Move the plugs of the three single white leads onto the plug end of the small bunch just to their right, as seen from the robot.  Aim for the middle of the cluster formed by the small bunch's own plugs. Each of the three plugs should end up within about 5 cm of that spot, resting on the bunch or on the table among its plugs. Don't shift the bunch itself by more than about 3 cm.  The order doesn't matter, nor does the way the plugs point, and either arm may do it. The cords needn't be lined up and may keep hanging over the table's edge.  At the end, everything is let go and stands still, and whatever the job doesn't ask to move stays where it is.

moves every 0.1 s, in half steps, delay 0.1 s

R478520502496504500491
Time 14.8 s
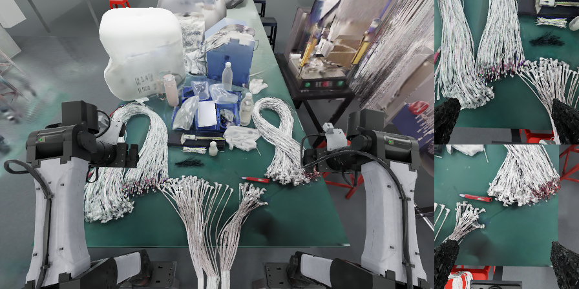C551 R580630332499590544600502499094 L427627335498588547600501501094

R457542507491508501491
R443556509489512502495
R443554509489520502490
R448550513491524501491
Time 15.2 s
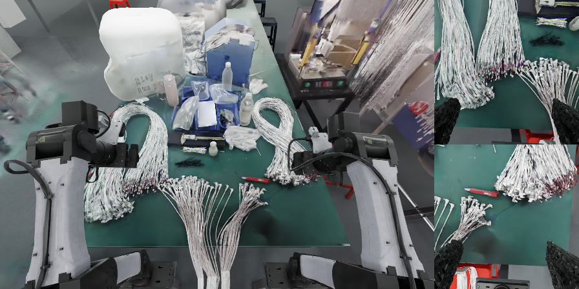C551 R572637333497593537600503500083 L427627335498588547600501501094

R450550514491526501495
R451558516489526500491
R451562516487528500491
R451562516487526500495
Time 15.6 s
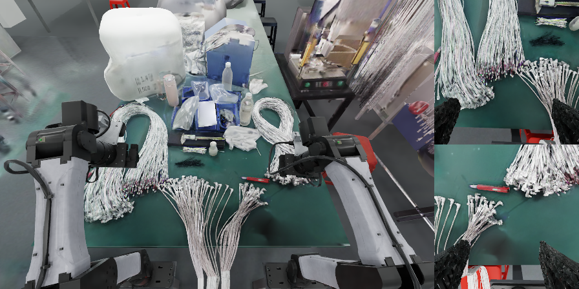C551 R562646334498595532600504493070 L427627335498588547600501501094

R450560515487526500490
R448562515487526500491
R446560512487526500500
R446564512487524500491
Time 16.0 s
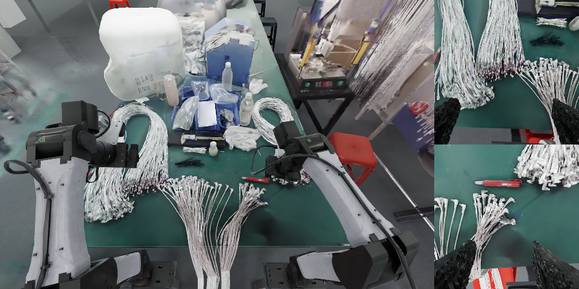C551 R552655336499597524599505485059 L427627335498588547600501501094

R446564512487524500491
R447564510488524498495
R445564510486524497490
R444564507486524497491
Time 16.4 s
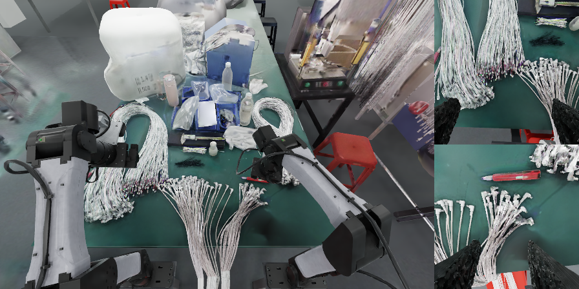C551 R541665338499599517597505477048 L427627335498588547600501501094

R448564508485522499500
R445560510487522500491
R441556510487520501491
R439550509489520502495
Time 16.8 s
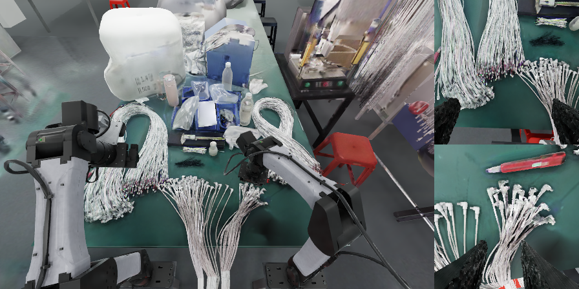C551 R533676340502600509595501469035 L427627335498588547600501501094

R450530507492516504500
R458524504492514504490
R463520501492512504491
R463522501490512503500
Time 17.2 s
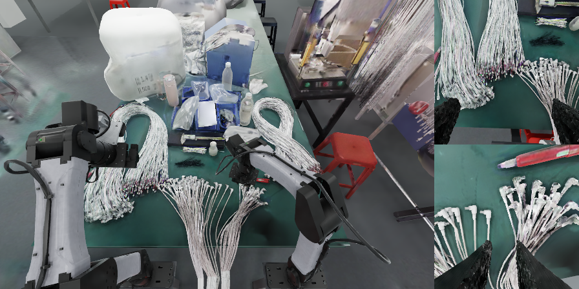C551 R526683342501600506593501463025 L427627335498588547600501501094

R467524498490510503500
R472518496491508501500
R476514495491506501500
R478512496491506501500
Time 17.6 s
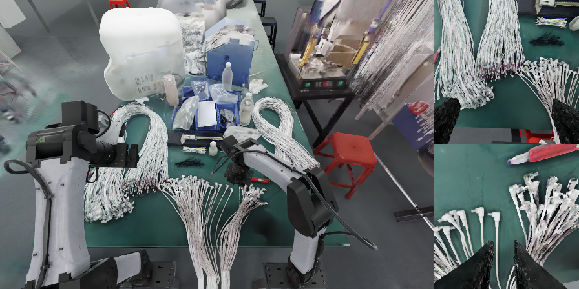C551 R522686343500600504591501460023 L427627335498588547600501501094

R481512495491506501500
R481514493491506501500
R482512491492504499500
R484508492494504500500
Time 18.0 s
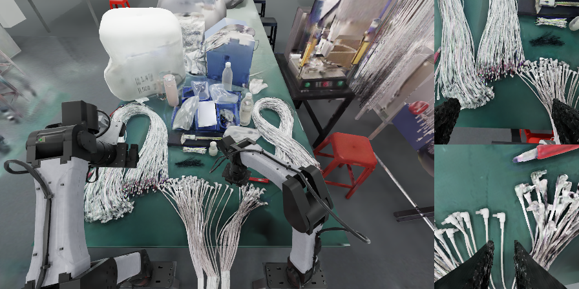C551 R520688344500600502591501458023 L427627335498588547600501501094

R488506491494502500500
R491502490494502500500
R493502491494502500500
R493502489494502500500
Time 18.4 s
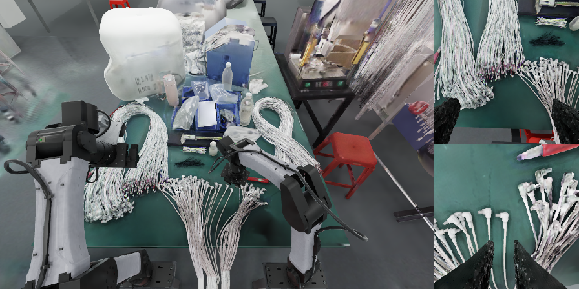C551 R519689344499600502590501457023 L427627335498588547600501501094

R495502490494502500500
R495502490494502498500
R499502491494500498500
R503502491494500498500
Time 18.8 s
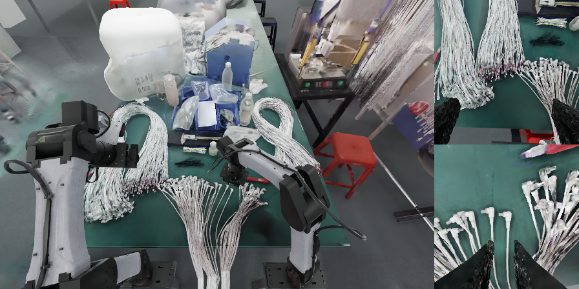C551 R517689344499600502590502457023 L427627335498588547600501501094

R506502489494500498500
R507500492
R504500495
R503500497
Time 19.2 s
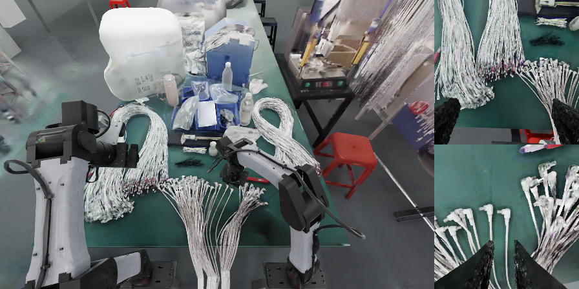C551 R518689343499600500590501457023 L427627335498588547600501501094

hold
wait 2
R500528500
R501548498
R501564498
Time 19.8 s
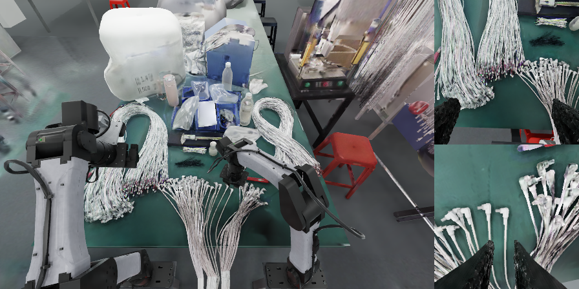C551 R518690342500600499590500457023 L427627335498588547600501501094

R498566499
R494552504
R493542508508500503500
R493536508508500503500
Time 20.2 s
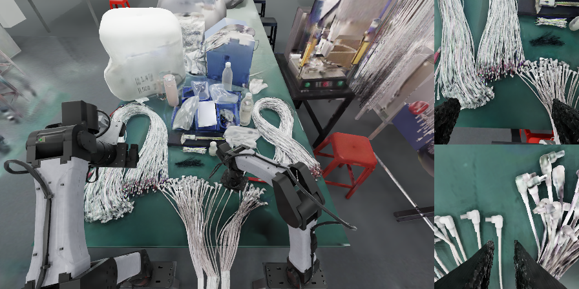C551 R519698341501600497590498457023 L427627335498588547600501501094

R493534506
R494534504
R495530502
R495530502
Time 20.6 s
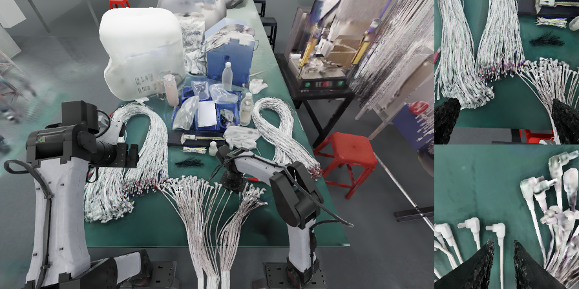C551 R518701342500600498590499456023 L427627335498588547600501501094

R496528500
R497526501
R498522499
R498516499
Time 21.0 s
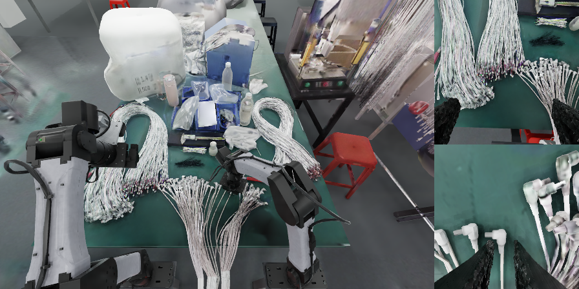C551 R518704342500600498590499456023 L427627335498588547600501501094

R498514499
R498514499
R499514497
R499510497
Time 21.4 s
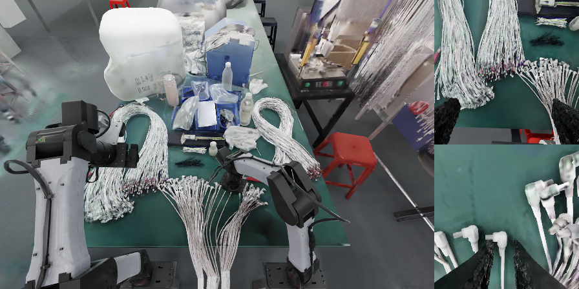C551 R518704342500600499590500456023 L427627335498588547600501501094

R498508499
R499508497
R499508497
R500508496
R500508496
R500508496
R500508496
R500508496
R500508496
R500508496500500500495
R500508496500498500495
R501508496500500500490
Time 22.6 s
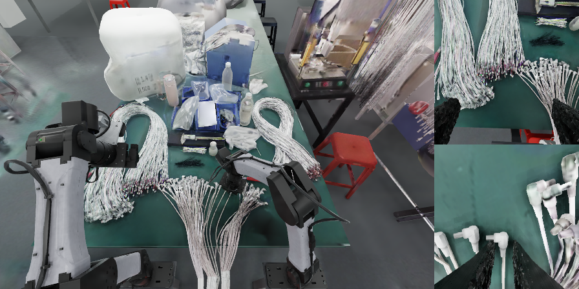C551 R518705342499600499590500456020 L427627335498588547600501501094

R501508496498500499491
R504508495498500499492
R503508497498500499494
R503508497498500499495
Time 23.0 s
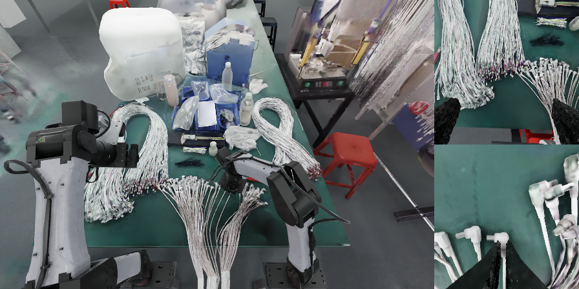C551 R517705342499600500590501456007 L427627335498588547600501501094

R504508495498500499495
R504508495498500499495
R504508495498500499495
R504486495498500499505
R504464495
R530438494498508499500
R557414491498514499500
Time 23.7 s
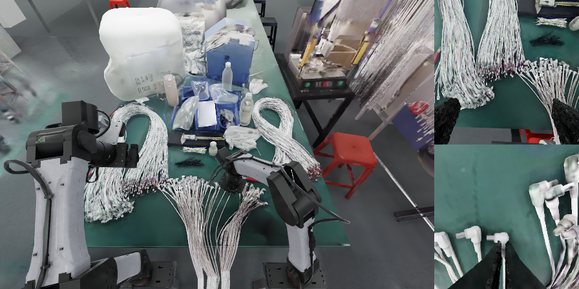C551 R518705342499600500590500456006 L427627335498588547600501501094

R580410491500520500500
R596416495504524501500
R590438488500520500500
R585464483498516499500
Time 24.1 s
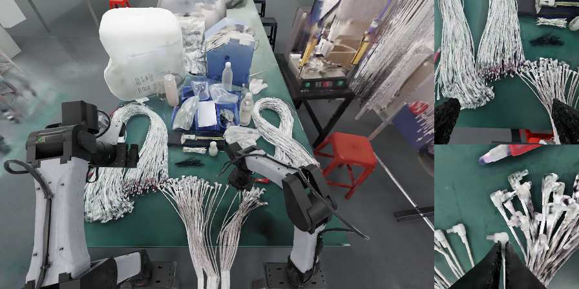C551 R528696342499600500585501448006 L427627335498588547600501501094

R578474484498512499500
R574476485502512501500
R555472495506506502500
R540478500508504503500
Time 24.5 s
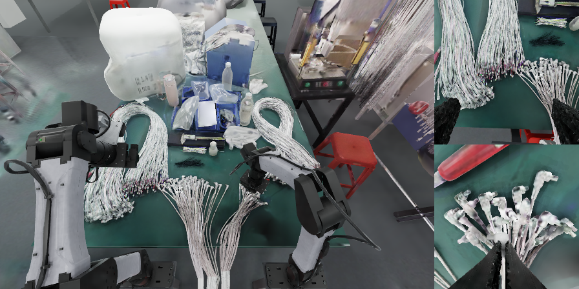C551 R540697339500600496579497439006 L427627335498588547600501501094

R530484507508502503500
R526488510509502503500
R521486512510500502500
R512486513510498502500
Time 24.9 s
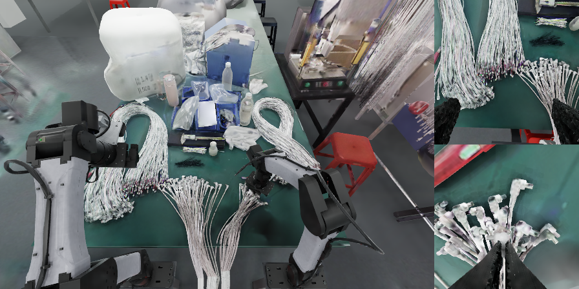C551 R544698337500600495577496436006 L427627335498588547600501501094

R508486514512498502500
R508490514510498502500
R508494514510498502500
R506492513508498503500
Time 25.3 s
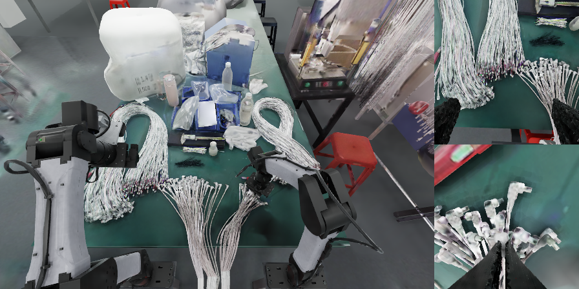C551 R545700337500600495577497436006 L427627335498588547600501501094

R506490513508498503500
R506488513508498503500
R508488514508498501500
R508488514508498501500
R506488513508498503500
R506488513508498503500
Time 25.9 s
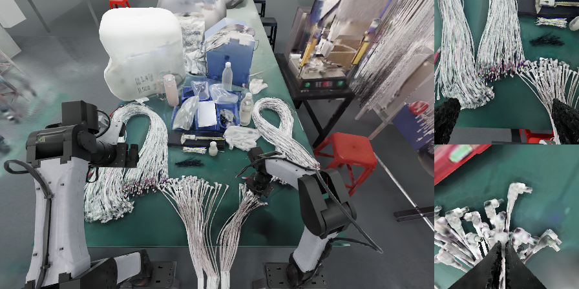C551 R545701337500600496577498436006 L427627335498588547600501501094

R507488511506498500500
R507488511507498498500
R504492508
R504492501
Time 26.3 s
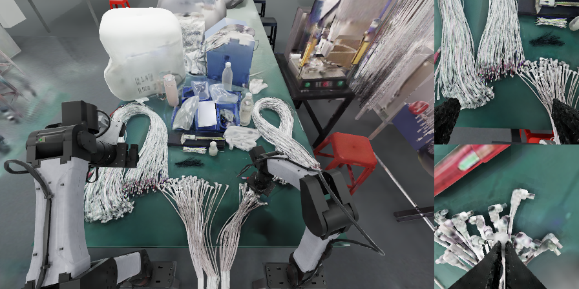C551 R545700339498600499578501437006 L427627335498588547600501501094

R503494497
R503496497
R502500494
R500500494
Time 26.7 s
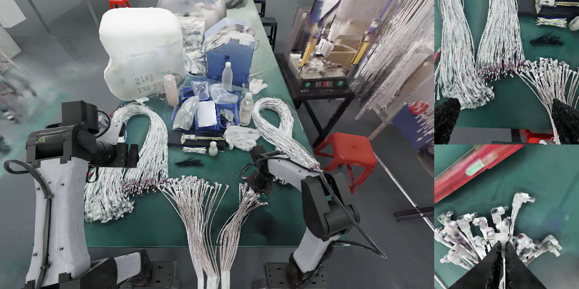C551 R546699340499600501578501437006 L427627335498588547600501501094

R500500494
R500500494
R500500494
R500500494
R500500494
R502500494
R501500496
hold
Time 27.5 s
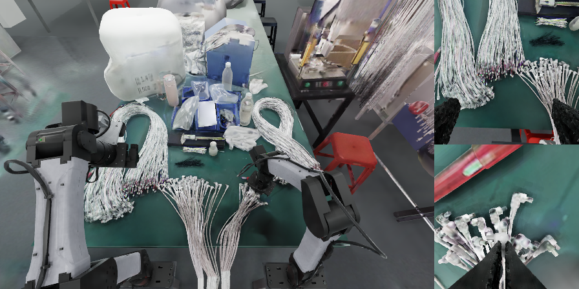C551 R546699339499600500578501437006 L427627335498588547600501501094

hold
hold
hold
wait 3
R499500502500500500517
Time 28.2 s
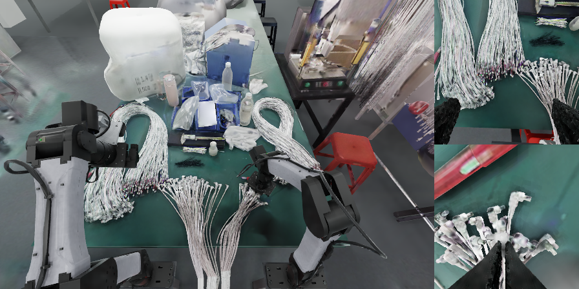C551 R546699339499600499578500437006 L427627335498588547600501501094

R499500502500500500517
R499500502499500502510
hold
hold
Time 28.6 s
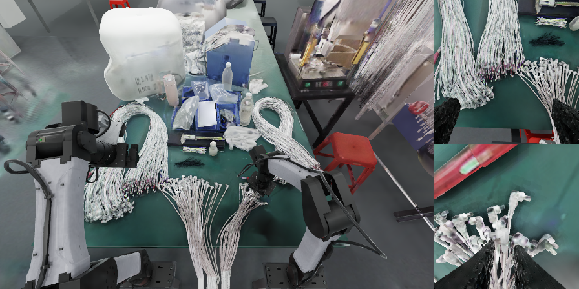C551 R546699339499600499578500437022 L427627335498588547600501501094

hold
R497482501
R497464501
R469456510502494501500
R438456518502488501500
R421464518502484501500
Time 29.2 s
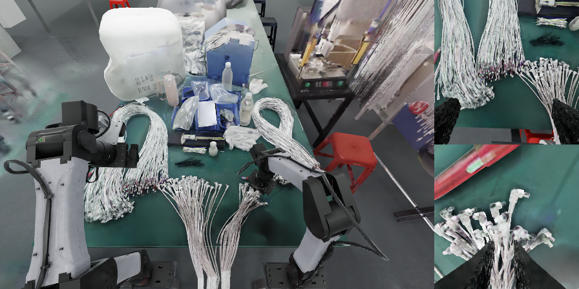C551 R544695340499600499579500438022 L427627335498588547600501501094

R412484512498484499500
R418508508492488497500
R421522507491488497500
R417530510491488497500
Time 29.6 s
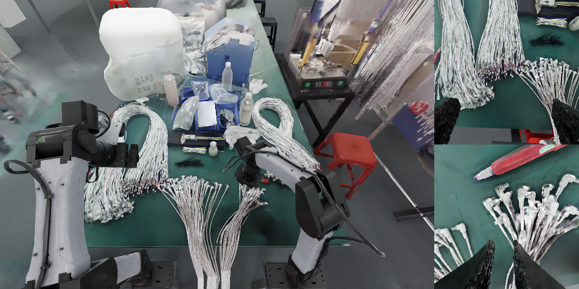C551 R530689343498600502585503448022 L427627335498588547600501501094

R416532514492488497500
R420536513494488498500
R445532505494494498500
R461540501495496496500
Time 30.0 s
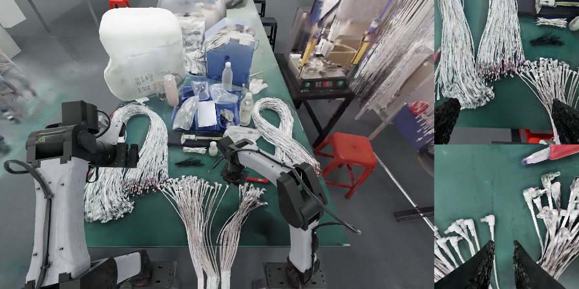C551 R517692346498600501590502456022 L427627335498588547600501501094

R471546502495496496500
R477544504494498498500
R483548505
R485544507
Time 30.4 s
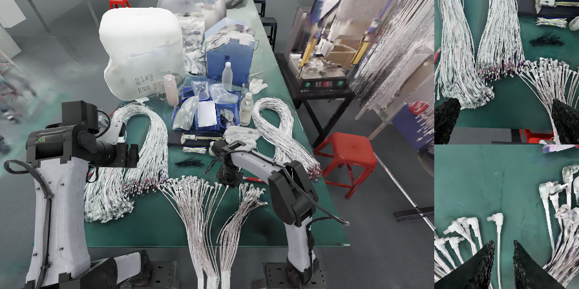C551 R514696345500600499591500458022 L427627335498588547600501501094

R484546509
R487544506
R489548502
R492550499
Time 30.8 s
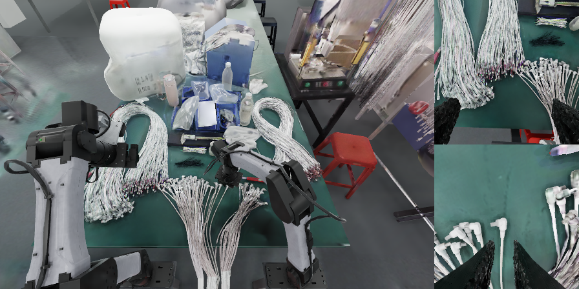C551 R513697346499600500591501458022 L427627335498588547600501501094

R492554497
R492554497
R492554497
R492546499
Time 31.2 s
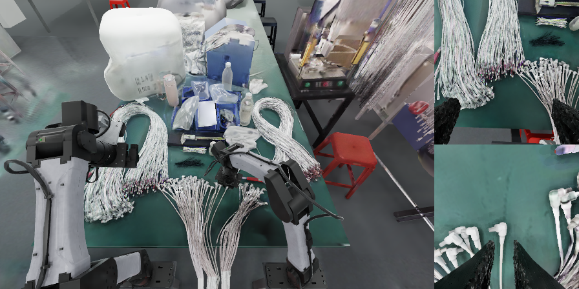C551 R513700346499600500591501458022 L427627335498588547600501501094

R492542497
R492536497
R493536495
R493536495
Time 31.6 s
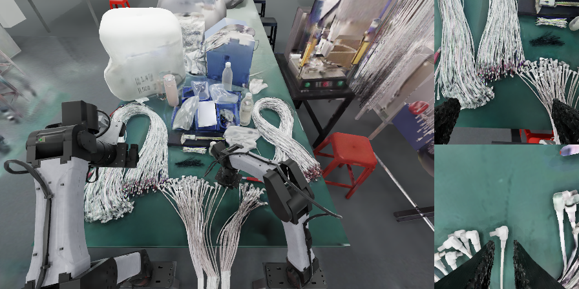C551 R513701347499600500591501458022 L427627335498588547600501501094

R493536495
R494530493
R495518496
R494508498
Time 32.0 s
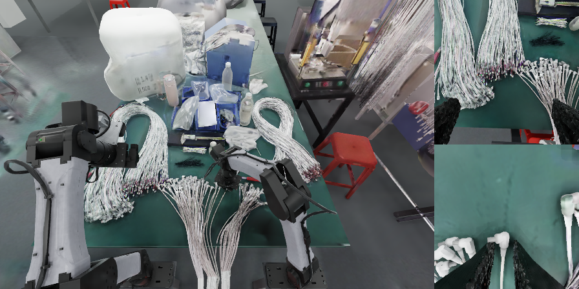C551 R513705346500600499591500458022 L427627335498588547600501501094

R494506498
R496506499
R496508499
R496508499
R496508499
R496508499
R496508499
R496508499
R496508499
R494508498500498500495
R494508498500498500495
R497506497500500500490
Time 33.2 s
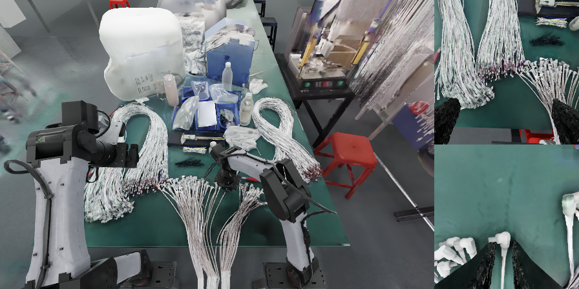C551 R512705346500600499591500458019 L427627335498588547600501501094

R500506496498500499491
R501506496498500499493
R501506496498500499495
R502506494498500499495
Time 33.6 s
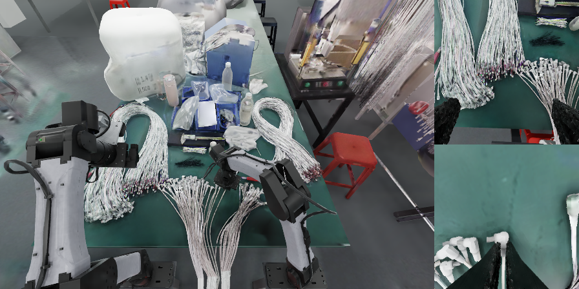C551 R512705347499600500591501458008 L427627335498588547600501501094

R504506495498500499495
R502506494498500499495
R502484494498500499505
R501462496
R533438491498508499500
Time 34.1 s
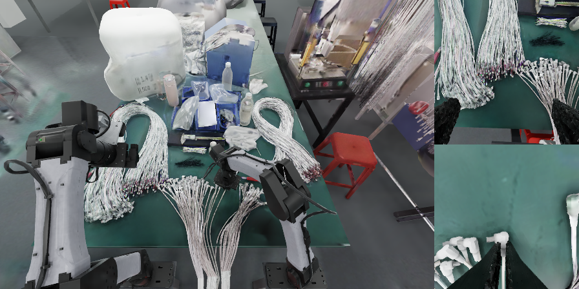C551 R512705347499600500591501458007 L427627335498588547600501501094

R562412487498516499500
R584410486500522500500
R599410486503526503500
R595428486503522503500
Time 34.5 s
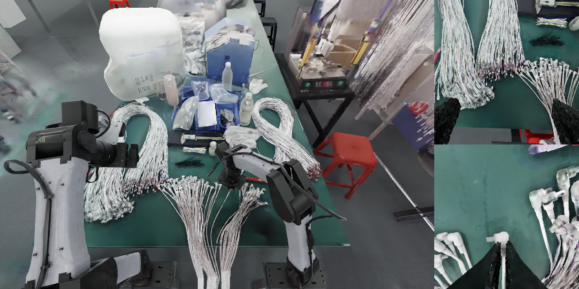C551 R519700345500600498588499453007 L427627335498588547600501501094

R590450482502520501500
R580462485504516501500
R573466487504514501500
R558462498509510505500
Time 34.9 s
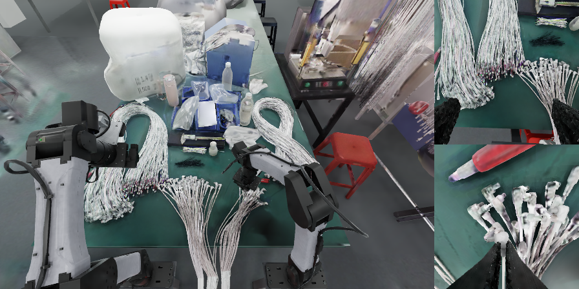C551 R534698341502600495582496442005 L427627335498588547600501501094

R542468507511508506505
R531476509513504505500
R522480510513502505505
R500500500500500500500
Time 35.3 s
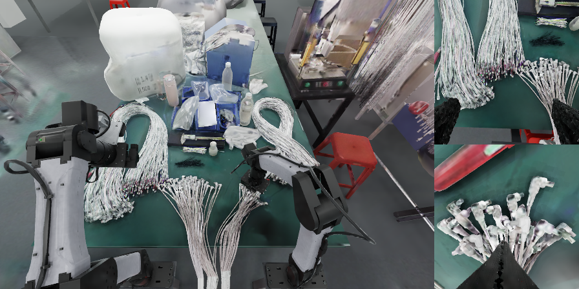C551 R541699339502600494578495437000 L427627335498588547600501501094

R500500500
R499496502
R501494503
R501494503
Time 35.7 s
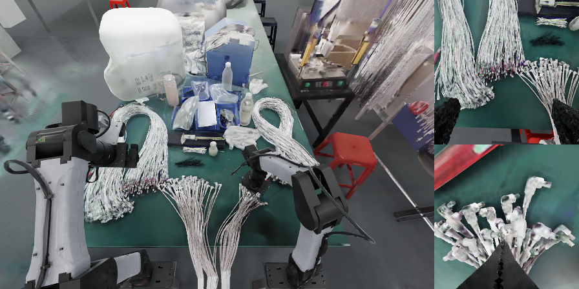C551 R541700339502600493578494437000 L427627335498588547600501501094

R501494503
R501474503
R501456503
R487444506504492501514
R474432512508484503510
R468438512509482505514
R471450509509482505507
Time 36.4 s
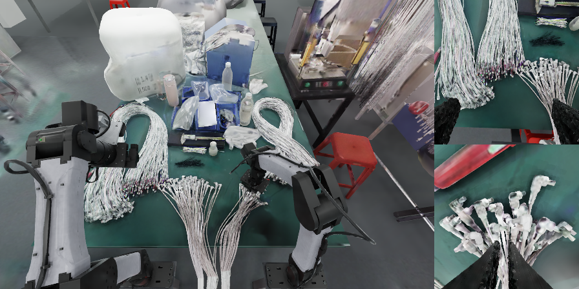C551 R539697340501600494579495439013 L427627335498588547600501501094

R479458505507486505505
R481460506508486503500
R479458509509486503500
R477460511509486505500
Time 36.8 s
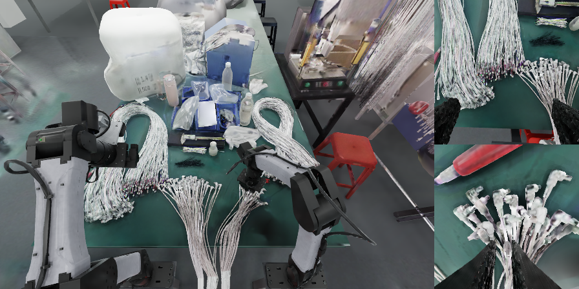C551 R536696340501600496583497444019 L427627335498588547600501501094

R481460512509490505500
R487462512507492505500
R490464511508494503500
R492464510508494503500
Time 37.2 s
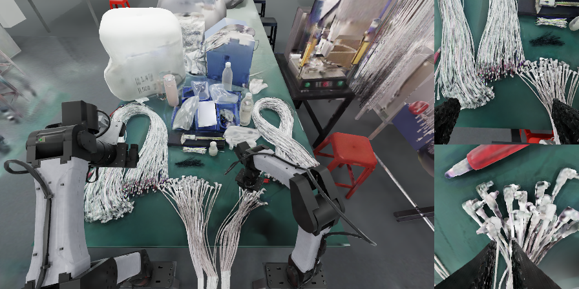C551 R534696340501600497584498446019 L427627335498588547600501501094

R493466508506494502500
R495466509505496504500
R495466509505496504500
R496470505505496504500
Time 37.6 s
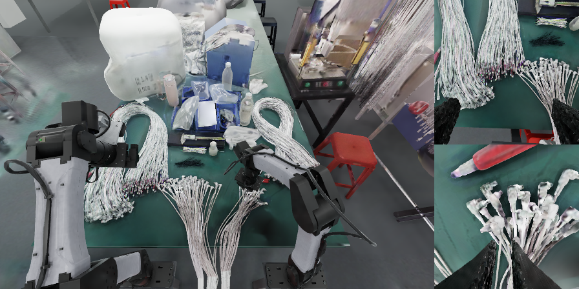C551 R533695341500600498585499447019 L427627335498588547600501501094

R500478500
R501482498
R500488500
R500494500
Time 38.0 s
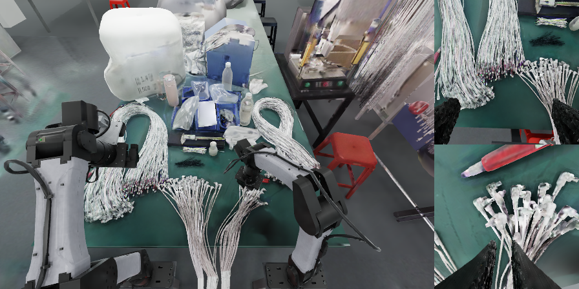C551 R533692341499600499586500449019 L427627335498588547600501501094

R499500502
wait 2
R482502480500504500500
R463504456500508500500
R460506451500510500500
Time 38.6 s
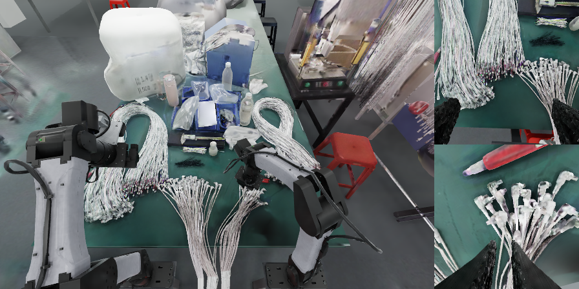C551 R532691341499600500586501449019 L427627335498588547600501501094

R458520440498516499500
R461532443499522497500
R467534451501520498500
R472540466502520501495
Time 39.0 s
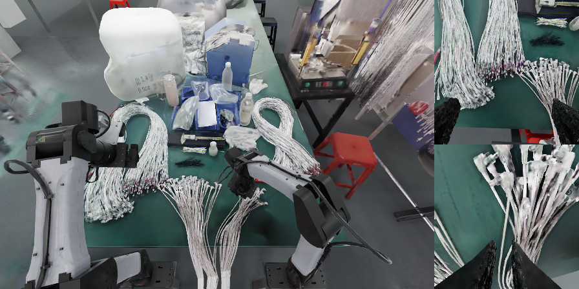C551 R524692331500600498585499448019 L427627335498588547600501501094

R481544482504520501495
R488538491504518501500
R491540497504514501500
R496542500502510501500
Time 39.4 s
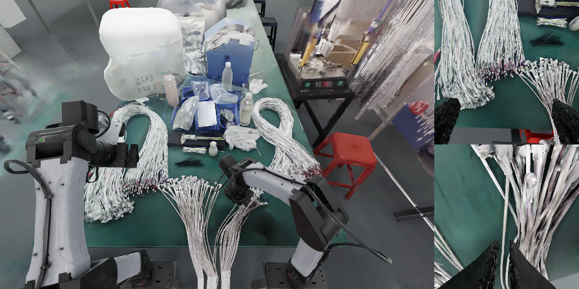C551 R521696327499600499582500443014 L427627335498588547600501501094

R498546499500508500500
R501542498501506498500
R501544496499506497500
R501546496497506497500
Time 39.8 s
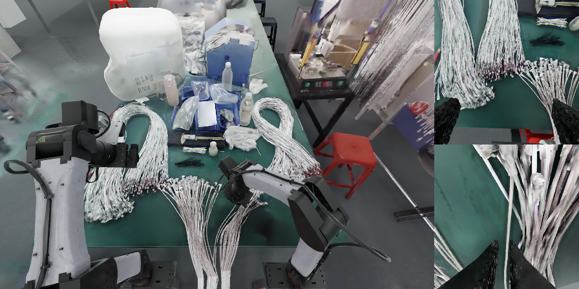C551 R521698328498600501582502442014 L427627335498588547600501501094

R502550494497506497500
R503552492495506496500
R505554491493506495500
R505548491493506495500
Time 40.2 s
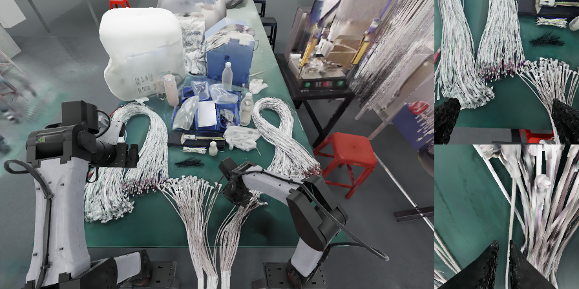C551 R520699328497600502581503442014 L427627335498588547600501501094

R505542491495504496500
R506540489496504494500
R506538489496504494500
R506536489496506494500
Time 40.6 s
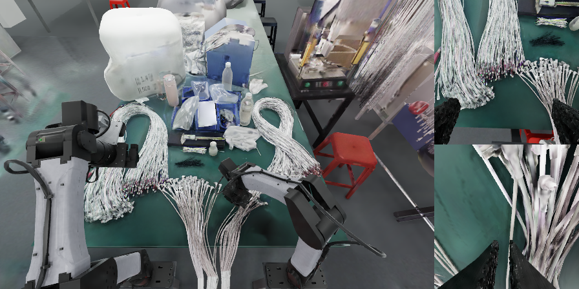C551 R520701328497600502581504442014 L427627335498588547600501501094

R506536489493506495500
R506532489493504495500
R503518497
R500506500
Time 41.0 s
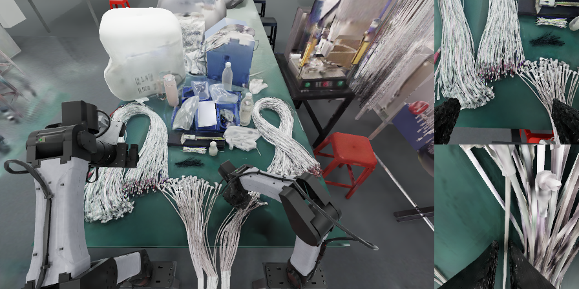C551 R521704327499600499580501441014 L427627335498588547600501501094

R500504500
R500504500
R500504500
R500504500
R500504500
R500504500
R500504500
R500504500
R500504500
R500504500
R500504500500500500495
R500504500500500500495
R500504500500500500494
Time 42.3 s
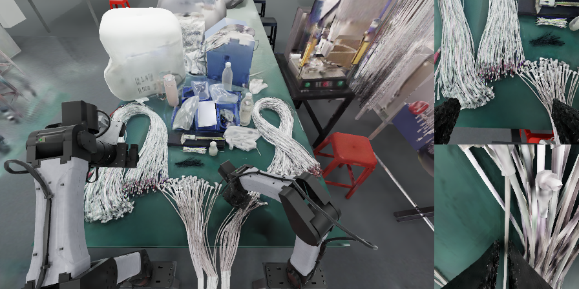C551 R521705327499600500580501440011 L427627335498588547600501501094

R501504498500500500495
R501504498500500500495
R501504496
R503504497
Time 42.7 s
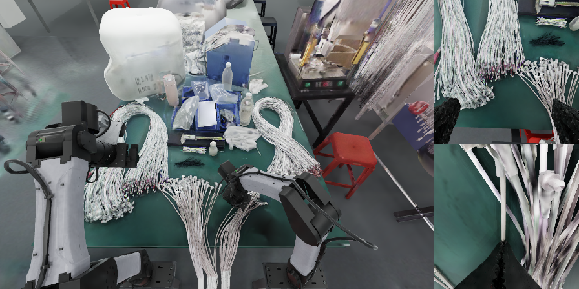C551 R521705327498600500580501440002 L427627335498588547600501501094

R503504497
R503504497498500499505
R491494484
R480484469
R467482456499496497500
R465482451498492499500
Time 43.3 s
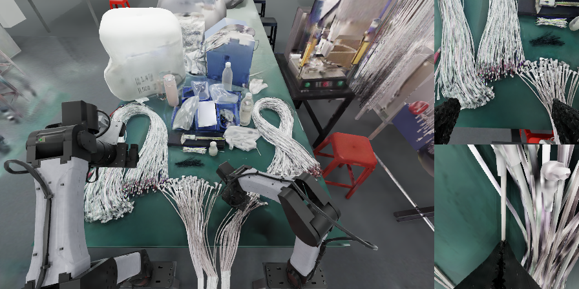C551 R519705326499600500580501440002 L427627335498588547600501501094

R477482459
R482482468498492499500
R482482474497488501500
R479482475497484501500
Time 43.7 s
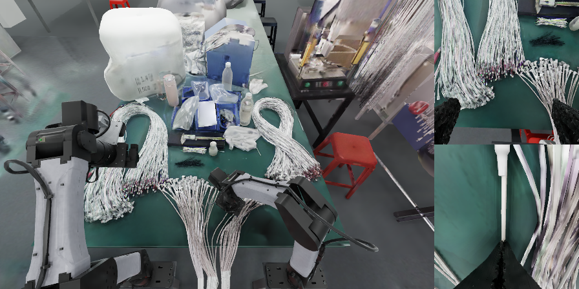C551 R514705321500600501583501444002 L427627335498588547600501501094

R482484479497486501500
R484486486497484501500
R484488492497482501500
R482490497497478501500
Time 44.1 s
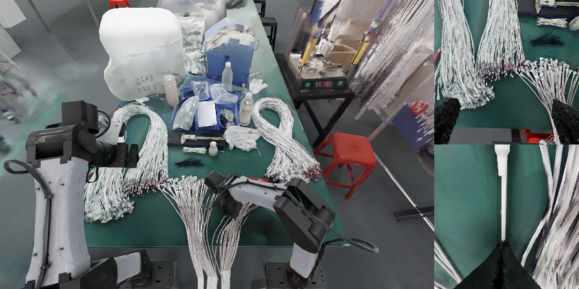C551 R511705318500600501586501449002 L427627335498588547600501501094

R479492499497476501500
R480492501497478501500
R483492500497484501500
R487492500497488501500
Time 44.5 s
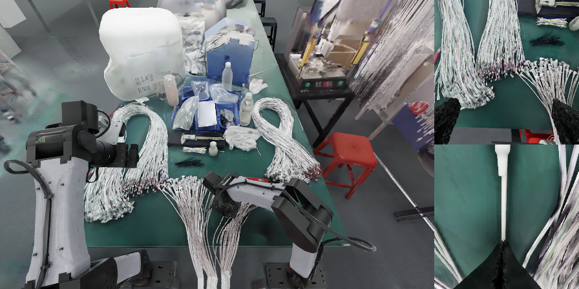C551 R510705318500600501589500455002 L427627335498588547600501501094

R489492500497490501500
R489492500497490501500
R489492500497492501500
R492492499499494502500
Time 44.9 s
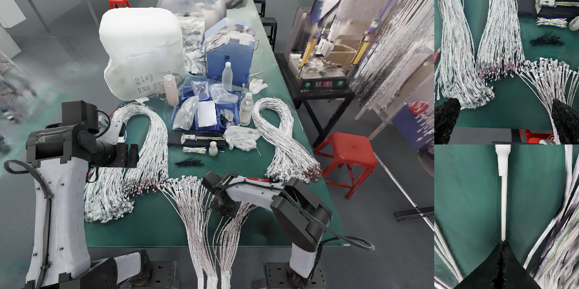C551 R509705318500600500590500457002 L427627335498588547600501501094

R496492499
R500494500
R501494503
R501494503
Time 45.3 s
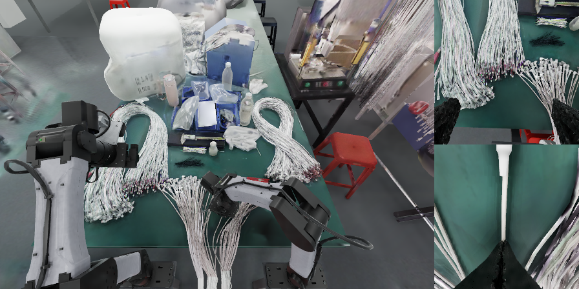C551 R508705318499600499591501460002 L427627335498588547600501501094

R503494503
R503494503
R504494501
R502496501
R501496503
R499496502
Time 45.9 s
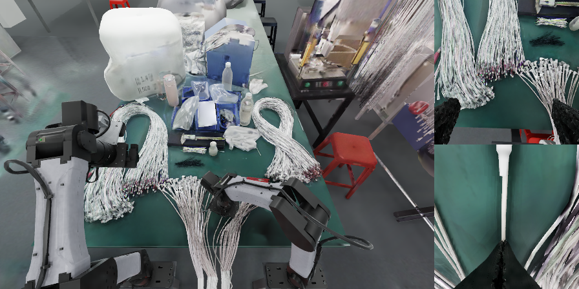C551 R508704318499600499592500460002 L427627335498588547600501501094

R499496502
R499496502500500500521
R499496502500500500521
R499496502500500500513
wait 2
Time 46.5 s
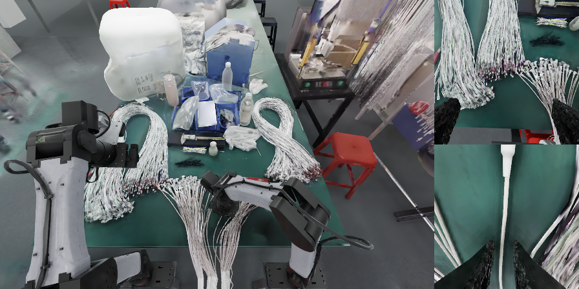C551 R508704318499600499592500460022 L427627335498588547600501501094

hold
R508488518
R515478535
R524480556502502501500
R530488562500504500500
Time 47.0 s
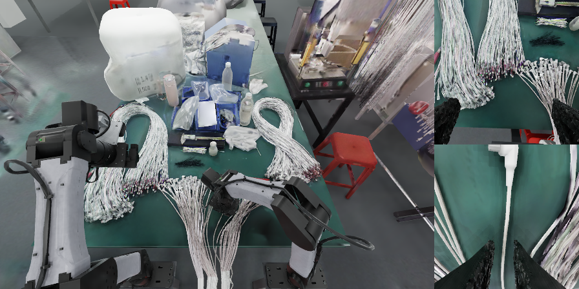C551 R508702321499600500591501459022 L427627335498588547600501501094

R531500554499504497500
R527510542495502496500
R520520522494498493500
R519528513492498493500
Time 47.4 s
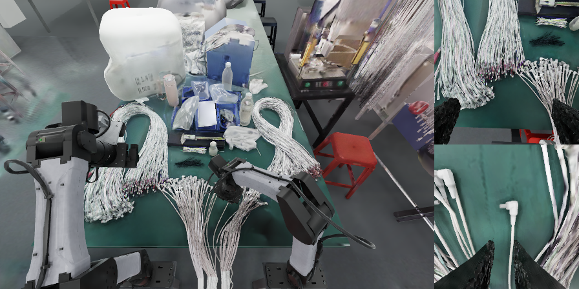C551 R512698331496600502590504456023 L427627335498588547600501501094

R517530513494498493500
R515530516495498496500
R515530516495498496500
R510532512
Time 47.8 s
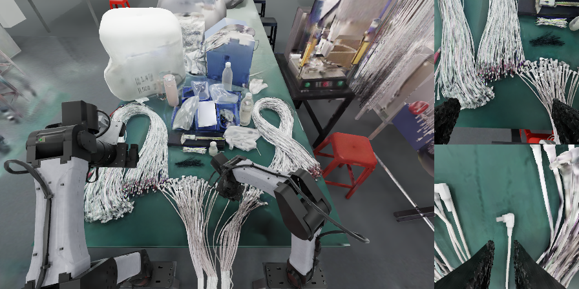C551 R514699333498600501590502456023 L427627335498588547600501501094

R504536508
R500534504
R500534504
R500536506
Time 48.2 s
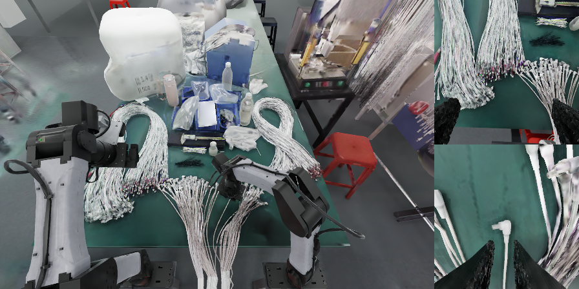C551 R515701334499600500590501457023 L427627335498588547600501501094

R500534506
R500532504
R501530503
R501530503
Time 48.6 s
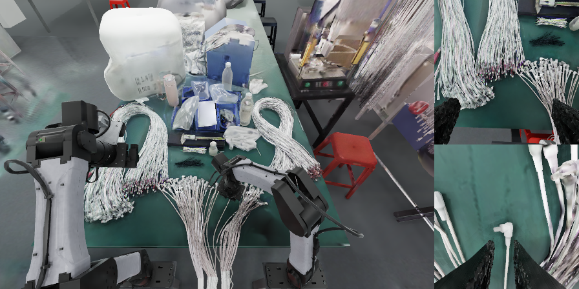C551 R515701334498600500590501457023 L427627335498588547600501501094

R501530503
R501530503
R504526501
R504516500
R505508498
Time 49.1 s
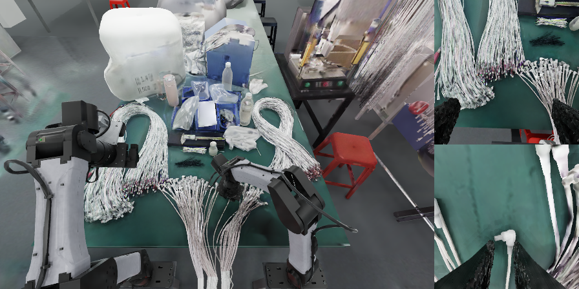C551 R514704335499600499590501457023 L427627335498588547600501501094

R503504497
R503504497
R503504497
R503504497
R503504497
R503504497
R503504497
R503504497
R503504497
R503502497
R503496492
R504492489
R505498491
R505504491
R503504491
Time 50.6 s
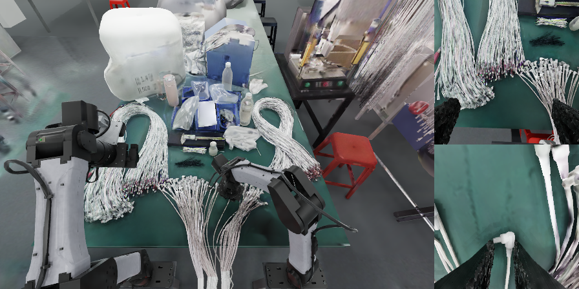C551 R515705335499600500590501457023 L427627335498588547600501501094

R503504491
R503504491
R505504491
R505504491
R503504491
R503504491
R505504491
R505504491
R503504491
R503504491
R505504491
R505504491
R503488491
R504474489
R503476491
R503480491
R503486491
R503492491
R503494491
R503498491
R503504491
R503504491
R503504491
R503504491
R503504491
R503504491
R503504491
R503504491
R503504491
R503504491
R503504491
R503504491
R503504491
R503504491
R504478489
R506452489
R506442489
R504434489
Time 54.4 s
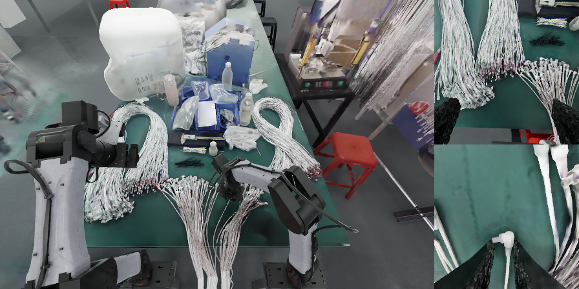C551 R515705334499600499590500457023 L427627335498588547600501501094

R498442499
R495456502505500504500
R495476502505500504500
R495486502
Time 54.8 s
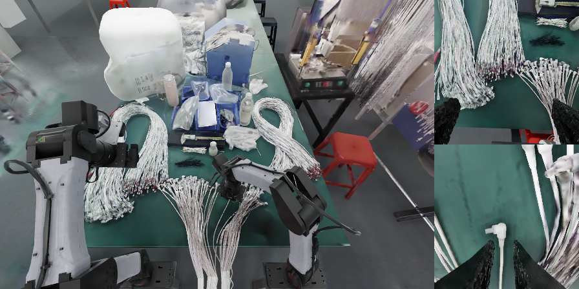C551 R516703333500600497590498457023 L427627335498588547600501501094

R495492502
R494496504
R493498506505500504500
R493500506
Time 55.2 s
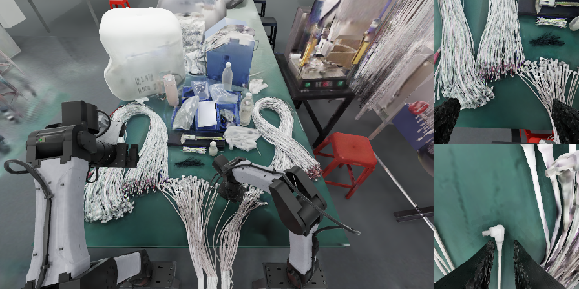C551 R516704333500600497590499457023 L427627335498588547600501501094

R494502504
R494506504
R494506504
R495506502
R496504500
R495504502
R496506500
R496506500
R496506500
R496504500
R496504500
R495506502
R496506500
R495506502
R496506500
R496504500502500501495
R496506500502500501495
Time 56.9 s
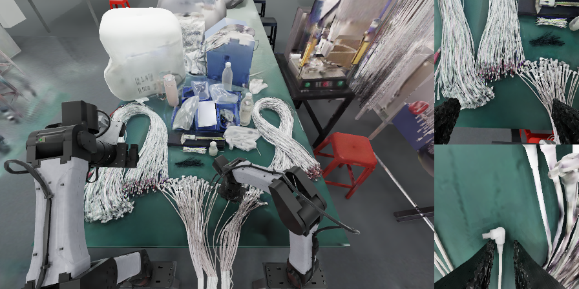C551 R516705333500600498590499457022 L427627335498588547600501501094

R497504501502502501490
R500504500503500499491
R500504500501500498493
R500504500501500498495
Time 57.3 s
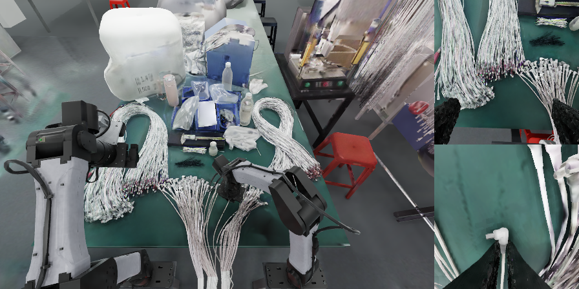C551 R515705333499600499590501457009 L427627335498588547600501501094

R500504500501500498495
R500504500501500498495
R500504500501500498495
R500504500501500498495
R500482500501502498505
R500460500
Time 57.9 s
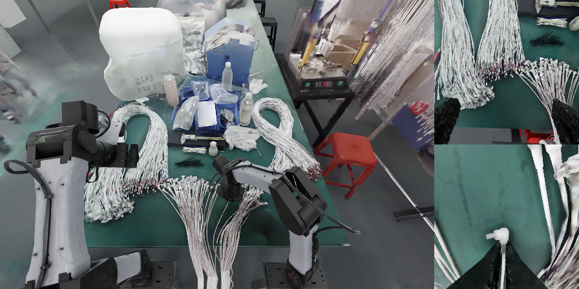C551 R515705333499600499590501457008 L427627335498588547600501501094

R526436510501510498500
R552412515501516498500
R575410523503522499500
R586412528506522502500
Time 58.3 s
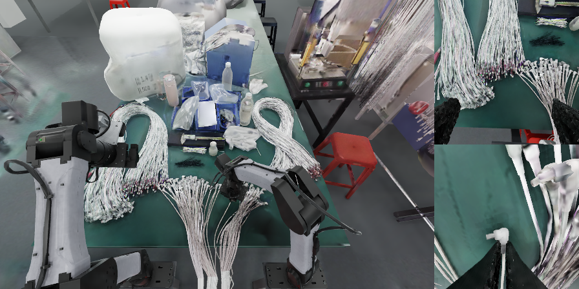C551 R520702334500600497588498453008 L427627335498588547600501501094

R573424523506516502500
R571446516504512500500
R567460510503510499500
R566466507503510499500
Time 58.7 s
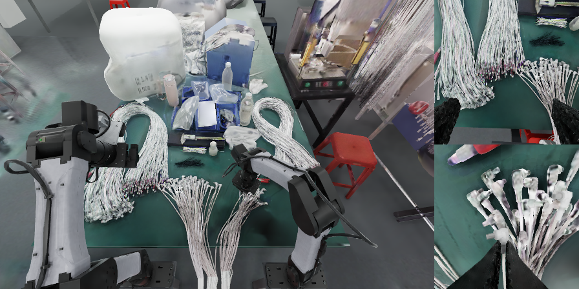C551 R531697339499600498582500443008 L427627335498588547600501501094

R554466505504508500500
R539472504504504500500
R526478503506502500500
R523482506506504500500
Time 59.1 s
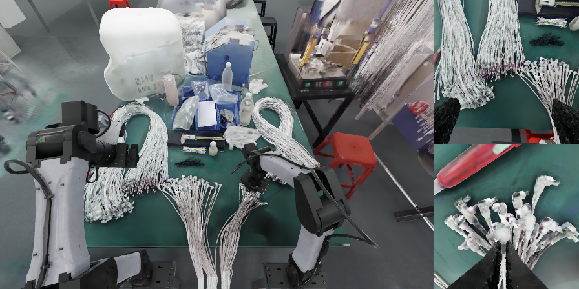C551 R540698340499600496578498438008 L427627335498588547600501501094

R517480511508504501500
R510480514510502502500
R504484512510500502500
R503488510508498501500
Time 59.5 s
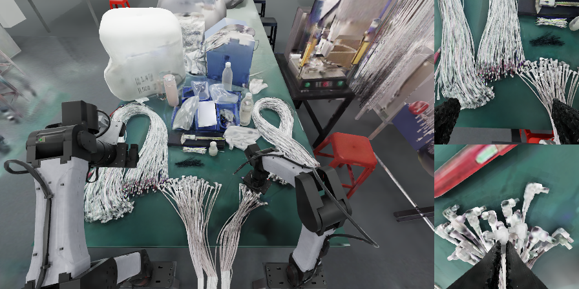C551 R542700340499600496577498436008 L427627335498588547600501501094

R503490510508498501500
R503492510508500501500
R503490510508500501500
R503488510506500500500
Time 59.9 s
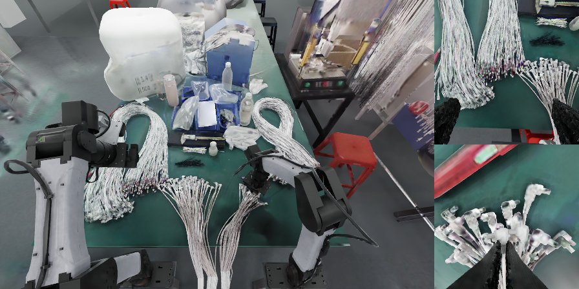C551 R542701340499600497577499437008 L427627335498588547600501501094

R503486510506500500500
R503486510506500500500
R503486510506500500500
R503486510506500500500
R501486509506500500500
R502486507
R502486507
R502488507
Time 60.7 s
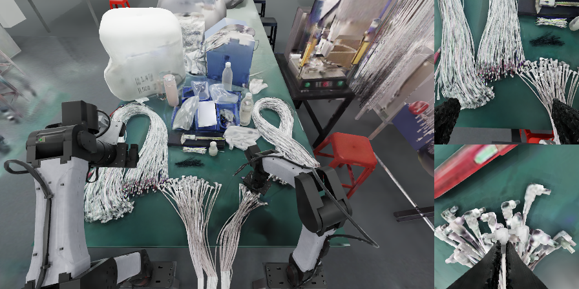C551 R542700340499600497577499437008 L427627335498588547600501501094

R502490507
R502492505
R500494500
R499494497
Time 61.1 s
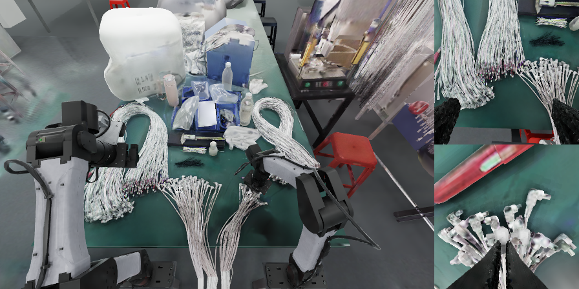C551 R542700341499600500577501437008 L427627335498588547600501501094

R499496497
hold
hold
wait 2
R499500497498500499514
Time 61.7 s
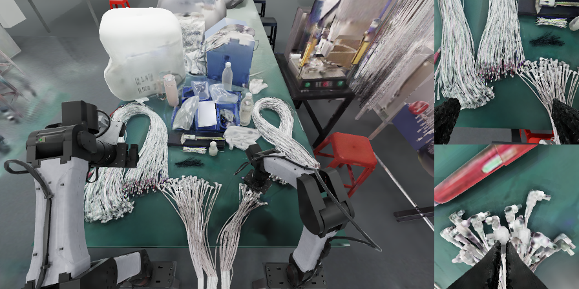C551 R542699341499600500577501437008 L427627335498588547600501501094

R499500497498500499513
R499498497498500499508
hold
hold
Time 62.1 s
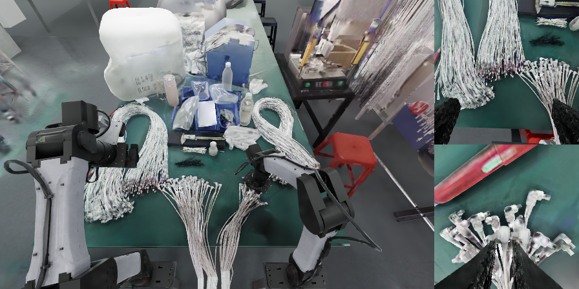C551 R542699341499600500577501437020 L427627335498588547600501501094

hold
R499482502
R499464502
R470458506500492500500
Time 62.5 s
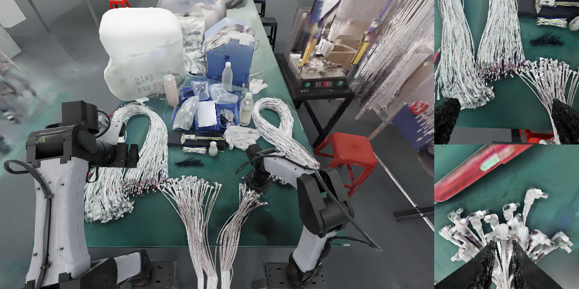C551 R542698341499600499577500437020 L427627335498588547600501501094

R444460507500484500500
R439472503500482500500
R430492498496480499500
R429510495491480497500
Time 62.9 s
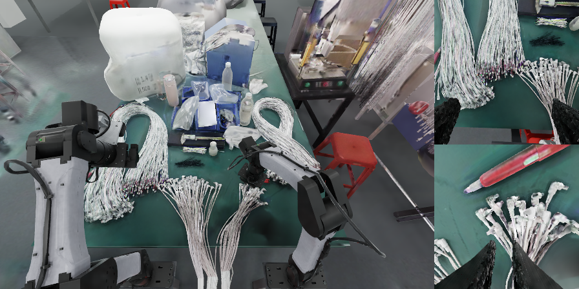C551 R534690344498600504582504443020 L427627335498588547600501501094

R434520499491482497500
R429528501491482497500
R428530499491480497500
R434530501491482497500
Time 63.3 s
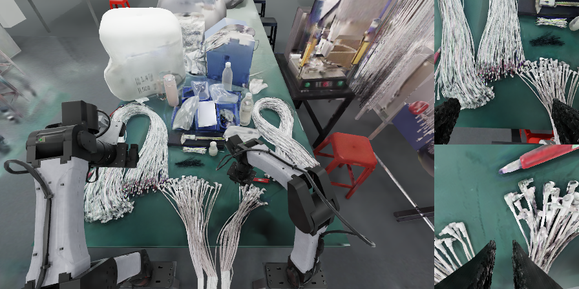C551 R523689345497600503588504452020 L427627335498588547600501501094

R429536501491480495500
R430544500491480495500
R436546500491480495500
R450556496491482495500
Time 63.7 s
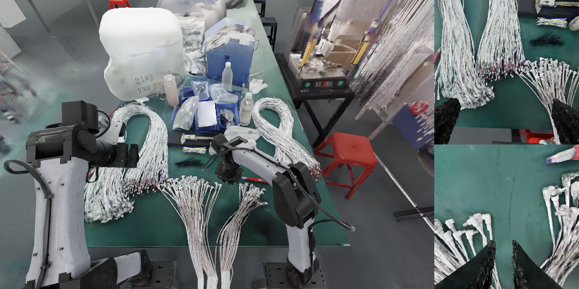C551 R511690347497600503592504461020 L427627335498588547600501501094

R465560496491484495500
R481554495493488495500
R487554495495492496500
R489554500496494499500
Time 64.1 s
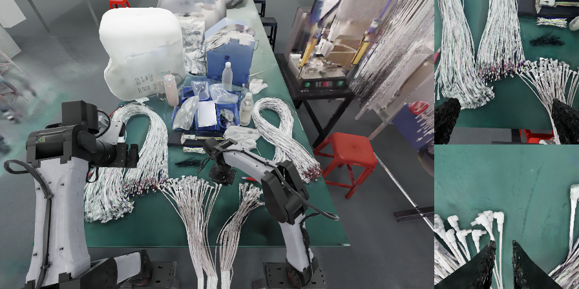C551 R506694347499600500594501467020 L427627335498588547600501501094

R489558500
R492558499496496499500
R493560495496496499500
R496560494494496498500
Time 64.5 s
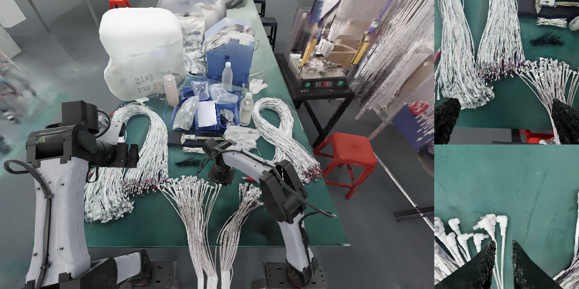C551 R505696348498600501595502468020 L427627335498588547600501501094

R496564492495496496500
R496562492495496496500
R496562492494496498500
R496556492494496498500
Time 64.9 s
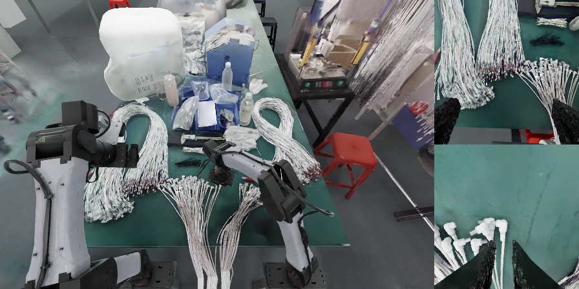C551 R506699348498600501595502468020 L427627335498588547600501501094

R496552492
R497548490494498498500
R497548490495498496500
R497546490495498496500
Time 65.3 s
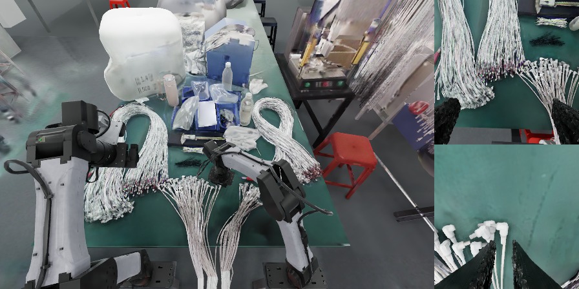C551 R505700348498600502595503468020 L427627335498588547600501501094

R497546490495498496500
R500540489494498498500
R498522495
R500500500
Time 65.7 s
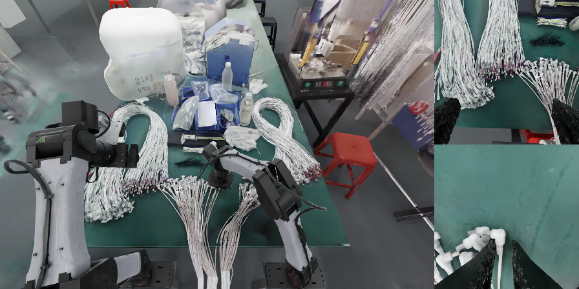C551 R505705347500600499595500469020 L427627335498588547600501501094

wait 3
R500500500500500500495
R500500500500500500495
R500500500500500500491
R500500500500500500492
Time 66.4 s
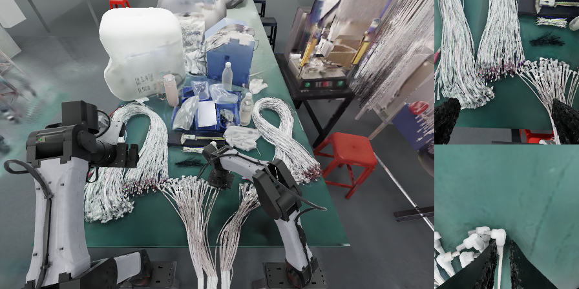C551 R505705347500600499595500469014 L427627335498588547600501501094

R500500500500500500494
R501500498500500500495
R501500498500500500495
R501500498500500500495
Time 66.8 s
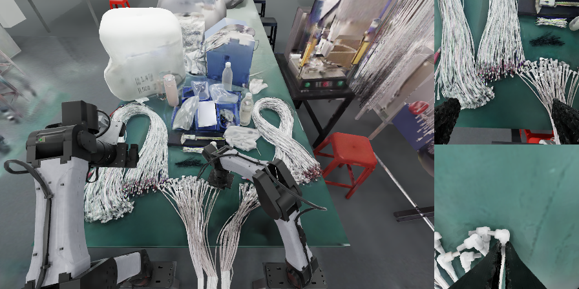C551 R505705347500600499595500469007 L427627335498588547600501501094

R501500498500500500505
hold
R501478498
R501456498
R536434494500512500500
R574410491500526500500
R593410490502532501500
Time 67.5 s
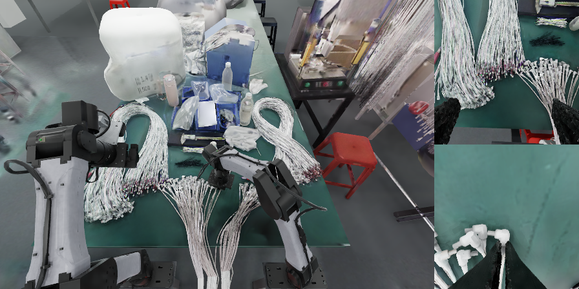C551 R507703346501600498595499468007 L427627335498588547600501501094

R607420493501536503500
R602444491502534501500
R566464488500524500500
R562472489502524501500
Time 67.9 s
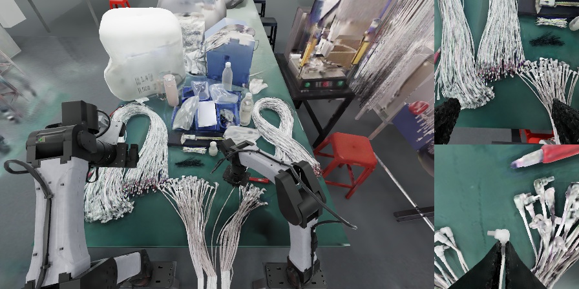C551 R523696345500600498589499454007 L427627335498588547600501501094

R562474495503524503500
R568474495505526504500
R561472508509526505500
R534472513511518506500
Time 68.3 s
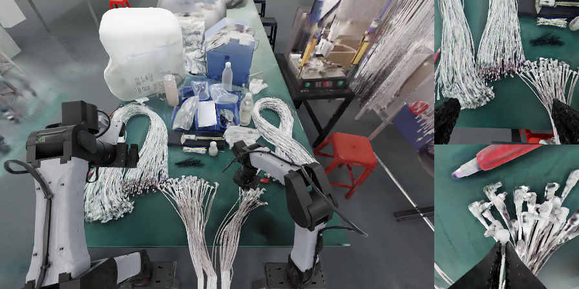C551 R534697342502600494584495446007 L427627335498588547600501501094

R519478513511516506500
R515484512511514504500
R517488511511516504500
R517484513511516504500
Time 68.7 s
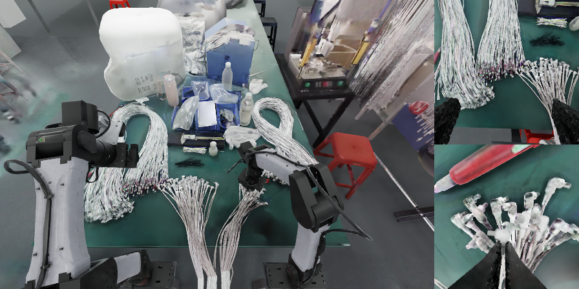C551 R538698341502600494582495442007 L427627335498588547600501501094

R511482517511512506500
R503484520512510507500
R500486517511508504500
R498490516511508504500
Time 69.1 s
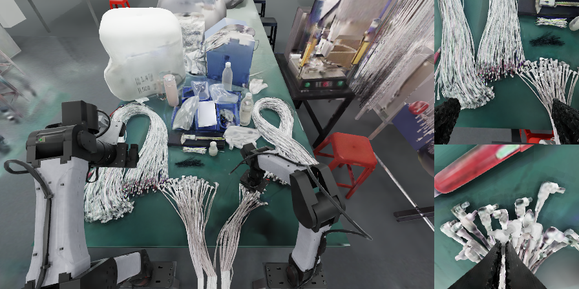C551 R540700341501600495580496440007 L427627335498588547600501501094

R498492516509508505500
R499490515509508505500
R499488515509508505500
R499488515509508505500
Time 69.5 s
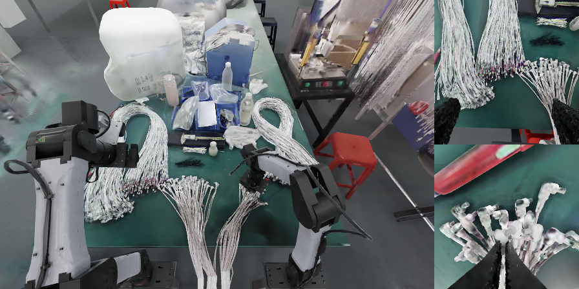C551 R540701341501600495580496440007 L427627335498588547600501501094

R499488515509508505500
R499486515509508505500
R499486515507508505500
R499488515507508505500
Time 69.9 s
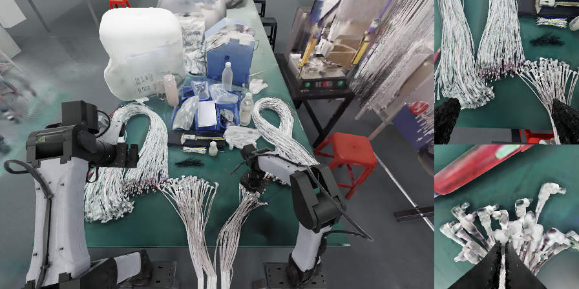C551 R540701341501600496580497440007 L427627335498588547600501501094

R500488513506506502500
R500488513506504502500
R500490511
R499492508
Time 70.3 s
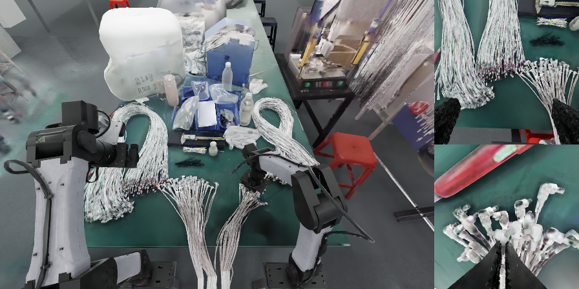C551 R540700342499600497578499437007 L427627335498588547600501501094

R499492504
R498494499
R498494499
R498496499
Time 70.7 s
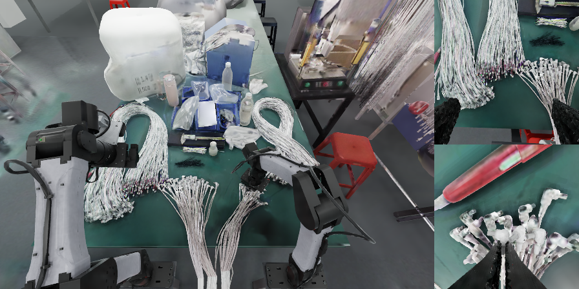C551 R540700343499600499577501437007 L427627335498588547600501501094

R499496497
R499496497
R499496497
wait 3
R501500496
R501500496
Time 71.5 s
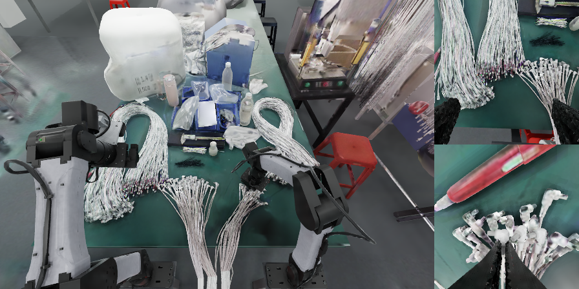C551 R539699343498600500577501437007 L427627335498588547600501501094

hold
hold
hold
hold
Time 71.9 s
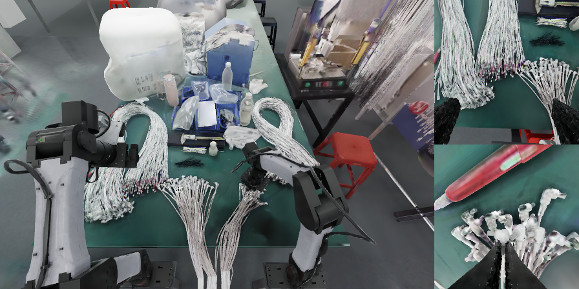C551 R540699343499600499577501437007 L427627335498588547600501501094

hold
R500502500500500500514
R500502500500500500514
R500502500500500500509
hold
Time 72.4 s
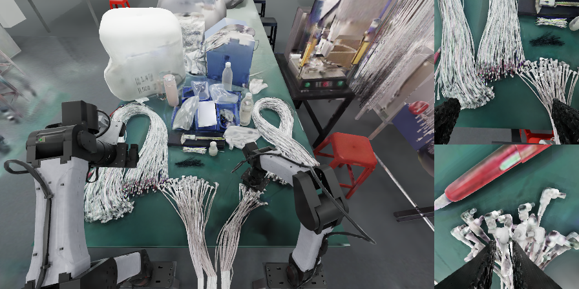C551 R540699343499600499577500437019 L427627335498588547600501501094

hold
hold
R500482500
R500464500
R504422500
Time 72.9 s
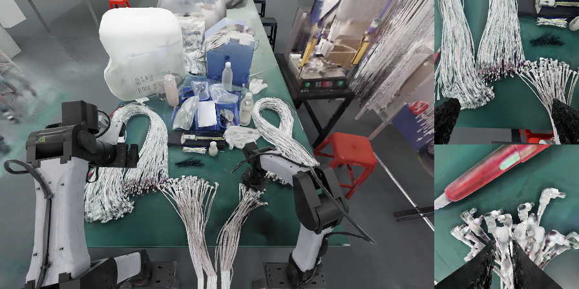C551 R540698343499600499577500437020 L427627335498588547600501501094

R509388499
R526368493498498499540
R544366484495498496540
R544418474489498494530
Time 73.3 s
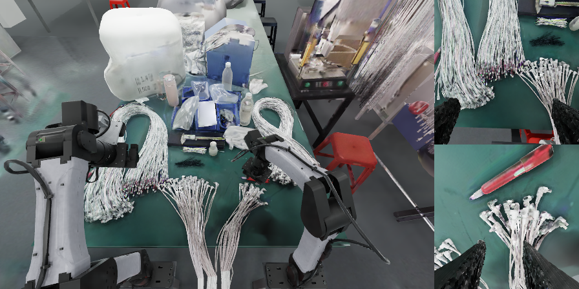C551 R540680346497600504577505436049 L427627335498588547600501501094

R531466469487496495511
R516502470485496494505
R510508480489496496500
R506508489492496497500
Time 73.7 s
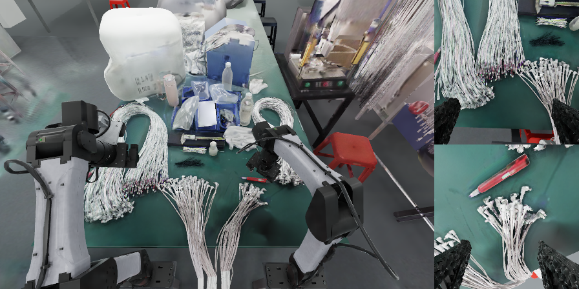C551 R544672344498600502576503436069 L427627335498588547600501501094

R505508493494496498500
R503508497
R503508499
R503508499
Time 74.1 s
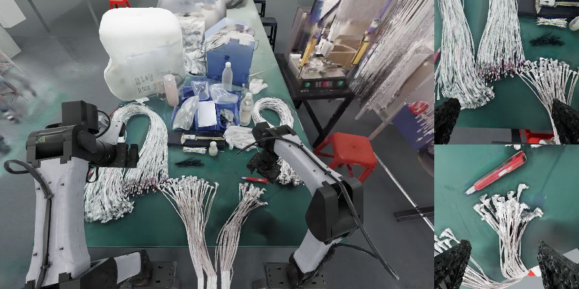C551 R544672343498600500578501437069 L427627335498588547600501501094

R502508501
R502508501
R502508501
R502506501
R500506500
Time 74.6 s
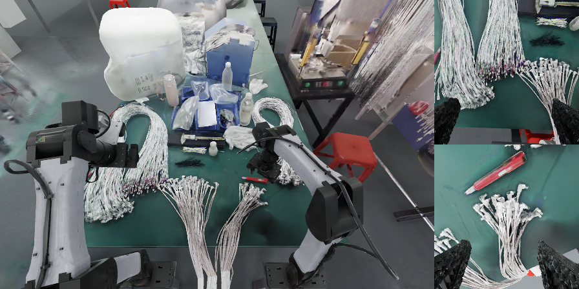C551 R544672343499600500578501437069 L427627335498588547600501501094

R500504500
hold
hold
hold
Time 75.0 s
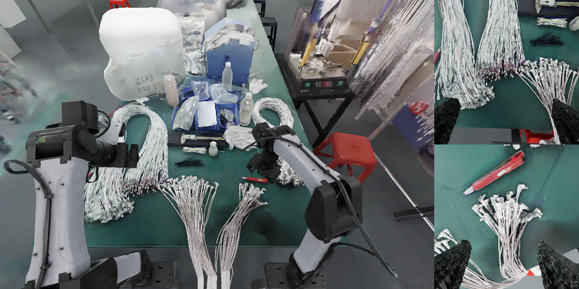C551 R544673343499600499578500437069 L427627335498588547600501501094

hold
hold
hold
hold
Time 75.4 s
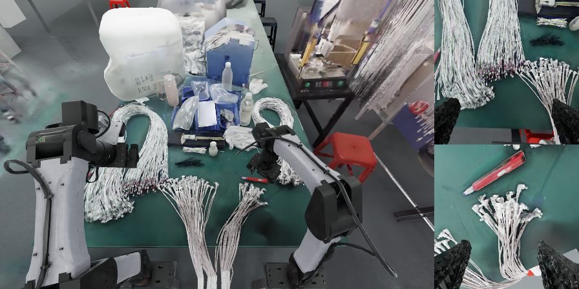C551 R544673343499600499578500437069 L427627335498588547600501501094

hold
hold
hold
hold
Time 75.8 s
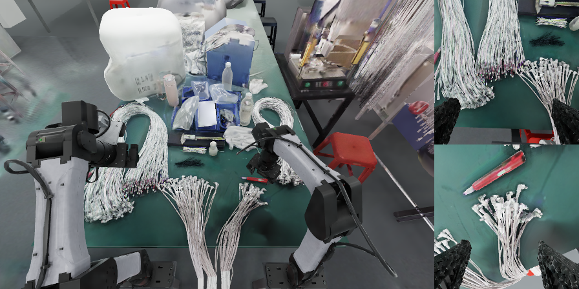C551 R544673343499600499578500437069 L427627335498588547600501501094

hold
hold
hold
hold
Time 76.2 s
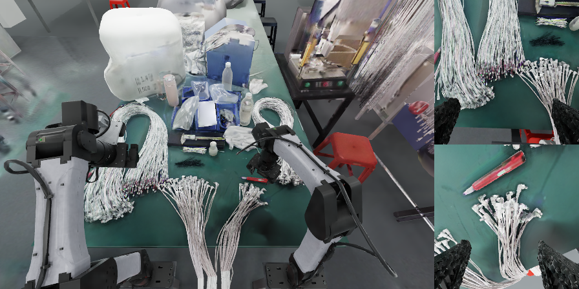C551 R544673343499600499578500437069 L427627335498588547600501501094

done
